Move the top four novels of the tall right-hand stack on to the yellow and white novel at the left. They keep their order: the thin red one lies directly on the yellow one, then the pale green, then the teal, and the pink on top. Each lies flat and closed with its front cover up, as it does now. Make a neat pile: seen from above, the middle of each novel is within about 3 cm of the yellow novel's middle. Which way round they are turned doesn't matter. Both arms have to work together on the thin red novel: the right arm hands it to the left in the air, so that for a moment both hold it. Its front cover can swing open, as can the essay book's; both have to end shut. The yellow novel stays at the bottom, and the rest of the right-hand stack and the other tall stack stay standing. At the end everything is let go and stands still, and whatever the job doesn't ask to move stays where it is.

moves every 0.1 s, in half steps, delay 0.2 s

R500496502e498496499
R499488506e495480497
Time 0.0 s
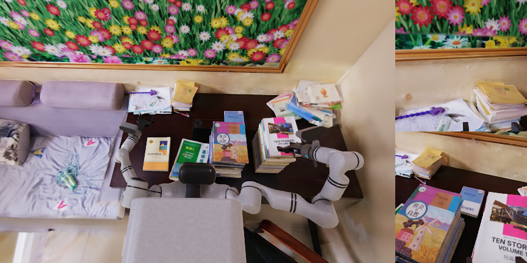C561 R602726355480582553595503532064e613700281 L420782433528525593596500471065e422774312

R501476514500504498500e488462495
R502466526499506496500e481442496
R499458539501508496500e474428502
R498458552499508496500e466418512
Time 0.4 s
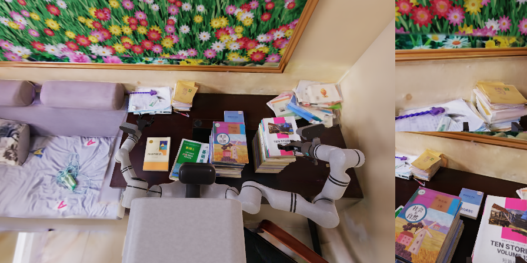C561 R602722357481582554595502531064e611694280 L420782433528525593596500471065e422774312

R496462569499508494500e460412530
R496472587497510495500e454412548
R498488603497510495500e450420567
R503510618497512495500e453434587
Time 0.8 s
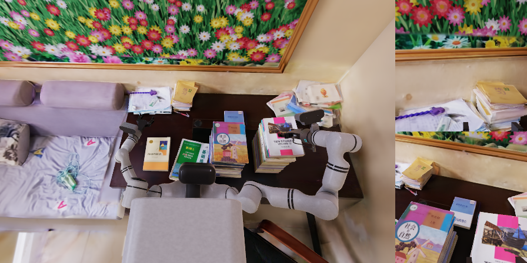C561 R601714370486582555597500525064e604679284 L420782433528525593596500471065e422774312

R506536628495512497500e456454603
R510560631496510499500e462476616
R518586627496512499500e469500620
R524610618494514499500e479522618
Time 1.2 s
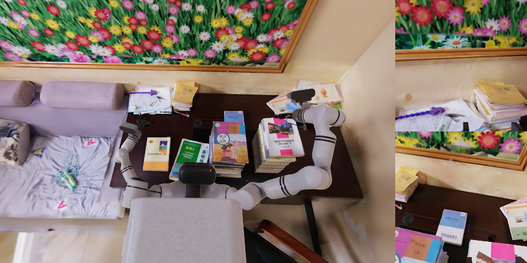C561 R602716395492583556598498518064e595667302 L420782433528525593596500471065e422774312

R529626604494512501500e485542612
R531634587494512501500e493556600
R534636566494514501500e499564582
R528626549497510503500e503564563
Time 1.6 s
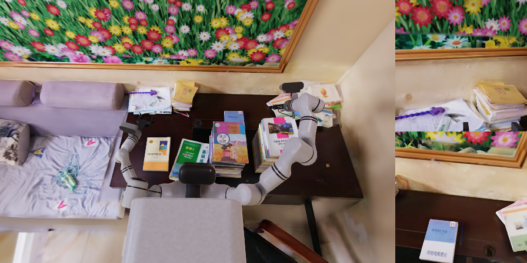C561 R607737418497584555600498509064e591671324 L420782433528525593596500471065e422774312

R526608533499510502500e503556547
R521582520499508502500e503544532
R512550509e503528520
R507520503e500512508
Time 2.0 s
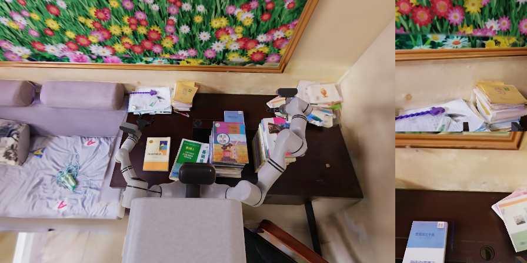C561 R613760428499585553600500501064e591682336 L420782433528525593596500471065e422774312

R502504501
hold
hold
hold
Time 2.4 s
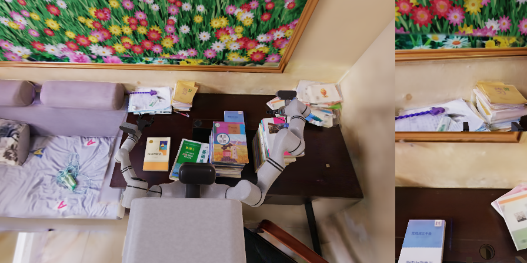C561 R614764429499585553600500501064e591686338 L420782433528525593596500471065e422774312

hold
R501508496
R500516492
R502512481498502500500
R504502472496502499500
R503496477
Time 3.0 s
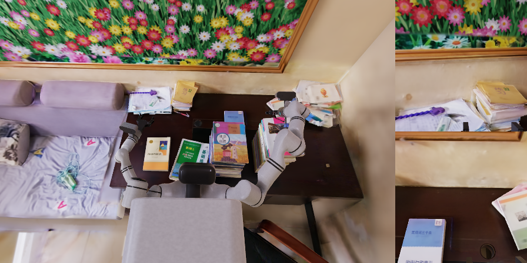C561 R614766427499585553600500501064e592685337 L420782433528525593596500471065e422774312

R499496480
R500498473498500500500
R502500475
R502500473496500501500
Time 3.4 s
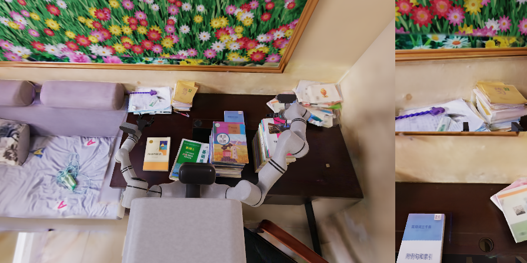C561 R614766423500585552600500500064e593682334 L420782433528525593596500471065e422774312

R500502467494500499500
R501504469
R498504467
R500504463494500501500
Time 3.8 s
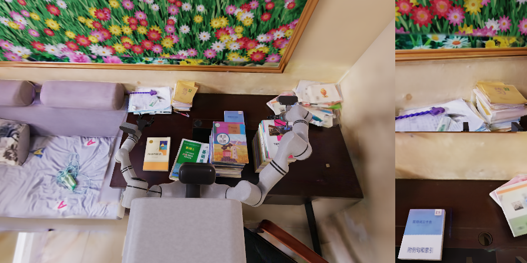C561 R614765419500586551600500500064e593679331 L420782433528525593596500471065e422774312

R500506467492500502500
R500506465492500500500
R499504461494500499500
R500504463494500499500
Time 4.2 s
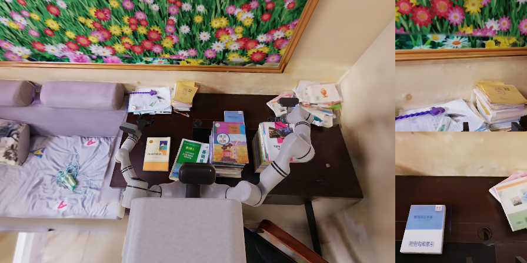C561 R614764414500587549600500500064e594676328 L420782433528525593596500471065e422774312

R500506463492500500500
R499506461492500502500
R500506463492500502500
R499508461492500500500
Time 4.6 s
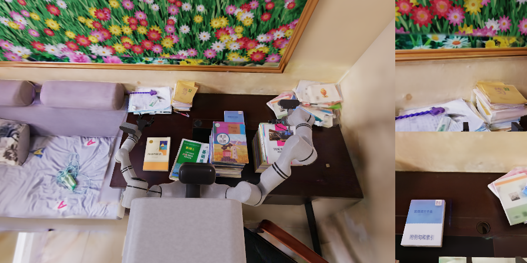C561 R614763410500588548600500500064e594674324 L420782433528525593596500471065e422774312

R498508457492500500500
R499506461492500502500
R499508486
R499512506
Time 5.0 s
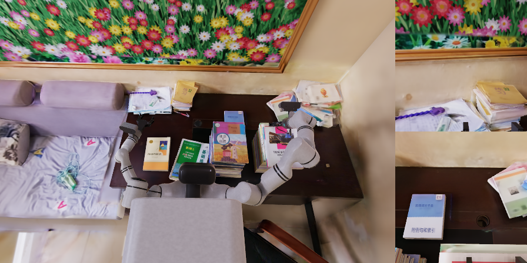C561 R614763405500589546600500500064e594672321 L420782433528525593596500471065e422774312

R498512519
R498508525
R497506530
R498508527
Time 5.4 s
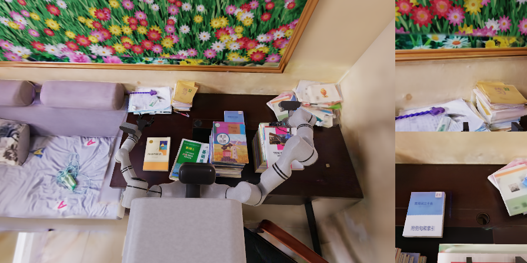C561 R614764406500590544600500499064e594674324 L420782433528525593596500471065e422774312

R496506526
R497506521
R497516513
R499528504
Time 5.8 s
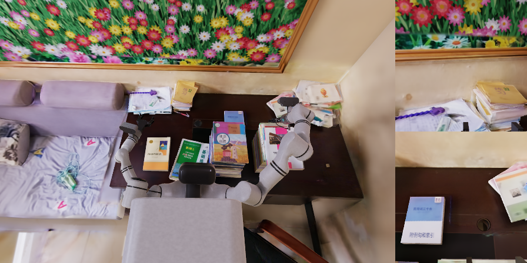C561 R614764412500590544600500500064e593677330 L420782433528525593596500471065e422774312

R501532504
R499520502
R498508499
hold
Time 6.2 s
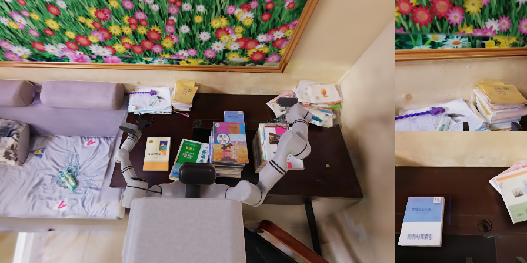C561 R614769414500590544600500500064e593679332 L420782433528525593596500471065e422774312

R499502488
R498502476
R500498482
R502502475
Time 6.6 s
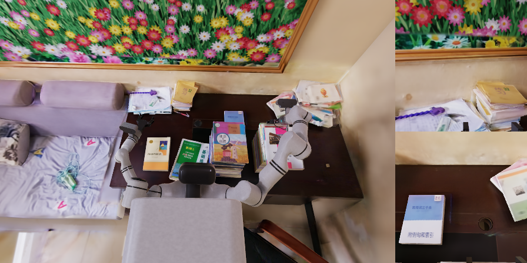C561 R614769413500590544600501500064e593679331 L420782433528525593596500471065e422774312

R502506467
R501506471
R502508467
R503510460
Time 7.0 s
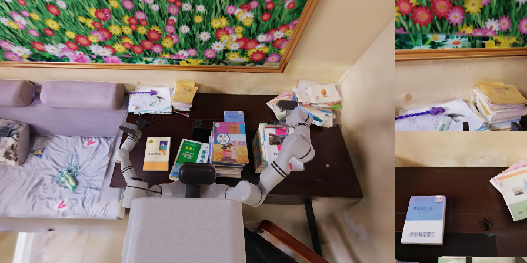C561 R613768410499589546600501499064e594676327 L420782433528525593596500471065e422774312

R504510466
R504512464
R502512456
R501512461494498499500
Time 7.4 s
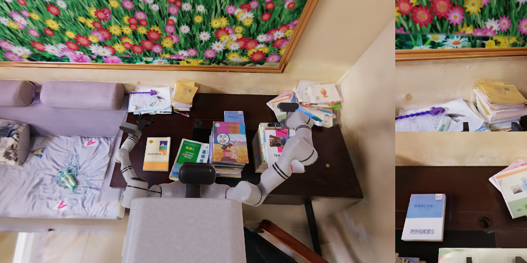C561 R614768407500589546600501499064e595675324 L420782433528525593596500471065e422774312

R502510475494498499500
R500506484494500499500
R500496484494500499500
R499484486
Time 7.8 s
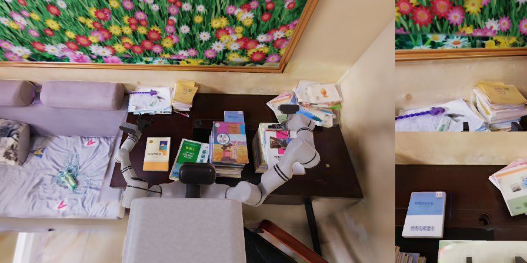C561 R614767404500589546600500500064e595673321 L420782433528525593596500471065e422774312

R501474496
R501468504
R500470500
R500468500
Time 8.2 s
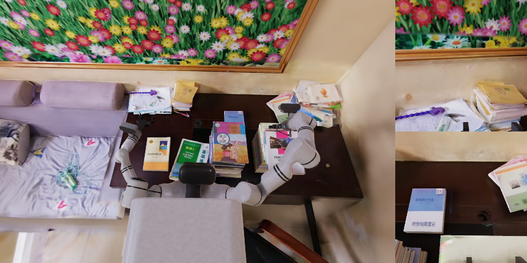C561 R614764402500590544600500500064e594672321 L420782433528525593596500471065e422774312

R502480501
R500480502
R500476500
R500468502
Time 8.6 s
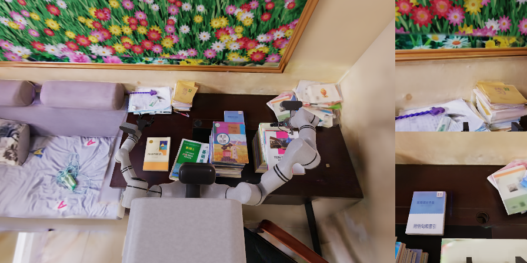C561 R614759403500590544600500500064e594671320 L420782433528525593596500471065e422774312

R500470500
R500470500
R500470500
R500480500
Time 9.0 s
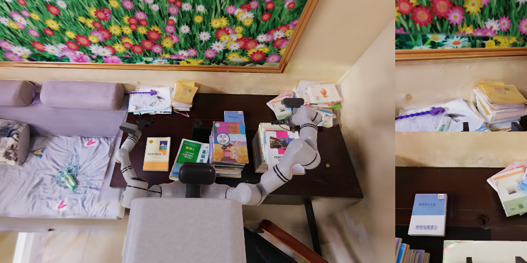C561 R614754403500590544600500500064e593670319 L420782433528525593596500471065e422774312

R500494500
hold
hold
hold
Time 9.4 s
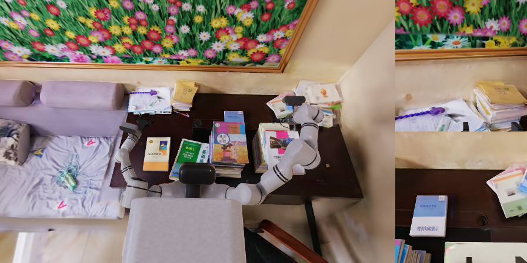C561 R614751403500590544600500500064e593670319 L420782433528525593596500471065e422774312

R505496497e501498496
R516486490502504501500e503496487
R532470480507510503500e508492471
R544456469509514504500e510490456
R551448455510518506500e513492443
R562442442512522509500e514494431
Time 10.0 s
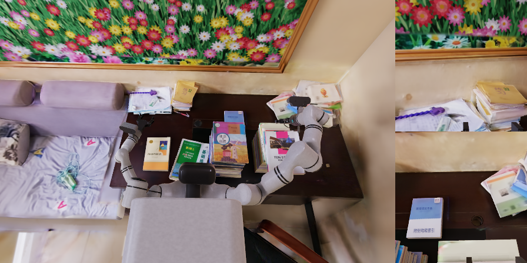C561 R618747400501589546600501495064e594669315 L420782433528525593596500471065e422774312

R569438428517526512500e516496418
R570440414518528516500e515502408
R563446403521528520500e514512402
R566462388522532522500e510520395
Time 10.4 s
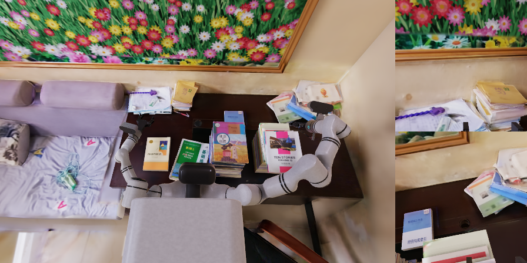C561 R631735387503584554597510480064e597668301 L420782433528525593596500471065e422774312

R556476380523532527500e511536391
R531484388526526533500e512550392
R523498388529526536500e504560394
R513518388530526538500e498572398
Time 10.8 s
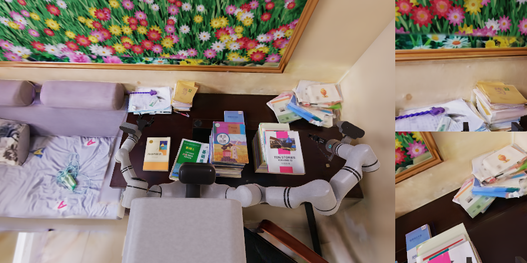C561 R643729364502576565588530462064e599673280 L420782433528525593596500471065e422774312

R499534393530524540500e493582403
R486546405533520544500e488592413
R472554418533518546500e484600424
R460556434535516545500e479602435
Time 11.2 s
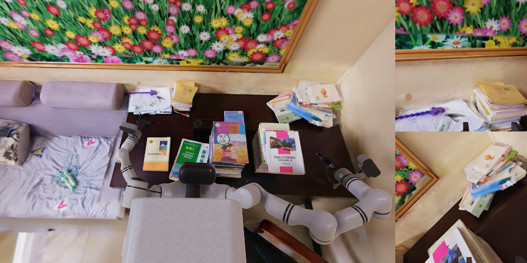C561 R645734341495561579568560458064e598688260 L420782433528525593596500471065e422774312

R450560446535512545500e473604447
R442558462533508544500e472604459
R441552475532506542500e468598470
R439548484532506538500e466592479
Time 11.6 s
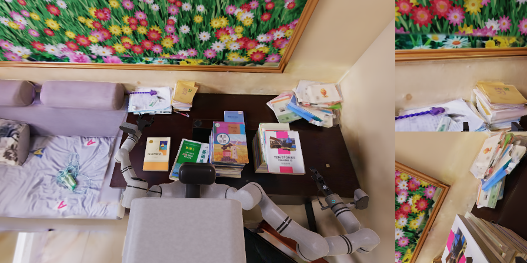C561 R636746328488538592540587469064e594708248 L420782433528525593596500471065e422774312

R440540491531504534500e464582486
R442532497528502530500e468574495
R451524501522502526500e473562498
R459518501519500520500e476548502
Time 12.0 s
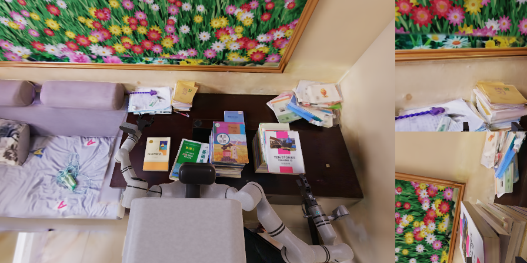C561 R624756325484515598514598488064e588725244 L420782433528525593596500471065e422774312

R468510503514498515500e484536504
R484504504509500510500e490520502
R494500501e496508501
hold
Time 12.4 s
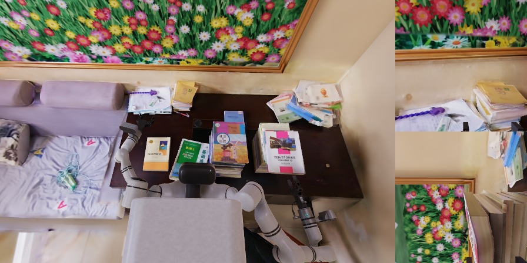C561 R616759325483501599501600499064e584734244 L420782433528525593596500471065e422774312

hold
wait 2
R501502512
R502504524
R499504521
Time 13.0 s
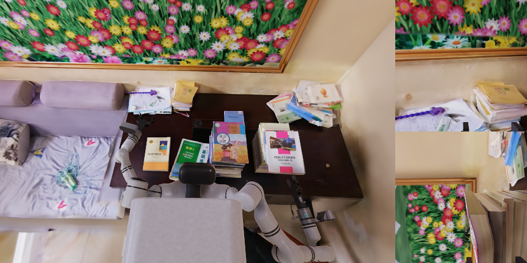C561 R616759325483500599500600500064e583735244 L420782433528525593596500471065e422774312

R497504521
R494502526
R493502530
R494502528
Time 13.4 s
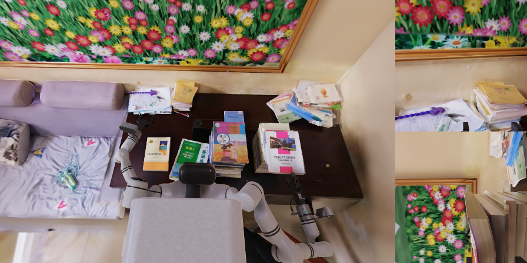C561 R616760330483500599500600500064e583736245 L420782433528525593596500471065e422774312

R494502528
R492502529
R492502527
R493502524
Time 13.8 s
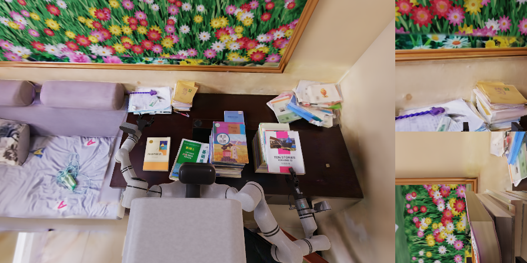C561 R615760336483500599500600500064e583737245 L420782433528525593596500471065e422774312

R495502515
R497502507500498500460
R499502502500498500460
R500502500500498500460
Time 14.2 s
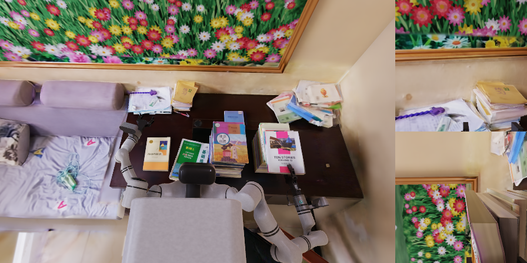C561 R614760340483500599500600500058e583737245 L420782433528525593596500471065e422774312

R500500500500500500460
R498500500500500500460
R498500500500500500460
R500488500
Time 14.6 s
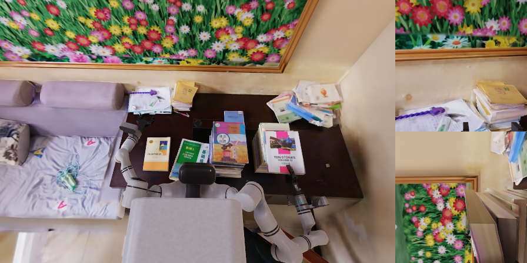C561 R614760340482499598500600500043e583737245 L420782433528525593596500471065e422774312

R500476500
R500466500
R500462500
R502458500
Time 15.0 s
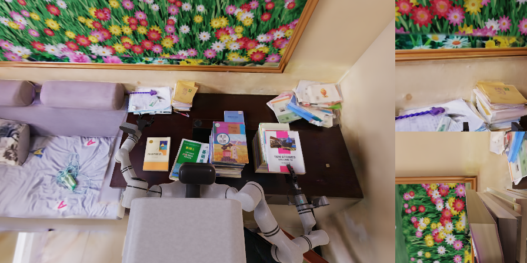C561 R614758340482501598499600499043e583736244 L420782433528525593596500471065e422774312

R502452500
R502448501
R500456502
R500468502
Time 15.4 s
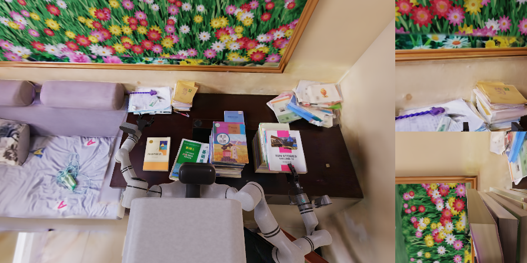C561 R614754340482503598500600497043e582732243 L420782433528525593596500471065e422774312

R502478501
R502478501
R502478501
R500478502
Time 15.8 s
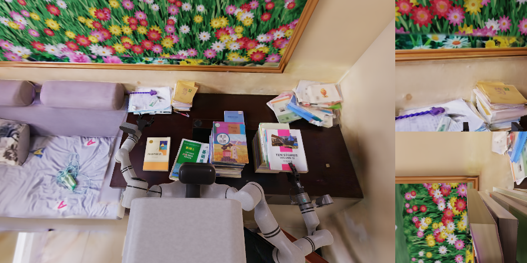C561 R614752340482503598500600497043e582731242 L420782433528525593596500471065e422774312

R500478502
R498484500
R498492500
R500494500
hold
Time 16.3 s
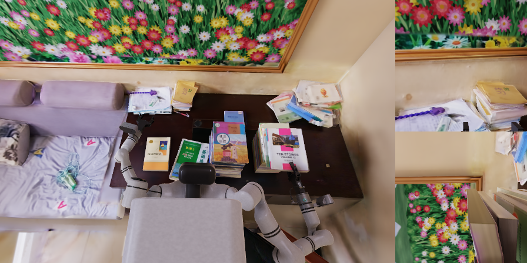C561 R614750340482500598500600500043e582731242 L420782433528525593596500471065e422774312

hold
hold
hold
R486504501500496500490e496502499
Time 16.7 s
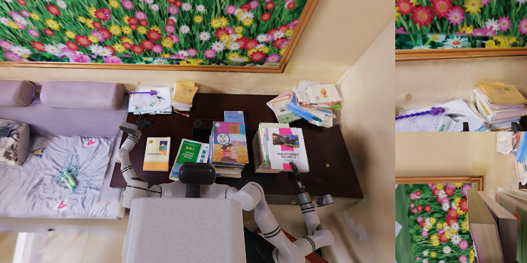C561 R614749340482500598500600500043e582731242 L420782433528525593596500471065e422774312

R448510504499490506490e483516496
R397520508500480510490e461534493
R356524507503472512490e445548494
R333520509505468511490e432558498
R323514509506468507490e421562504
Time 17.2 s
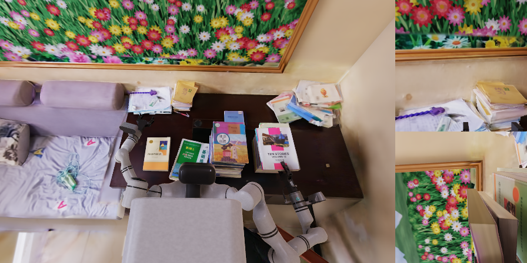C561 R599751341472498596495600500043e577735241 L420782433528525593596500471065e422774312

R328510510504470501490e414560510
R344506510503476495490e413556516
R367506513502482491490e417548522
R399508516500488490490e430540525
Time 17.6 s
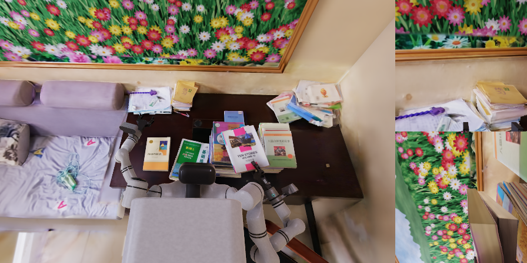C561 R563753343451495587491600501043e562747242 L420782433528525593596500471065e422774312

R432506518500494492490e446530523
R462504515e467518516
R488502509e485506506
R499502504
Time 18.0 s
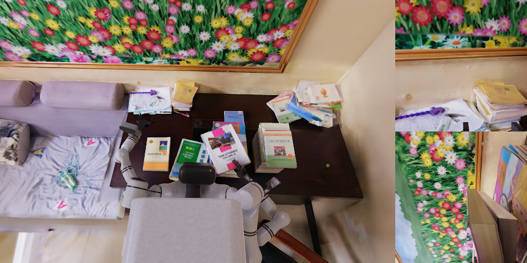C561 R544754345442498582498600501043e550754246 L420782433528525593596500471065e422774312

R501502504
R501500504
R501500506
R501500506
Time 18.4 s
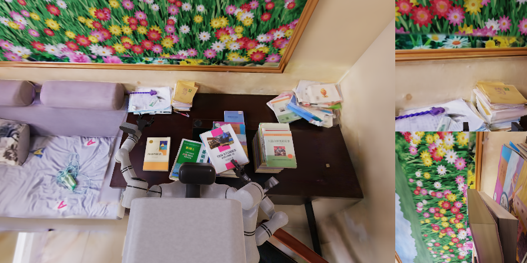C561 R543755345443498582499600501043e548754247 L420782433528525593596500471065e422774312

hold
hold
hold
hold
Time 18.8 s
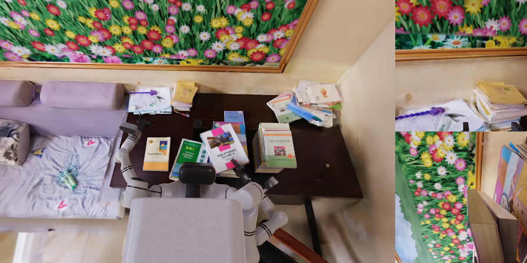C561 R543755346443498582498600501043e548754247 L420782433528525593596500471065e422774312

R500514500e509494496
R500544500501498498490e522486487
R501556498e523482486
R501532498e512490491
R497506497
hold
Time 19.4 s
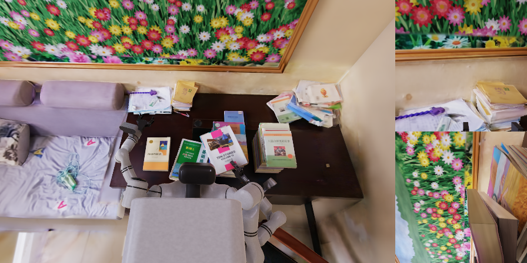C561 R543762346443498582499600502043e551752245 L420782433528525593596500471065e422774312

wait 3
R500502498
R500506498
R500508500
R500508500e514486490
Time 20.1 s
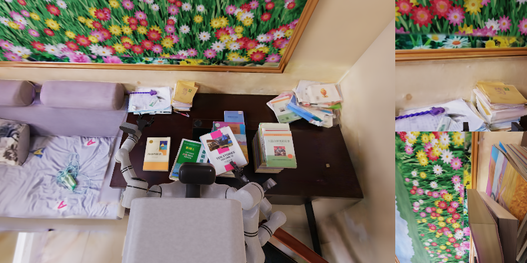C561 R543763346442498582499600502043e552752245 L420782433528525593596500471065e422774312

R498510500e518484488
R502510500
R504508501
R502506500
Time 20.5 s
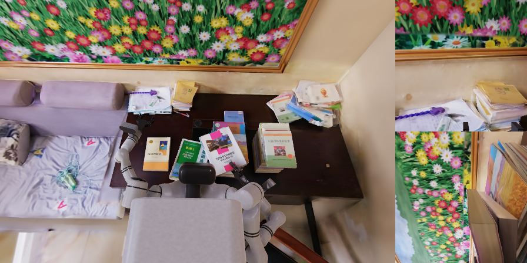C561 R542764346442498582499600502043e554751244 L420782433528525593596500471065e422774312

R500504500498500500523
R500500500498500500523e510486491
R500502500498500499519e510486491
R501516498495500497505
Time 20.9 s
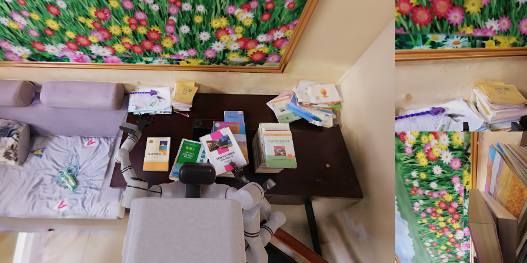C561 R543763346442496582498600503052e554750244 L420782433528525593596500471065e422774312

R501518498495500497500
R502518500495502497500
R502518500495502497500
R502516500
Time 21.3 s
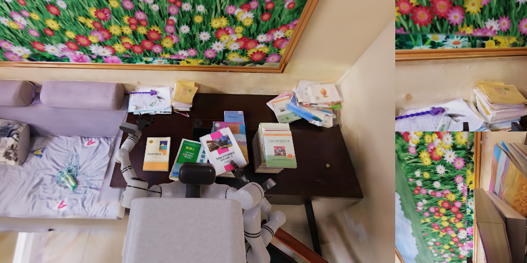C561 R542762346442496582497600504064e555749243 L420782433528525593596500471065e422774312

R502510500
R502506500
hold
hold
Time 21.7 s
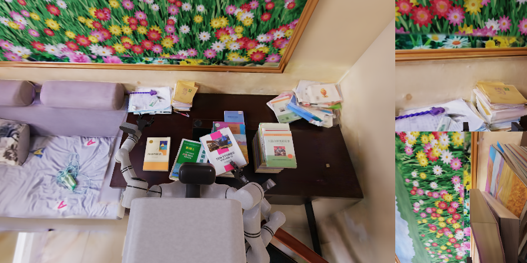C561 R542764346443497582498600502064e555749243 L420782433528525593596500471065e422774312

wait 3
R508504484498498500500e511490493
R532506445e531466482
R554502417e543448473
R551498430e537454481
R523496468e519478492
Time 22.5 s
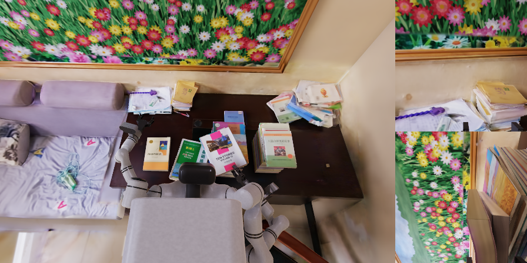C561 R547765339443498582499600502064e558746241 L420782433528525593596500471065e422774312

R504496493
hold
hold
hold
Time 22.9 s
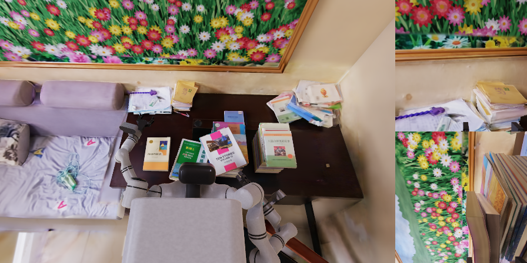C561 R552765332442499582498600501064e562741239 L420782433528525593596500471065e422774312

R511502502500504500500e502502501
R547510507498510500500e514504505
R594520515496520501500e531508511
R632522520496526499500e547510516
R661520520495532497500e554510520
R675510520498536499500e557510525
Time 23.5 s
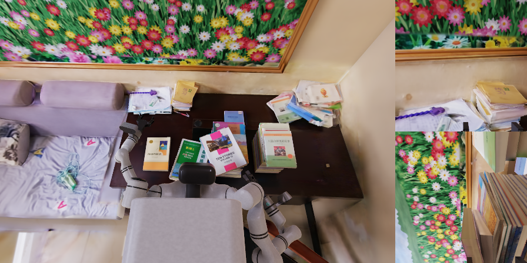C561 R566768334451500587498600499064e566742240 L420782433528525593596500471065e422774312

R672498517501536498500e556510528
R655488513503532497500e550508527
R621484508503524497500e540504523
R573486505503514497500e526502516
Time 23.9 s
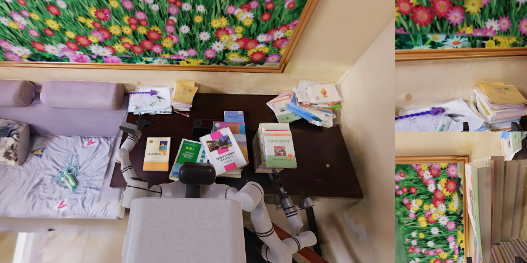C561 R601769337476502597499600498064e576743245 L420782433528525593596500471065e422774312

R530492503e512502507
R507498503
hold
hold
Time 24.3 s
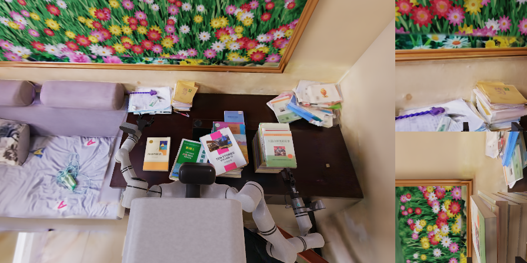C561 R615767338485500599500600500064e581744247 L420782433528525593596500471065e422774312

hold
R497500513500500500476
R495500524500500500476
R494500526500500500484
R495502524
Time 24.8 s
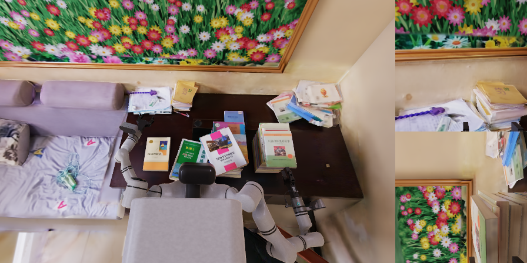C561 R614767340485500599501600500050e581744248 L420782433528525593596500471065e422774312

R495502522
R494500520
R496500517
R497502515
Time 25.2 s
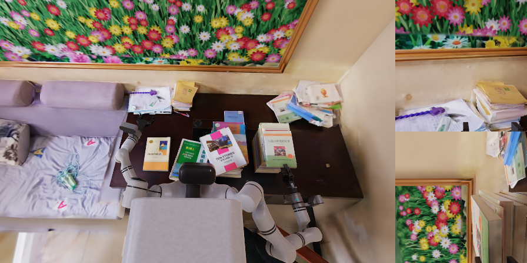C561 R614767344485500599501600500041e581745248 L420782433528525593596500471065e422774312

R498502509500500502460
R497500505500500502460
R499500502500500500473
R498500500500500500484
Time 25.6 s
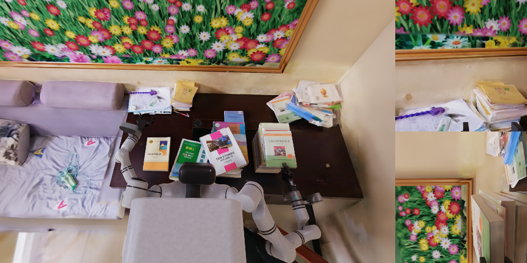C561 R613767346485500599500600500022e581745248 L420782433528525593596500471065e422774312

R498502500500500500484
R498502500500500500484
R498488500
R498476500
R500468500
R504464499
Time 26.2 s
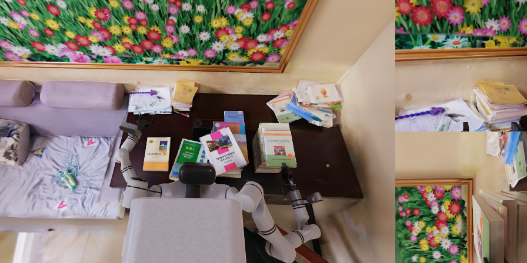C561 R613766347485501599500600499017e581745248 L420782433528525593596500471065e422774312

R504470499
R502482500
R502488500
R502490500
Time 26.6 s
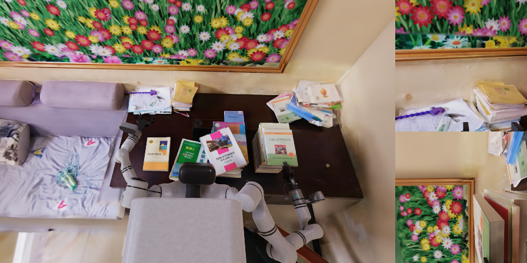C561 R613762347485501599500600499017e580742246 L420782433528525593596500471065e422774312

R502490500
R502490500
R502490500
R500492500
R500496500
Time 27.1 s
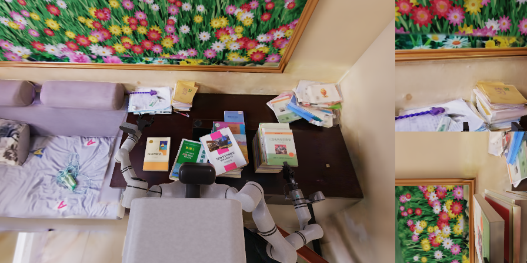C561 R613761347485501599500600499017e580742246 L420782433528525593596500471065e422774312

hold
hold
hold
R477496499502494501490e495500497
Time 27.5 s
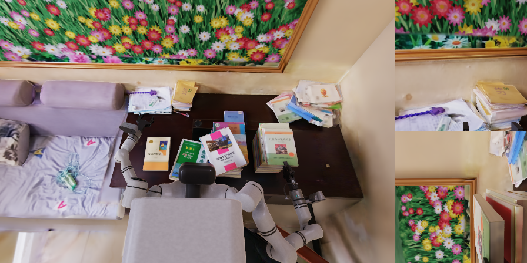C561 R613761347485500599500600500017e580742246 L420782433528525593596500471065e422774312

R419482495508482506490e479498489
R355464487515470511490e460496479
R330448476522466513490e451494475
R352440473522470515490e452494479
R403454480515482513490e466496485
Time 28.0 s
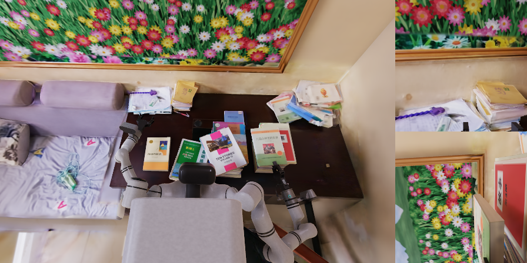C561 R593756345470492595495600507017e576742243 L420782433528525593596500471065e422774312

R461480491505494505490e484498493
R493498497
hold
hold
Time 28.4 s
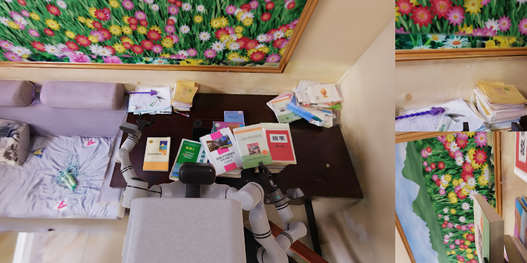C561 R576748342460481590488598515017e570741241 L420782433528525593596500471065e422774312

hold
R480506492498498500490e489498496
R433518477493492496490e461484483
R382528460487486489490e430468471
R351526453485484487490e407456471
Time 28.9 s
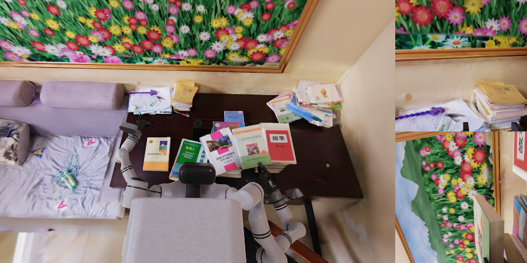C561 R573749341459483590488598513017e567740240 L420782433528525593596500471065e422774312

R353516459487486487490e400452476
R378508471490488486490e411456488
R425502485493492489490e441472495
R472500494e475488500
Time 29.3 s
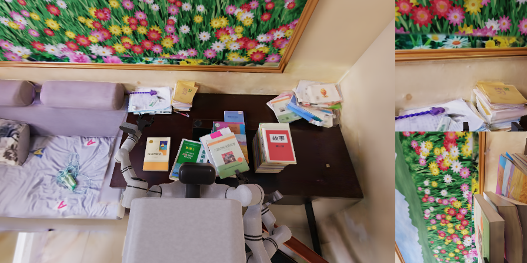C561 R541754332447497585498600502017e550732235 L420782433528525593596500471065e422774312

R496500499
hold
hold
hold
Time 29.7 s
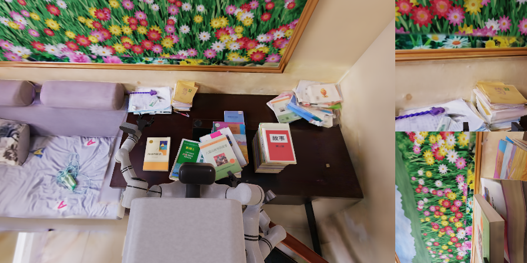C561 R538753331446499584500600501017e545729234 L420782433528525593596500471065e422774312

R500504500
R500506500
R500508500
R498508500
R498508499
R498506499
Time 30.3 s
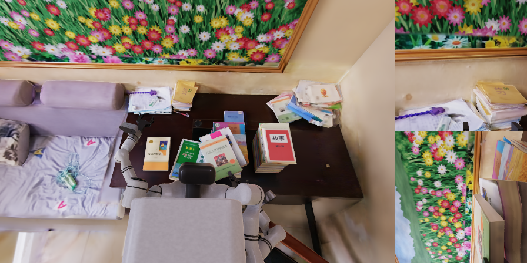C561 R538755331446500584500600500017e545730235 L420782433528525593596500471065e422774312

R498504500
R498506500
R500508500
R500506500
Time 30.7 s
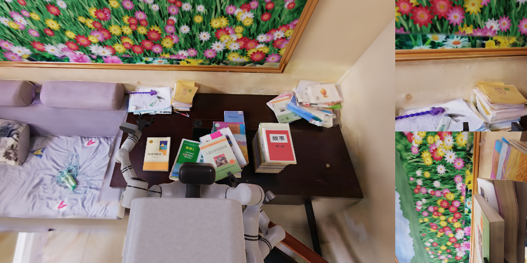C561 R538756331446500584500600500017e545731235 L420782433528525593596500471065e422774312

R498500499502500501536
R498496499502500501536
R500500500500500500529
R502504500498500499510
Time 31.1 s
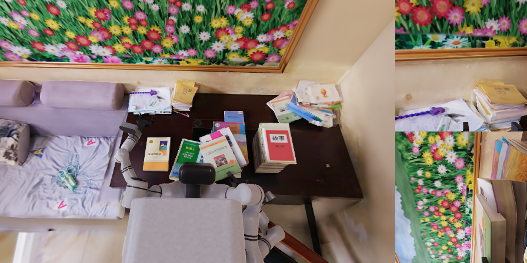C561 R538756331446498584500600502032e545732235 L420782433528525593596500471065e422774312

R500506500
R500506500
R502506500
R502506500
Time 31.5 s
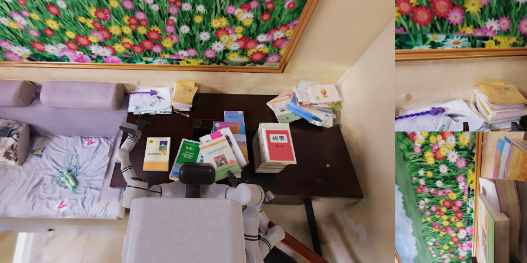C561 R537756331446498584500600502051e545731235 L420782433528525593596500471065e422774312

R500506500
R500504500
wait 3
R504500499500500502500e504500499
R514498499501502506500e516502498
R526498498503502512500e533504498
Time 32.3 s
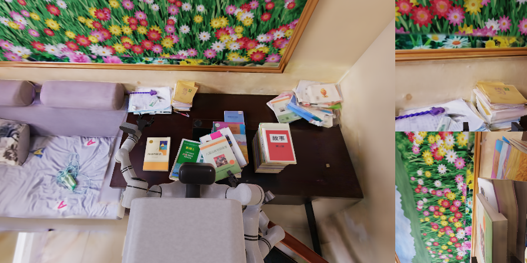C561 R538756331446499584500600501051e546731235 L420782433528525593596500471065e422774312

R542500496504504518500e549508499
R557504497505506519500e562508502
R572510499503506520500e573508505
R587518504500508518500e583510511
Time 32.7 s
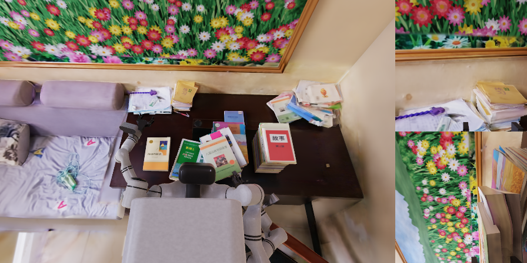C561 R545757331450492586490599503051e553732235 L420782433528525593596500471065e422774312

R602528507497512513500e589508518
R613536510496514507500e590506526
R623538516494514501500e592504534
R628536521495514495500e590502540
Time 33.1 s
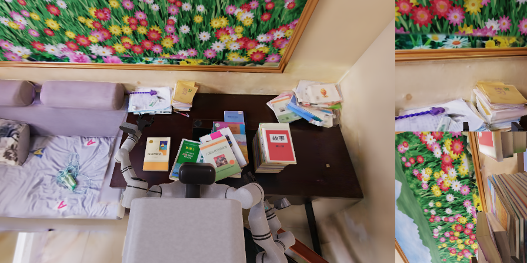C561 R565762331459488591479598503051e568734238 L420782433528525593596500471065e422774312

R631532523493516489500e582500544
R629524525494516485500e574496544
R623512524495514481500e566494546
R609500526499512480500e555494542
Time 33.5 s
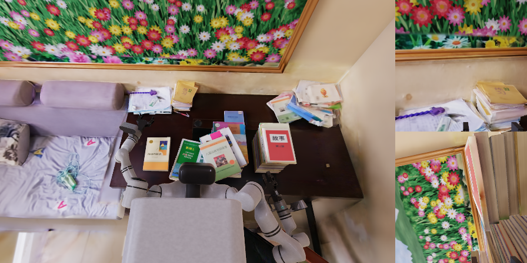C561 R592770335471494595484599501051e585734245 L420782433528525593596500471065e422774312

R590492524500510482500e544494537
R566490519501506485500e531494528
R540492511500504490500e519496518
R512496505e508498506
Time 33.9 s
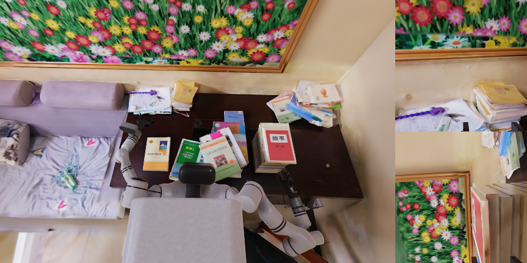C561 R614771339479500598497600500051e595732252 L420782433528525593596500471065e422774312

hold
hold
hold
hold
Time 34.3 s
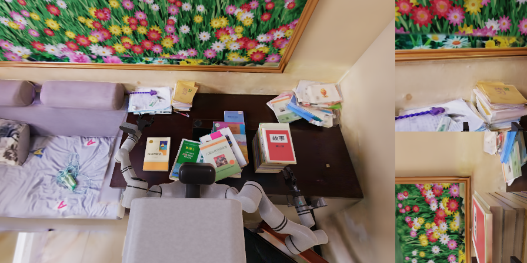C561 R617770340481500598500600500051e597732254 L420782433528525593596500471065e422774312

R497500513502500500495
R495500524502500500495
R495498530
R494498528
R496496519
R496498517500500500494
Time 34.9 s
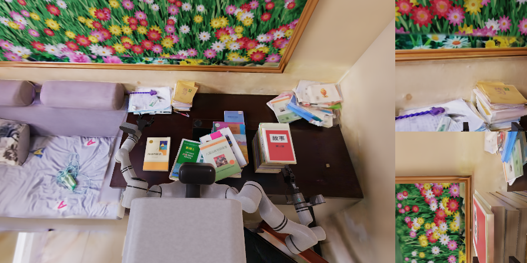C561 R616770344481500598500600500047e598732254 L420782433528525593596500471065e422774312

R496498519500500500494
R496498519
R498498519
R498496517
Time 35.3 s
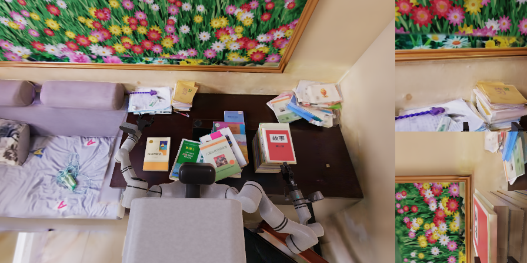C561 R615770348481500598500600500042e598731255 L420782433528525593596500471065e422774312

R497496515
R497498515
R499498513
R499496506502500500460
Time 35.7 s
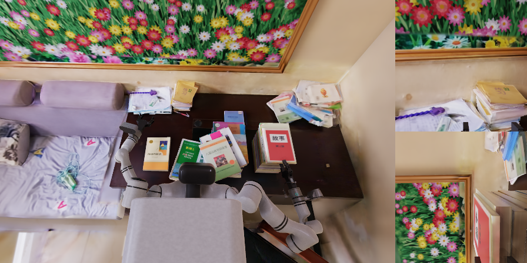C561 R615770351481500598500600500041e598731255 L420782433528525593596500471065e422774312

R500496502502500500460
R500498502500500500472
R500498502500500500491
R500498502500500500491
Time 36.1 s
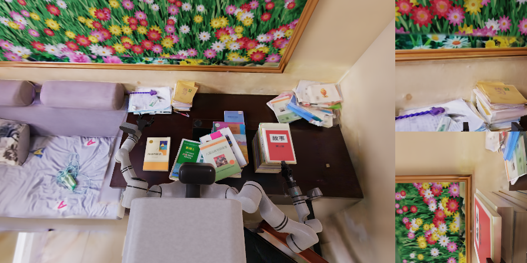C561 R615770352481500598500600500010e599731255 L420782433528525593596500471065e422774312

R500498500500500500491
R500486500
R500476500
R500468500
R500472500
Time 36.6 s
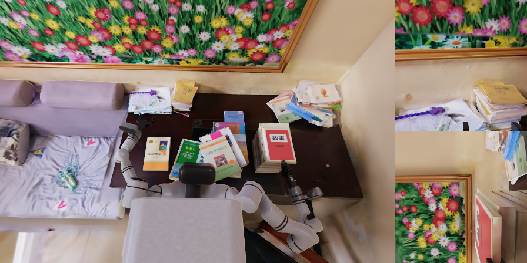C561 R614769352481501598500600499010e599730255 L420782433528525593596500471065e422774312

R502484500
R502494500
R500494502
R500494502
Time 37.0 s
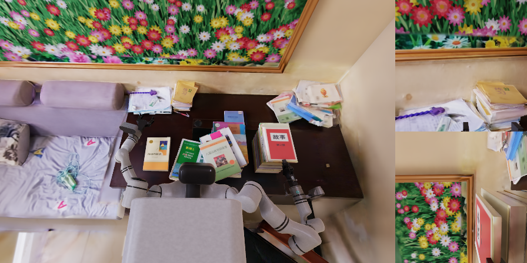C561 R614766352481501598500600499010e599727254 L420782433528525593596500471065e422774312

R500494500
R500496500
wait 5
R497496503e500500502
R486486510502496500491e502492500
R471472517504492499491e504484499
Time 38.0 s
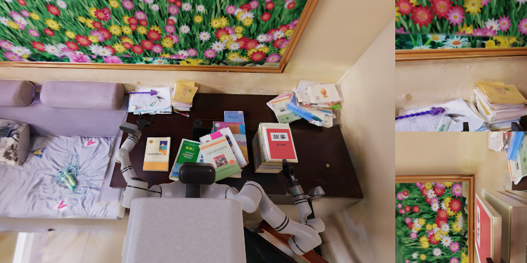C561 R614765352481500598500600500010e599727254 L420782433528525593596500471065e422774312

R457460527503488497491e503474497
R439452531501484498491e503466495
R421448531501482498491e503460497
R406446530501480498491e503456497
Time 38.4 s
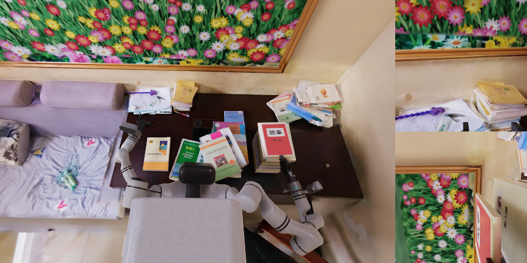C561 R607758357474497597501600503010e599723253 L420782433528525593596500471065e422774312

R395444527500478500491e504454499
R385446519500476500491e502452501
R380450512498474499491e503454503
R378456504496476499491e501456504
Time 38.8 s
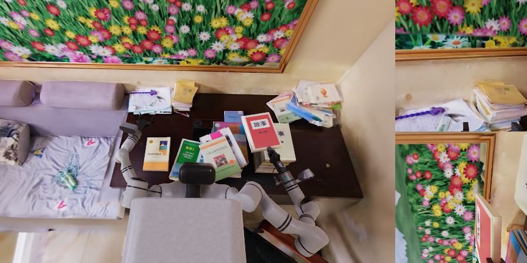C561 R587746363460496592501600505010e600715253 L420782433528525593596500471065e422774312

R382464495496476499491e499458504
R393472490496478501491e501464506
R411478488496482501491e499470506
R431484487496488501491e499476502
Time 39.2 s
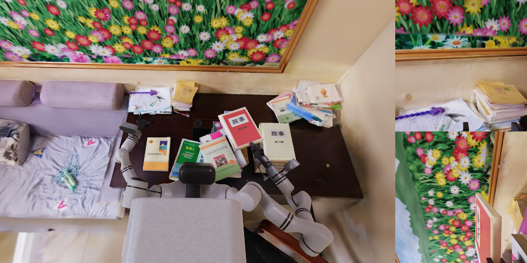C561 R562736363444497583500600504010e600706254 L420782433528525593596500471065e422774312

R461494493496494499491e498484500
R487500497e498494500
R498504499
R498504499
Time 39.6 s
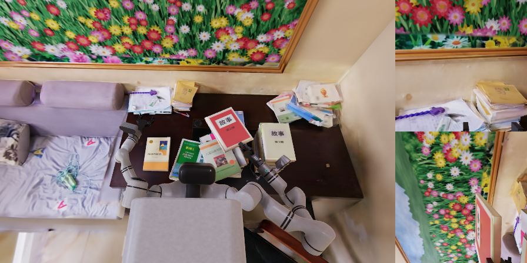C561 R550733361438498579500600502010e600702255 L420782433528525593596500471065e422774312

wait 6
L506494501502502501500e498500500
L524478505509508510500e497498503
L549454507515518519500e491496506
L576432507523526527500e488494511
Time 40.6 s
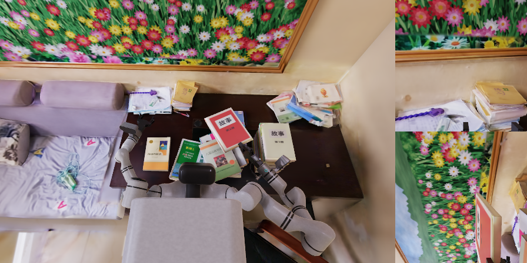C561 R550733361438499579500600501010e600702255 L421781433529524593595503469065e421774312

L601414503531534534500e485492514
L623406491538540538500e483490516
L638400476543544541500e481490517
L650402458547546542500e480488519
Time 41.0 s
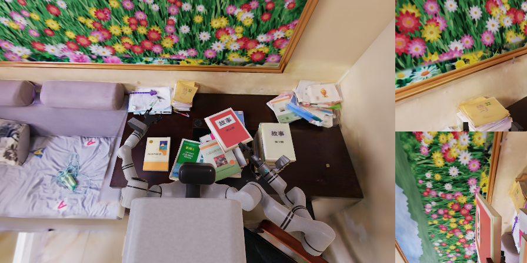C561 R550733361438499579500600501010e600702255 L439767434543515589583530454065e419773314

L658408438551548543500e478486520
L658418420555550540500e478484520
L652428402556550538500e478484522
L642440388553548533500e480484521
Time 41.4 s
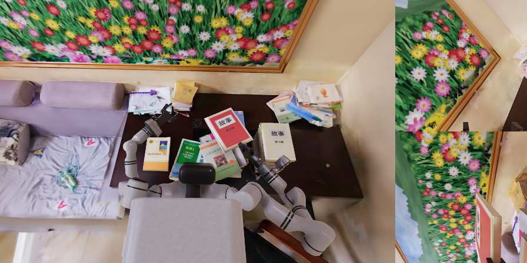C561 R550733361438499579500600501010e600702255 L471748423569504572549571449065e415770318

L629452377552546529500e482484519
L610466375549544523500e481484517
L589476380543540519500e483484516
L571484391536536514500e487486515
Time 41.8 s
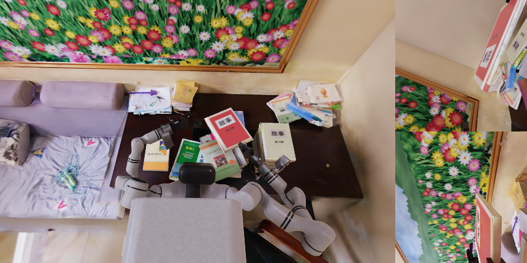C561 R550733361438499579500600501010e600702255 L499736400589499545514595473065e411767322

L554490405529530510500e491488512
L536494428522522507500e492492508
L519496459513512503500e495494505
L507498484504504501500e497498503
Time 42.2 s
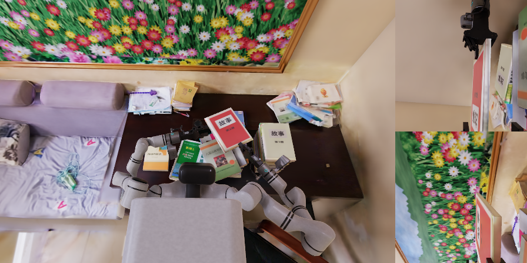C561 R550733361438499579500600501010e600702255 L513733379597500522501600496065e409764324

L501498496
hold
hold
hold
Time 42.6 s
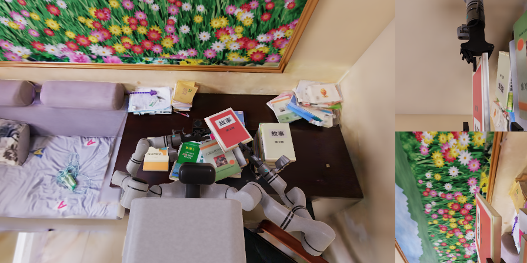C561 R550733361438499579500600501010e600702255 L515733375598500519500600500065e408764325

L513502503500500500470
L524502505500500500470
L526500504500500500480
L520498506500500500495
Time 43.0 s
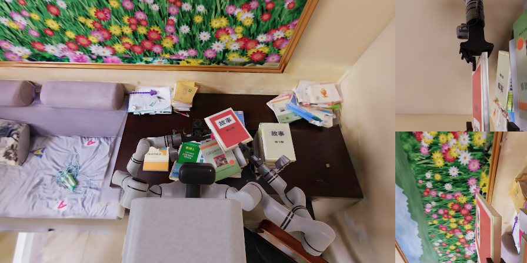C561 R550733361438499579500600501010e600702255 L516733375598500519500600500047e409764325

L517498504
L517500504
L517500502
L515500503
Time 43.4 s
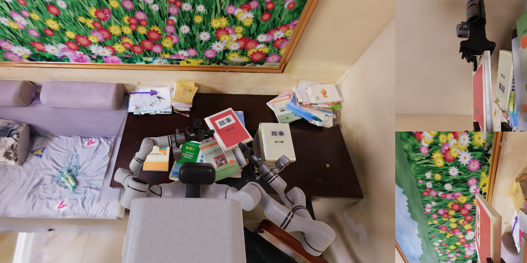C561 R550733361438499579500600501010e600702255 L520733376598500519500600500035e411764328

L513500503
L507500503500500500464
L502498500500502500464
L502498500500502500477
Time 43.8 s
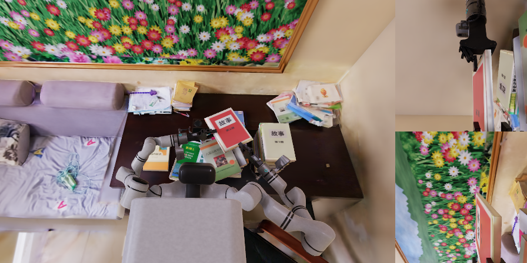C561 R550733361438499579500600501010e600702255 L522733377598500519500600500029e412764329

L500500500500500500491
L500500500500500500491
L500500500500500500491
hold
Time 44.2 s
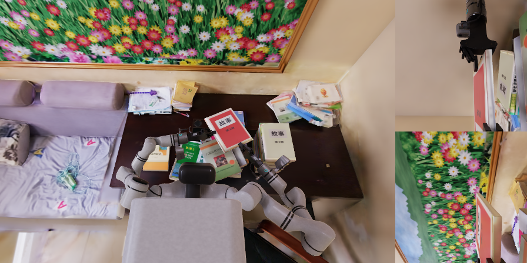C561 R550733361438499578500600501010e600702255 L523733377598500519500600500009e413764330

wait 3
R500498500500500500536
R500498500500500500536
R500502500500500500529
R502506500500500500510
R502504500
R500502502
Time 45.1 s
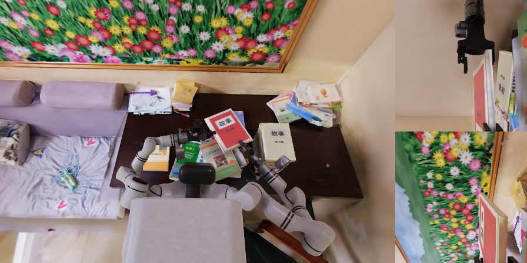C561 R550733361438498578499600502044e600702254 L523734376598501518499600500009e413764330

hold
hold
hold
hold
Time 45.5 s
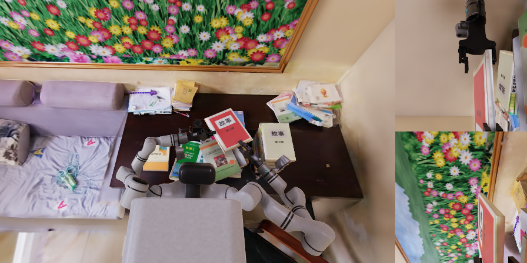C561 R550733361438498578499600502044e600703255 L523734377598501519500600500009e413764330

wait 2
R508502498e500496500
R523502493e498492500
R544502486e496490499
R562502475500502502500e495490497
R571500463e493488496
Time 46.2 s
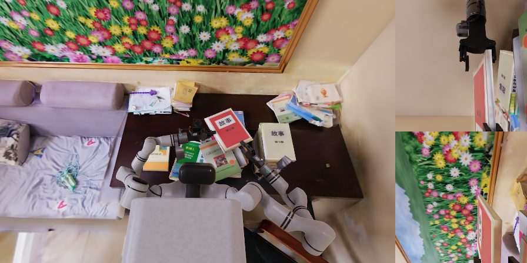C561 R553733360438498578499600502044e600702255 L523733377598500519500600500009e413764330

R573498452e493486496
R571496444e493486496
R565492437e493486496
R555490436500498498500e493486497
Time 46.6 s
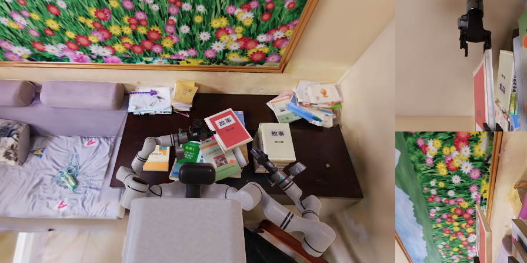C561 R568733352439497579498600503044e599700254 L523733377598500519500600500009e413764330

R542488441e493488497
R528490452e493490497
R515494470498498499500e496492499
R505498486e498494499
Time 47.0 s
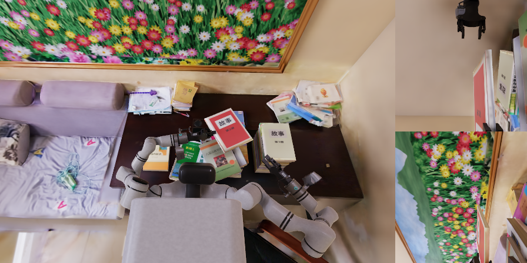C561 R579731340438497579499600503044e598698254 L523733377598500519500600500009e413764330

R501498496
hold
hold
hold
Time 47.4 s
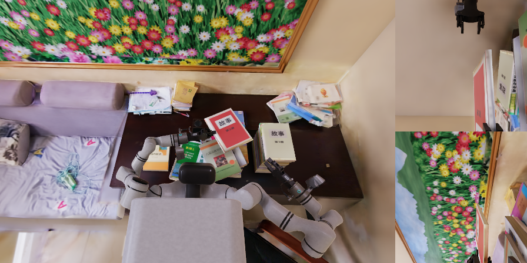C561 R580731337438499578500600502044e598698253 L523733377598500519500600500009e412764329

L498504509498498500491e499502496
L487518534494488499491e496504491
L469538569488476501491e489506480
L447562599482464504491e482508469
L423580619481454505491e476508460
L396598627481448505491e474508451
L368614628481442505491e472508443
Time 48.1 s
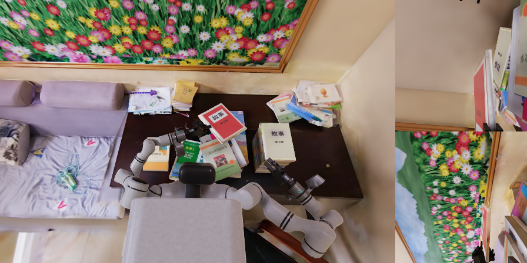C561 R580731337437499578500600502044e598697253 L515741392593503537501600490009e410765325

L342626615481438507491e472506435
L321634594484436510491e473504428
L306632564488438511491e474500424
L302628532495444514491e477496419
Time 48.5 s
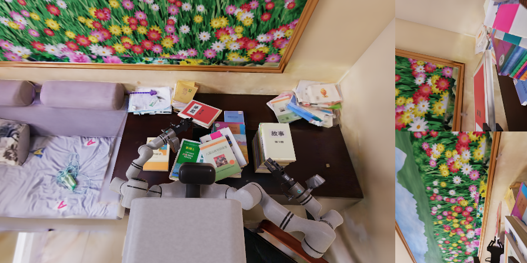C561 R580730337437499578500600502044e598697253 L487764417569512571506597478009e405766313

L307618500498450517491e480492416
L324608468498458517491e486488415
L348592441502466518491e490484414
L376582420501474514491e494480415
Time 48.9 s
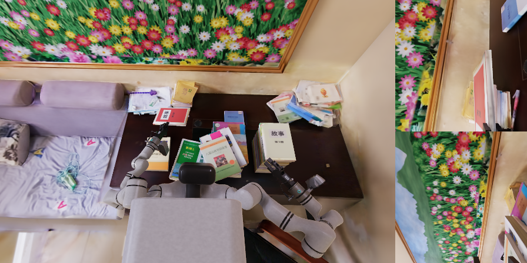C561 R580730337437499578500600502044e598697253 L449788422536520591507597476009e401765297

L410570404502486516491e499478418
L440562395499496515491e502474423
L466556391499502513491e504472431
L489548392497506507491e506472439
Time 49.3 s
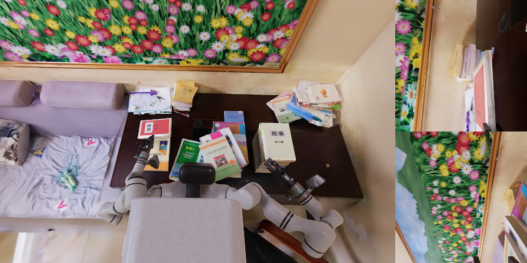C561 R580730337437499578500600502044e598697253 L426803406520521596502598479009e400762281

L504540396496508501491e508474447
L515534406494510501491e508476455
L518528420494510499491e508480463
L516520439496508499491e506484474
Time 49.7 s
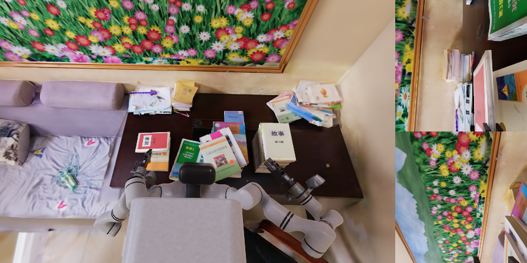C561 R580730337437499578500600502044e598697253 L424811385523522595499597477009e401757270

L511514460498506500491e503490485
L504508483e501496494
L501504494
L501504496
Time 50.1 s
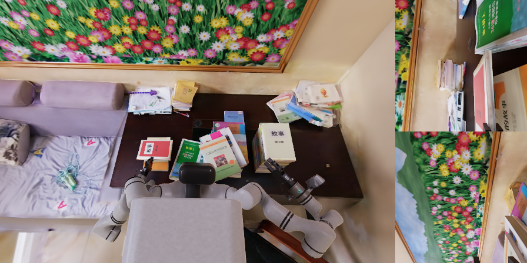C561 R580730337437499578500600502044e598697253 L427815375527524593499597476009e403754265

L501504496
L501504496
hold
hold
hold
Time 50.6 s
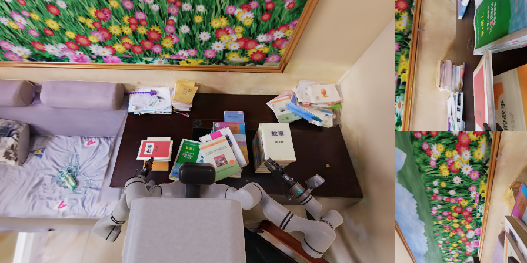C561 R580730337437499578500600502044e598697253 L427815375528524593498597475009e403754265

hold
L502514500
L502528501
L505520503
L505502505
L502500501500500500519e491498506
L502500501500500500519
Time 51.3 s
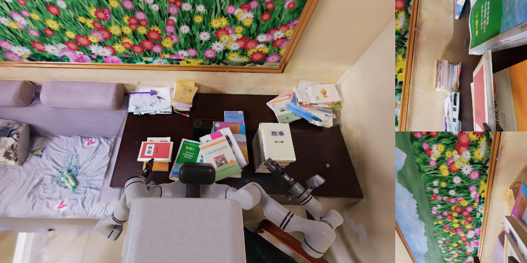C561 R580730337437499578500600502044e598697253 L427819374528524593498597475009e404756266

L500500502500500498515
hold
hold
hold
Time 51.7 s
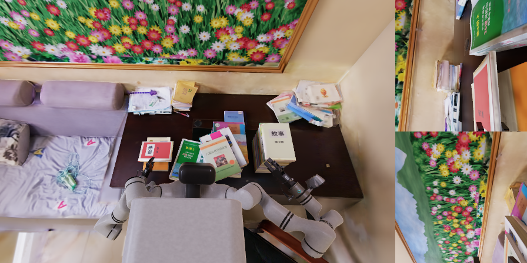C561 R580730337437499578500600502044e598697253 L428818375528524593499597475027e403756267

hold
L498512499486500501500
L500522498473500500500
L497524497471498499500
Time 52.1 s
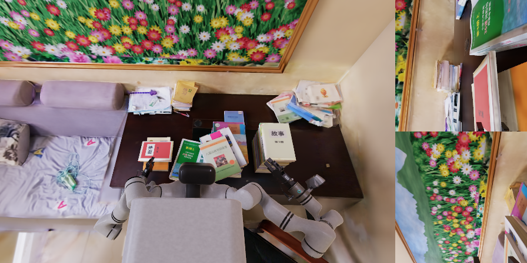C561 R580730337437499578500600502044e598697253 L428819375528526593499596473027e402755267

L497528495469498501500
L497516468482500500500e476468495
L496504441e487466480
L494470450498498499506
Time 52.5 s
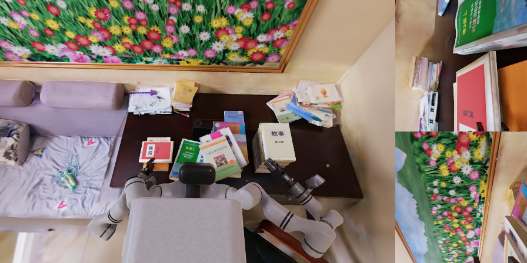C561 R580730337437499578500600502044e598697253 L428823374527543586499590456027e397750266

L494436473498498500506
L496418482500500500511
L494424477496500501508
L494460483496498501505
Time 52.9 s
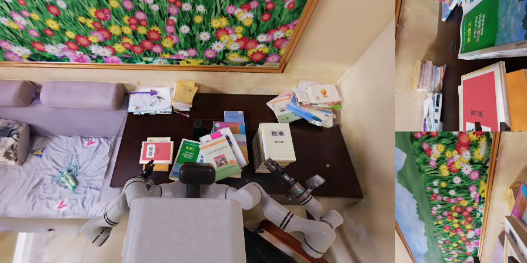C561 R580730337437499578500600502044e598697253 L428813367528542586500590456033e395741261

L493494489
L497506495
L498504499
hold
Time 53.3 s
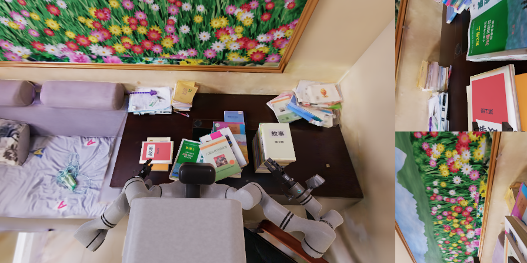C561 R580730337437499578500600502044e598697253 L428806364528543586499589455038e394733257

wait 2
L507498503500502500500e497502503
L526488512505508497500e489506515
L556470528511518493500e477512532
L581456536514526490500e468516547
L604442539518534488500e461518563
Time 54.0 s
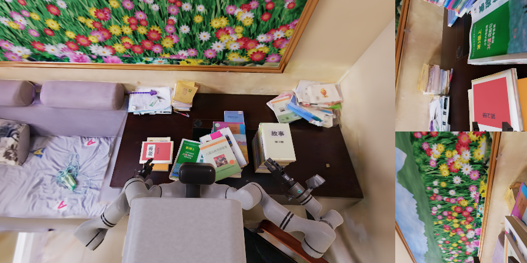C561 R580730337437499578500600502044e598697253 L431805366531542585499590456038e393734260

L621430535522540487500e459520578
L633420524523544486500e460516590
L638412510523548484500e462512601
L636410494523552484500e466504609
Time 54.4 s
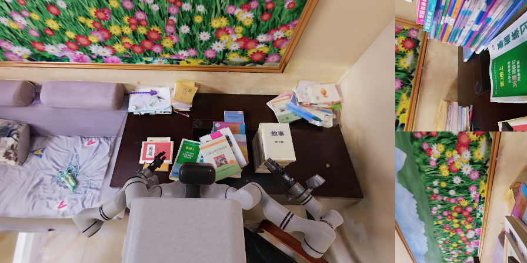C561 R580730337437499578500600502044e598697253 L452793373555527579499595468038e386738273

L632412475524554488500e473496613
L622418459520552491500e482488613
L611422447519552492500e491480611
L595430441517550492500e498476605
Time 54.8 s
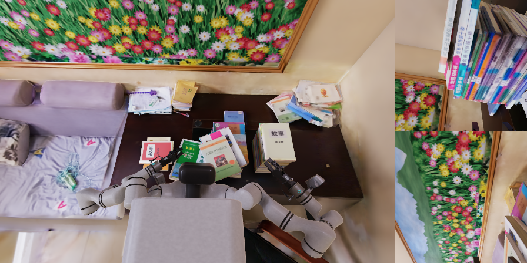C561 R580730337437499578500600502044e598697253 L480776370581510557500599483038e380738294

L577442436518546496500e505470598
L561452436514542499500e510468584
L548460441512536499500e510468570
L535472449510528500500e511472557
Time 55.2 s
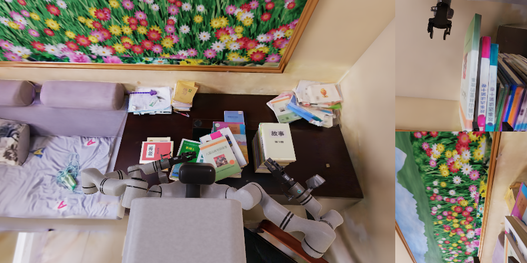C561 R580730337437499578500600502044e598697253 L498763358596501528501600493038e379734314

L524480461506520501500e510478541
L513486478504512501500e506486523
L506494490502506500500e502494510
L503498493
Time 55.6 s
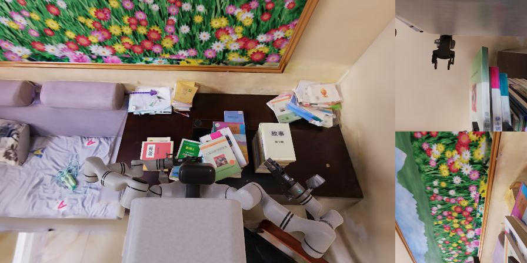C561 R580730337437499578500600502044e598697253 L504758350599500511500600499038e381729324

hold
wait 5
L529500501
L559502505
L552498504
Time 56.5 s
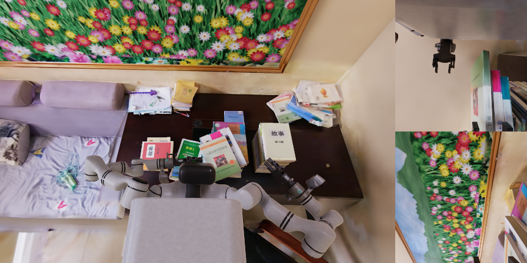C561 R580730337437499578500600502044e598697253 L506757349600500509500600500038e382729326

L523496501500500500461
L505498503500500500461
L501500504500500500473
L499500504500500500484
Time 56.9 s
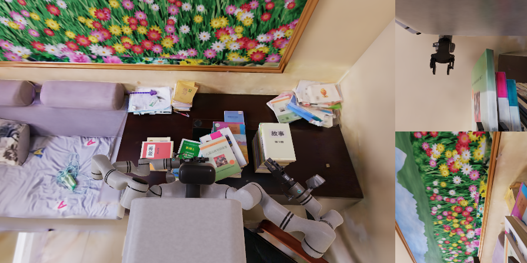C561 R580730337437499578500600502044e598697253 L513757349600500508500600500021e385734329

L499500502500500500484
L499500502500500500484
L475468506
L451436510
L438436508
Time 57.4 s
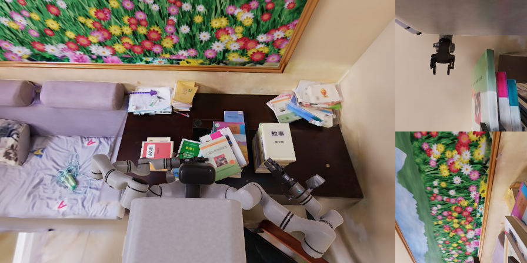C561 R580730337437499578500600502044e598697253 L512757349600501508499600499017e385732329

L434458507
L438472508
L438472506
L438470506
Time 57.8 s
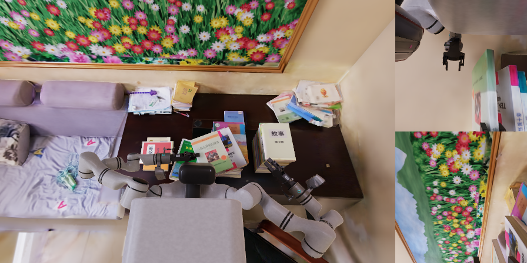C561 R580730337437499578500600502044e598697253 L499746352600501508499600499017e379715324

L444474507
L466482502
L471484501
L470482503
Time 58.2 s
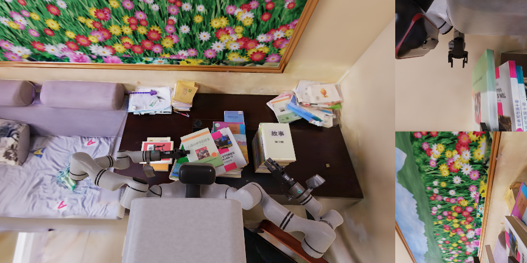C561 R580730337437499578500600502044e597697253 L489742353600501508499600500017e378706320

L472482503
L478484501
L484486500
L485488499
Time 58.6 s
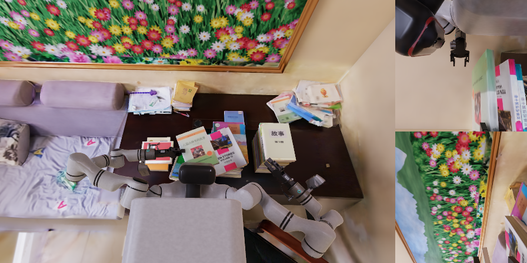C561 R580730337437499578500600502044e597697253 L483740354600501508499600500017e378702318

L485488499
L486490501
L488490501
L491490498
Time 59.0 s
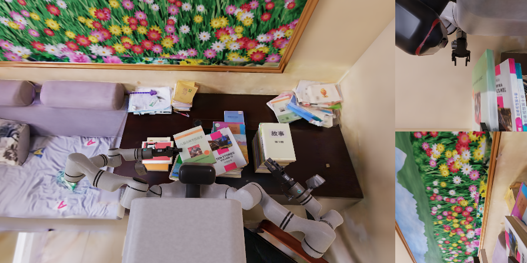C561 R580730337437499578500600502044e597697253 L480739354600501508499600500017e378700317

L495492497
L498492499
L500494498
L501494498
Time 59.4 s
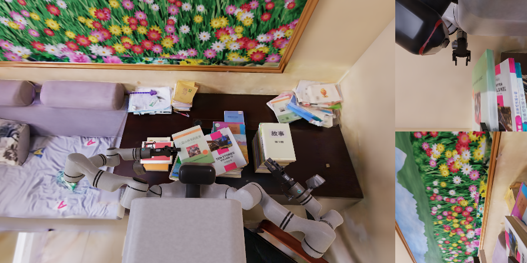C561 R580730337437499578500600502044e597697253 L478738355600501508499600500017e378700316

L501494498
L501494498
L501494498
L500496498
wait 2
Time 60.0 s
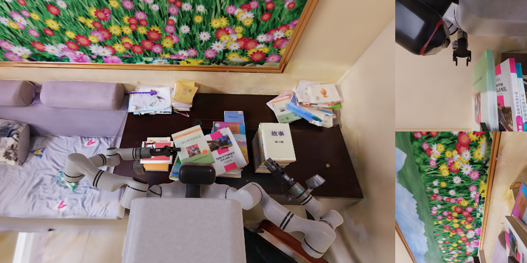C561 R580730337437499578500600502044e597697253 L478738354600500508500600500017e378700316

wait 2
L498502509500496498490e498506499
L488510529501486494490e495520497
L473524560500472490490e490542494
L454546585497458486490e489564488
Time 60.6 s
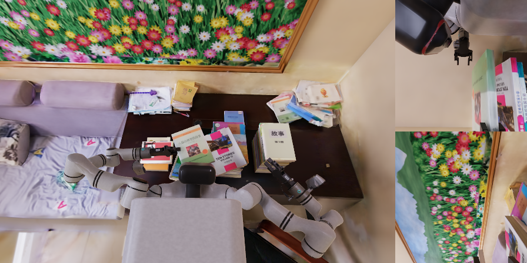C561 R580730337437499578500600502044e597697253 L478737356599499510501600501017e377701316

L436568595495448487490e489582480
L418596595493440489490e493594469
L403622587490434492490e498602457
L394648564485432497490e508604447
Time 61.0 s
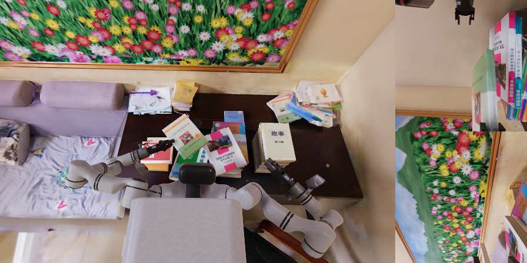C561 R580730337437499578500600502044e597697253 L467748373591491541509600503017e376714312

L391666536481434505490e516600437
L397676506478438509490e525592430
L409672478474444512490e533582431
L427658460474452512490e536568436
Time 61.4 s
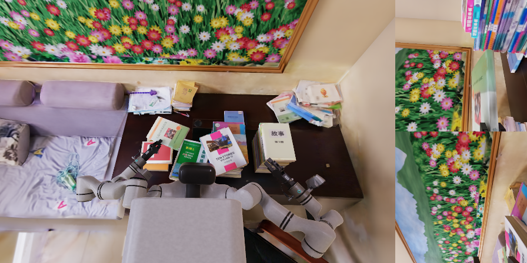C561 R580730337437499578500600502044e597697253 L441783385556500583505600497017e378735300

L446634453476462512490e536556444
L467600456481474508490e531540458
L484558469489486505490e519522475
L499522486497496503490e508510490
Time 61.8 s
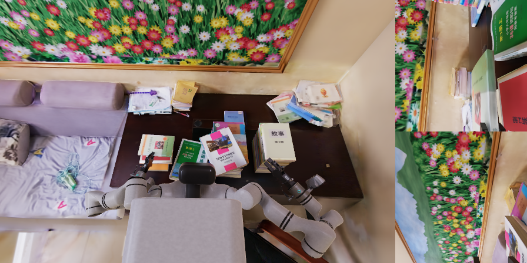C561 R580730337437499578500600502044e597697253 L429808378532517593499598482017e384746290

L503504497
L504500499
L504500499
L506498499
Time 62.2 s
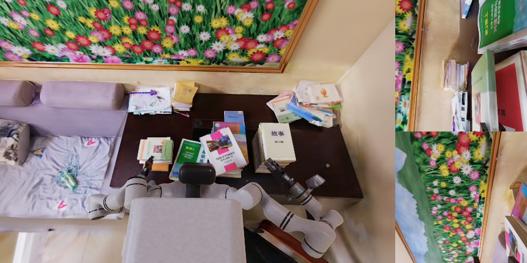C561 R580730337437499578500600502044e597697253 L427814376527521594498598479017e386749287

L506498499
L504498499
hold
hold
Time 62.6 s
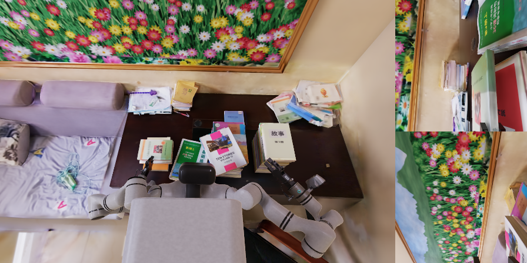C561 R580730337437499578500600502044e597697253 L428814376527521594498598479017e386749287

hold
L501516498
L501532496498498500490
L501522498
L502504501
L500504502500500500518e504502491
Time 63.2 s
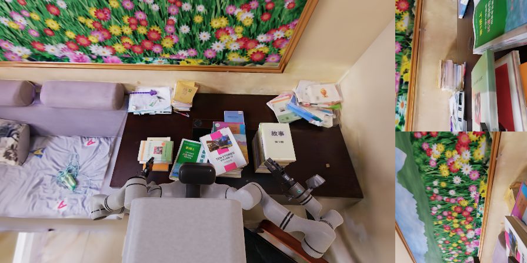C561 R580730337437499578500600502044e597697253 L428817375527521594498598479017e388751287

L500504500500500500518e504502491
L500506498498500500514
L500506498
hold
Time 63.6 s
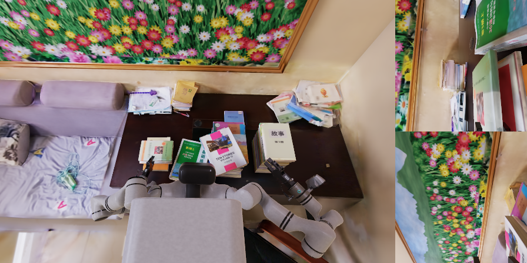C561 R580730337437499578500600502044e597697253 L428817375527520594498598479032e388752287

hold
hold
L500506500490500500500
L500510500479500499500
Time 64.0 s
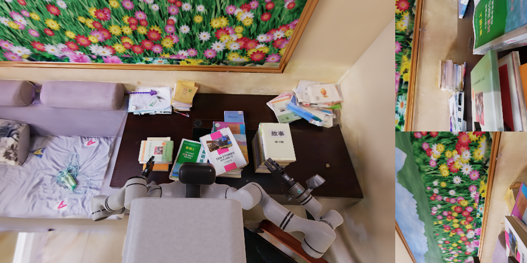C561 R580730337437499578500600502044e597697253 L428817375527521594498598479033e388751287

L496512501475500498500
L494514499473500500500
L493508471484500500500e491472471
L494502440e505484452
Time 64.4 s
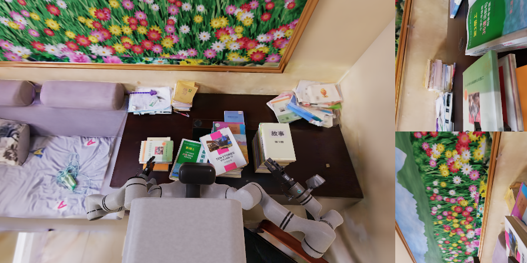C561 R580730337437499578500600502044e597697253 L428819375527534590499594465033e385746286

L498508449
L497468478499498502516
L497432486500500502516
L493422481498500499525
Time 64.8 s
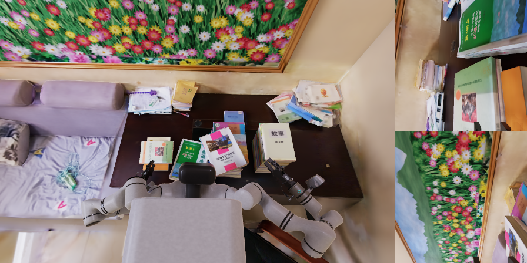C561 R580730337437499578500600502044e597697253 L428818368527538589499592461035e384741280

L493424479496500501517
L493458487499498502510
L494494493
L497504497
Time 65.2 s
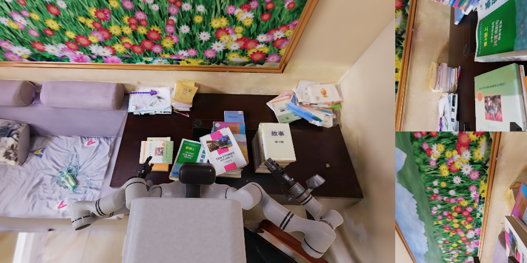C561 R580730337437499578500600502044e597697253 L428802366527537589499592462062e380729276

hold
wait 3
L509498504500504498500e497500507
L531484519507510494500e494508520
L563462539516522490500e490518537
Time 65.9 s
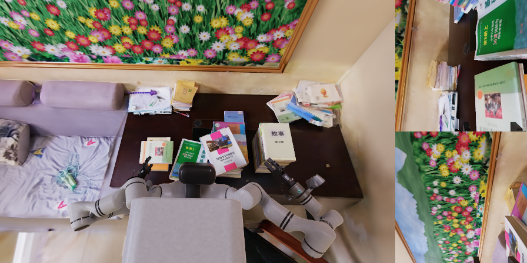C561 R580730337437499578500600502044e597697253 L428802365527538589499592461062e380728276

L594446550519532485500e488524554
L621432552523542484500e488528573
L640422543526550481500e492530586
L652418526527556483500e496528597
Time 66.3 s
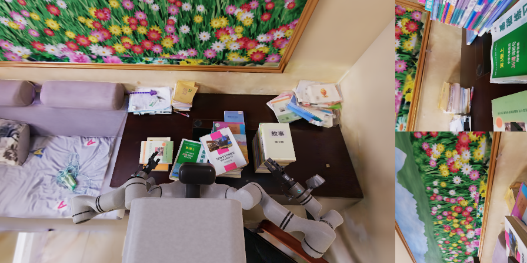C561 R580730337437499578500600502044e597697253 L442794373545526586502595470062e379731284

L658416506525560486500e504522606
L657420487524562488500e512514610
L647432469523562494500e519508608
L633444454520560499500e524500603
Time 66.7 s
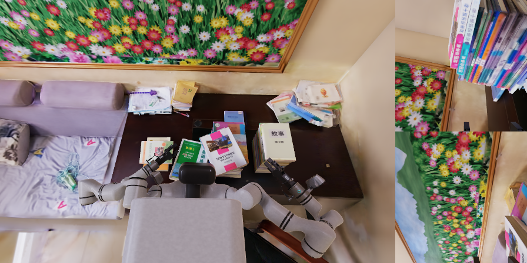C561 R580730337437499578500600502044e597697253 L473777376577505564507599484062e378736303

L613458449517554502500e528494594
L593470449515548505500e530490583
L571480454514540505500e529488569
L551488463512530505500e524490550
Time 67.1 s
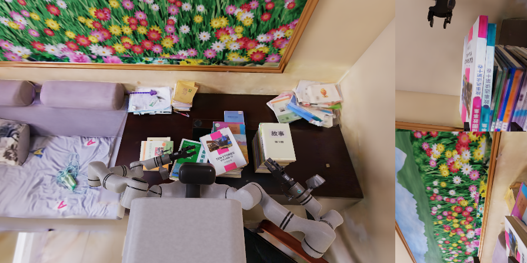C561 R580730337437499578500600502044e597697253 L498767367596498528504600494062e383736323

L529494477507518504500e515494529
L512498491505506503500e507496511
hold
hold
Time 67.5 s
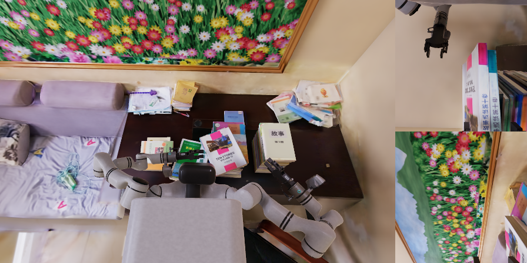C561 R580730337437499578500600502044e597697253 L507765361599500511500600499062e387734332

hold
hold
L530500503
L561500506
L567494505
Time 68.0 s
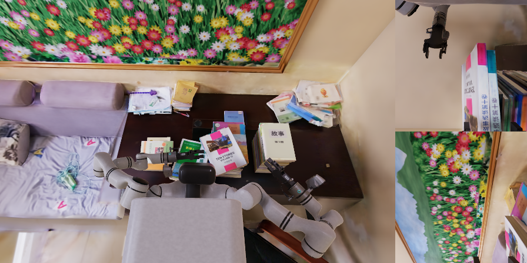C561 R580730337437499578500600502044e597697253 L508765361599501511499600500062e388735333

L535494500500502498460
L510496500500500498460
L500500502500500498460
L500500502500500500460
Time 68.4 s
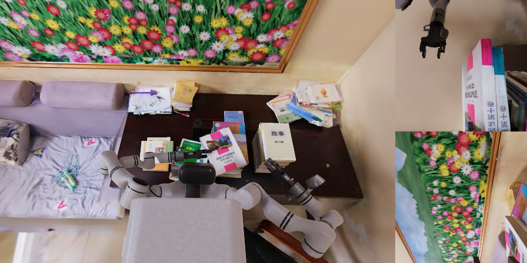C561 R580730337437499578500600502044e597697253 L517765362599500510500600500047e392739336

L500500502500500500460
L500500502500500500460
L474464504
L448428508
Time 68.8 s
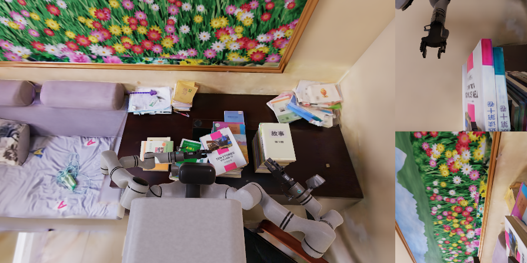C561 R580730337437499578500600502044e597697253 L517765362599500510500600500043e391737336

L435424511
L437430505504502493490
L444444499503502493490
L463458499503502495490
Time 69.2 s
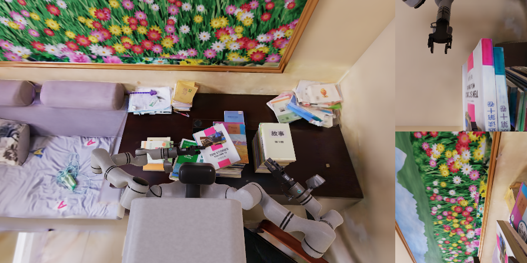C561 R580730337437499578500600502044e597697253 L507757365599503512497600499043e386727334

L470460497503504493490
L470458495501504494490
L472462496501502496490
L477466497503502495490
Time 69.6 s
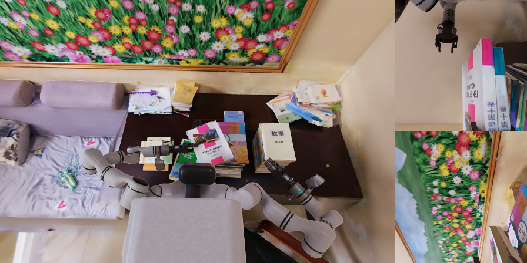C561 R580730337437499578500600502044e597697253 L498752366599503512497600499043e382719330

L484466493503504493490
L488468495501504494490
L488474495501502494490
L490472494503502493490
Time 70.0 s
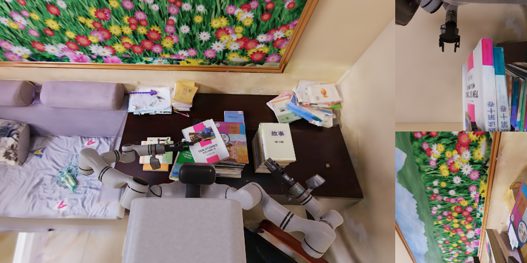C561 R580730337437499578500600502044e597697253 L493749366599503512497600499043e381714328

L490472494501502494490
L491472496501504494490
L495474495501504494490
L501478494503502493490
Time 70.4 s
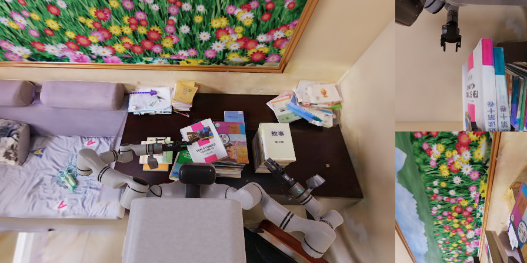C561 R580730337437499578500600502044e597697253 L490748367599503512497600499043e380712327

L504478491503502493490
L504478491501504494490
L504478493501504494490
L504480493501502494490
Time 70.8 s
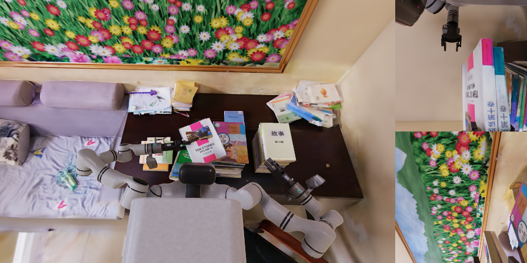C561 R580730337437499578500600502044e597697253 L489748367599503512497600500043e380712327

L503484495
L501492498
L500496500
hold
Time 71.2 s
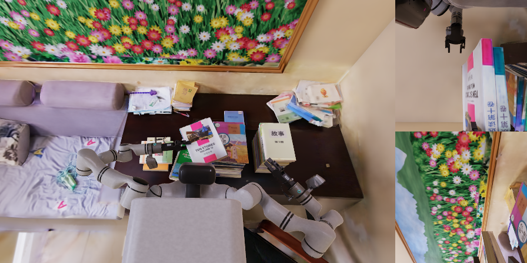C561 R580730337437499578500600502044e597697253 L490746366599501511499600500043e380712327

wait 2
L497502505500498500490e500504498
L486512520499490496490e496518491
L468532540498478492490e492540481
L450552557496466491490e490560465
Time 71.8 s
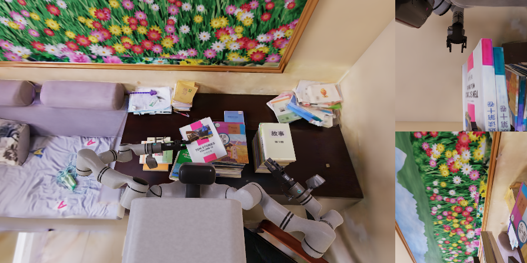C561 R580730337437499578500600502044e597697253 L489745367599499513501600500043e380713326

L431570564493456489490e488572449
L412588564493446489490e493582434
L394608556490440494490e499584418
L383622536489438496490e508582406
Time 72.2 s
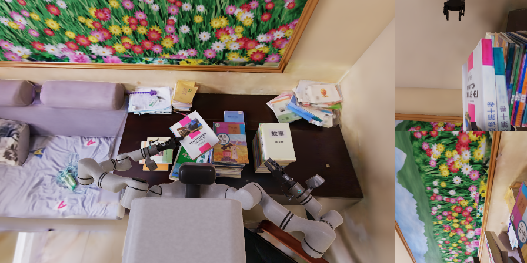C561 R580730337437499578500600502044e597697253 L475759381590493544508600501043e378727316

L374632515488436503490e517576397
L375634493485438508490e526564393
L382628470484442510490e535552397
L395618455484448512490e540542406
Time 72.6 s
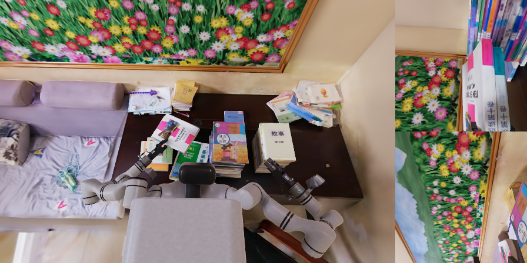C561 R580730337437499578500600502044e597697253 L452782387565498576506600497043e380740300

L415598446486458511490e539530421
L443568452490470509490e531520441
L472536468495484503490e520510464
L495510487e507504486
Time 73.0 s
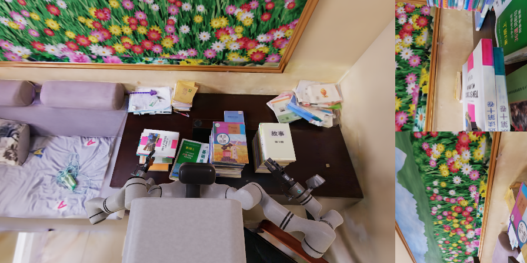C561 R580730337437499578500600502044e597697253 L430806379534513593499599487043e387748283

L507494496
L512492497
L512494497
L512494497
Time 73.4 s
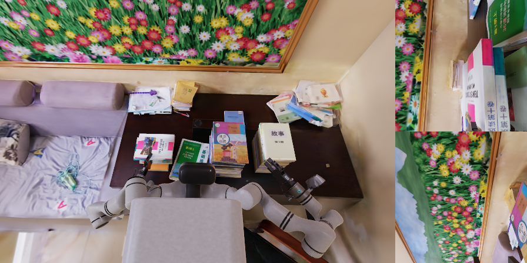C561 R580730337437499578500600502044e597697253 L426809376528515595499599485043e389750279

L512494497
L508496498
L506498499
L504498499
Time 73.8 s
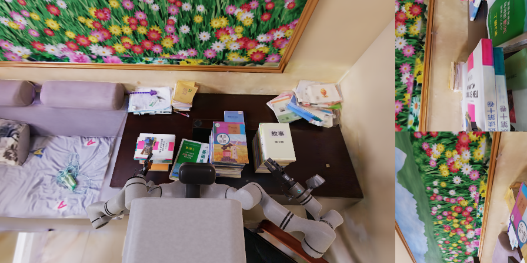C561 R580730337437499578500600502044e597697253 L427809376529514595499599485043e389750279

hold
hold
hold
hold
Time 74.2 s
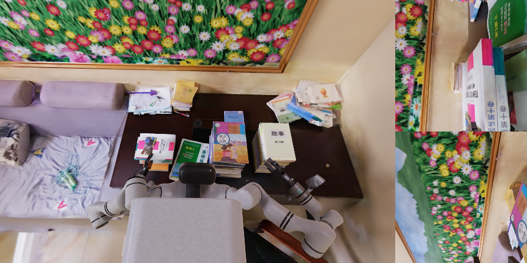C561 R580730337437499578500600502044e597697253 L428808376529514595499599486043e389750279

L499510502494500501490
L497520505488500501490
L495520505490498500490
L495508503
L498506500498500500517
L498506500498500500517
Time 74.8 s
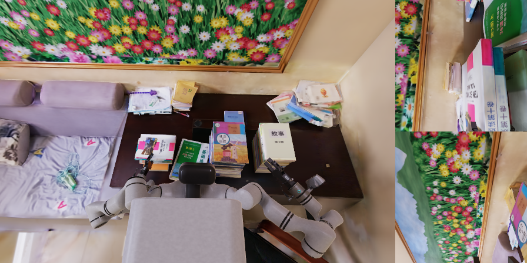C561 R580730337437499578500600502044e597697253 L428810376529518594499598481043e389749279

L498506500498500500514
L498512499
L500512498
L500508498
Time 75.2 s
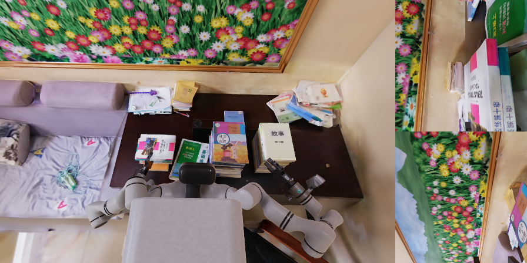C561 R580730337437499578500600502044e597697253 L428810377529518594499598482058e389749279

L498506499
L498514500485500499500
L499524502471500499500
L497512472482500500500
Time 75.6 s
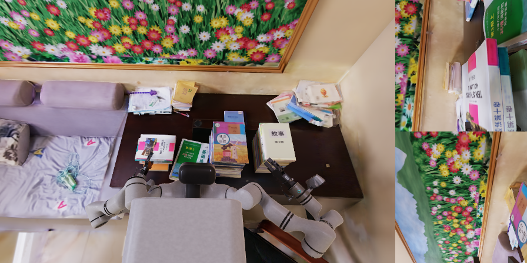C561 R580730337437499578500600502044e597697253 L428811377529520593499598479058e388748279

L495504437
L498508439
L498468457
L499438459
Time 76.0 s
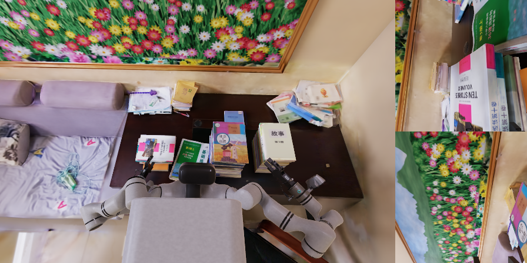C561 R580730337437499578500600502044e597697253 L427812370529528591499596470059e386741275

L494426456496498501505
L491428455494498501505
L493464471
L495498487
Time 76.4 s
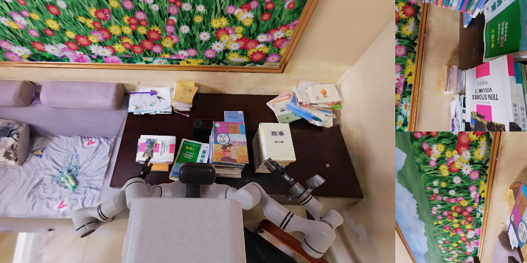C561 R580730337437499578500600502044e597697253 L428798364529528591500596471061e384732270

L499508494
L499508494
L499508494
L499508496
L499506496
L499504496
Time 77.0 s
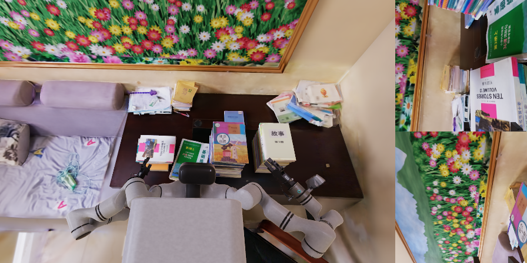C561 R580730337437499578500600502044e597697253 L427795361529529591500595470062e384726268

hold
hold
hold
hold
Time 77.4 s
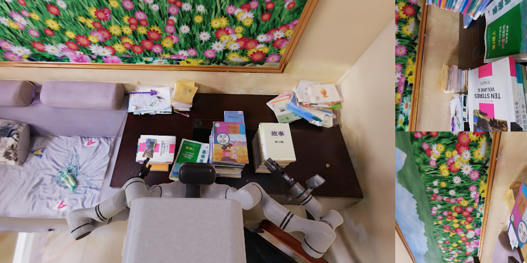C561 R580730337437499578500600502044e597697253 L427796361529530591499595469062e384726268

hold
hold
hold
hold
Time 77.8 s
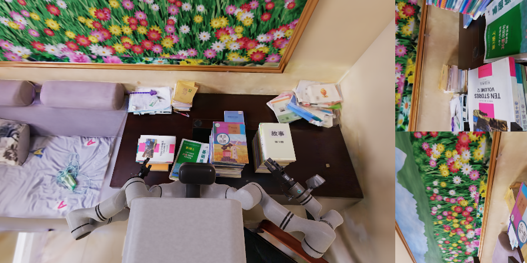C561 R580730337437499578500600502044e597697253 L427796361529530591499595469062e384726268

hold
hold
hold
hold
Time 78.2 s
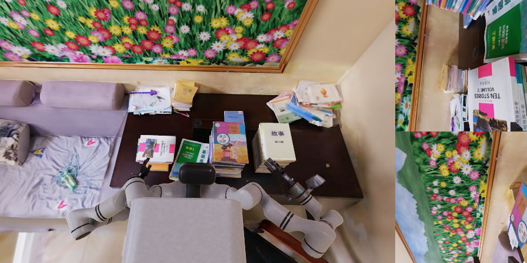C561 R580730337437499578500600502044e597697253 L427796361529530591499595469062e384726268

hold
hold
hold
hold
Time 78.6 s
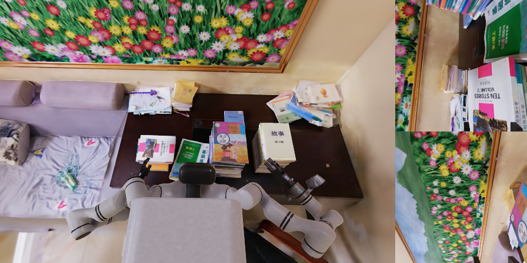C561 R580730337437499578500600502044e597697253 L427796361529530591499595469062e384726268

done
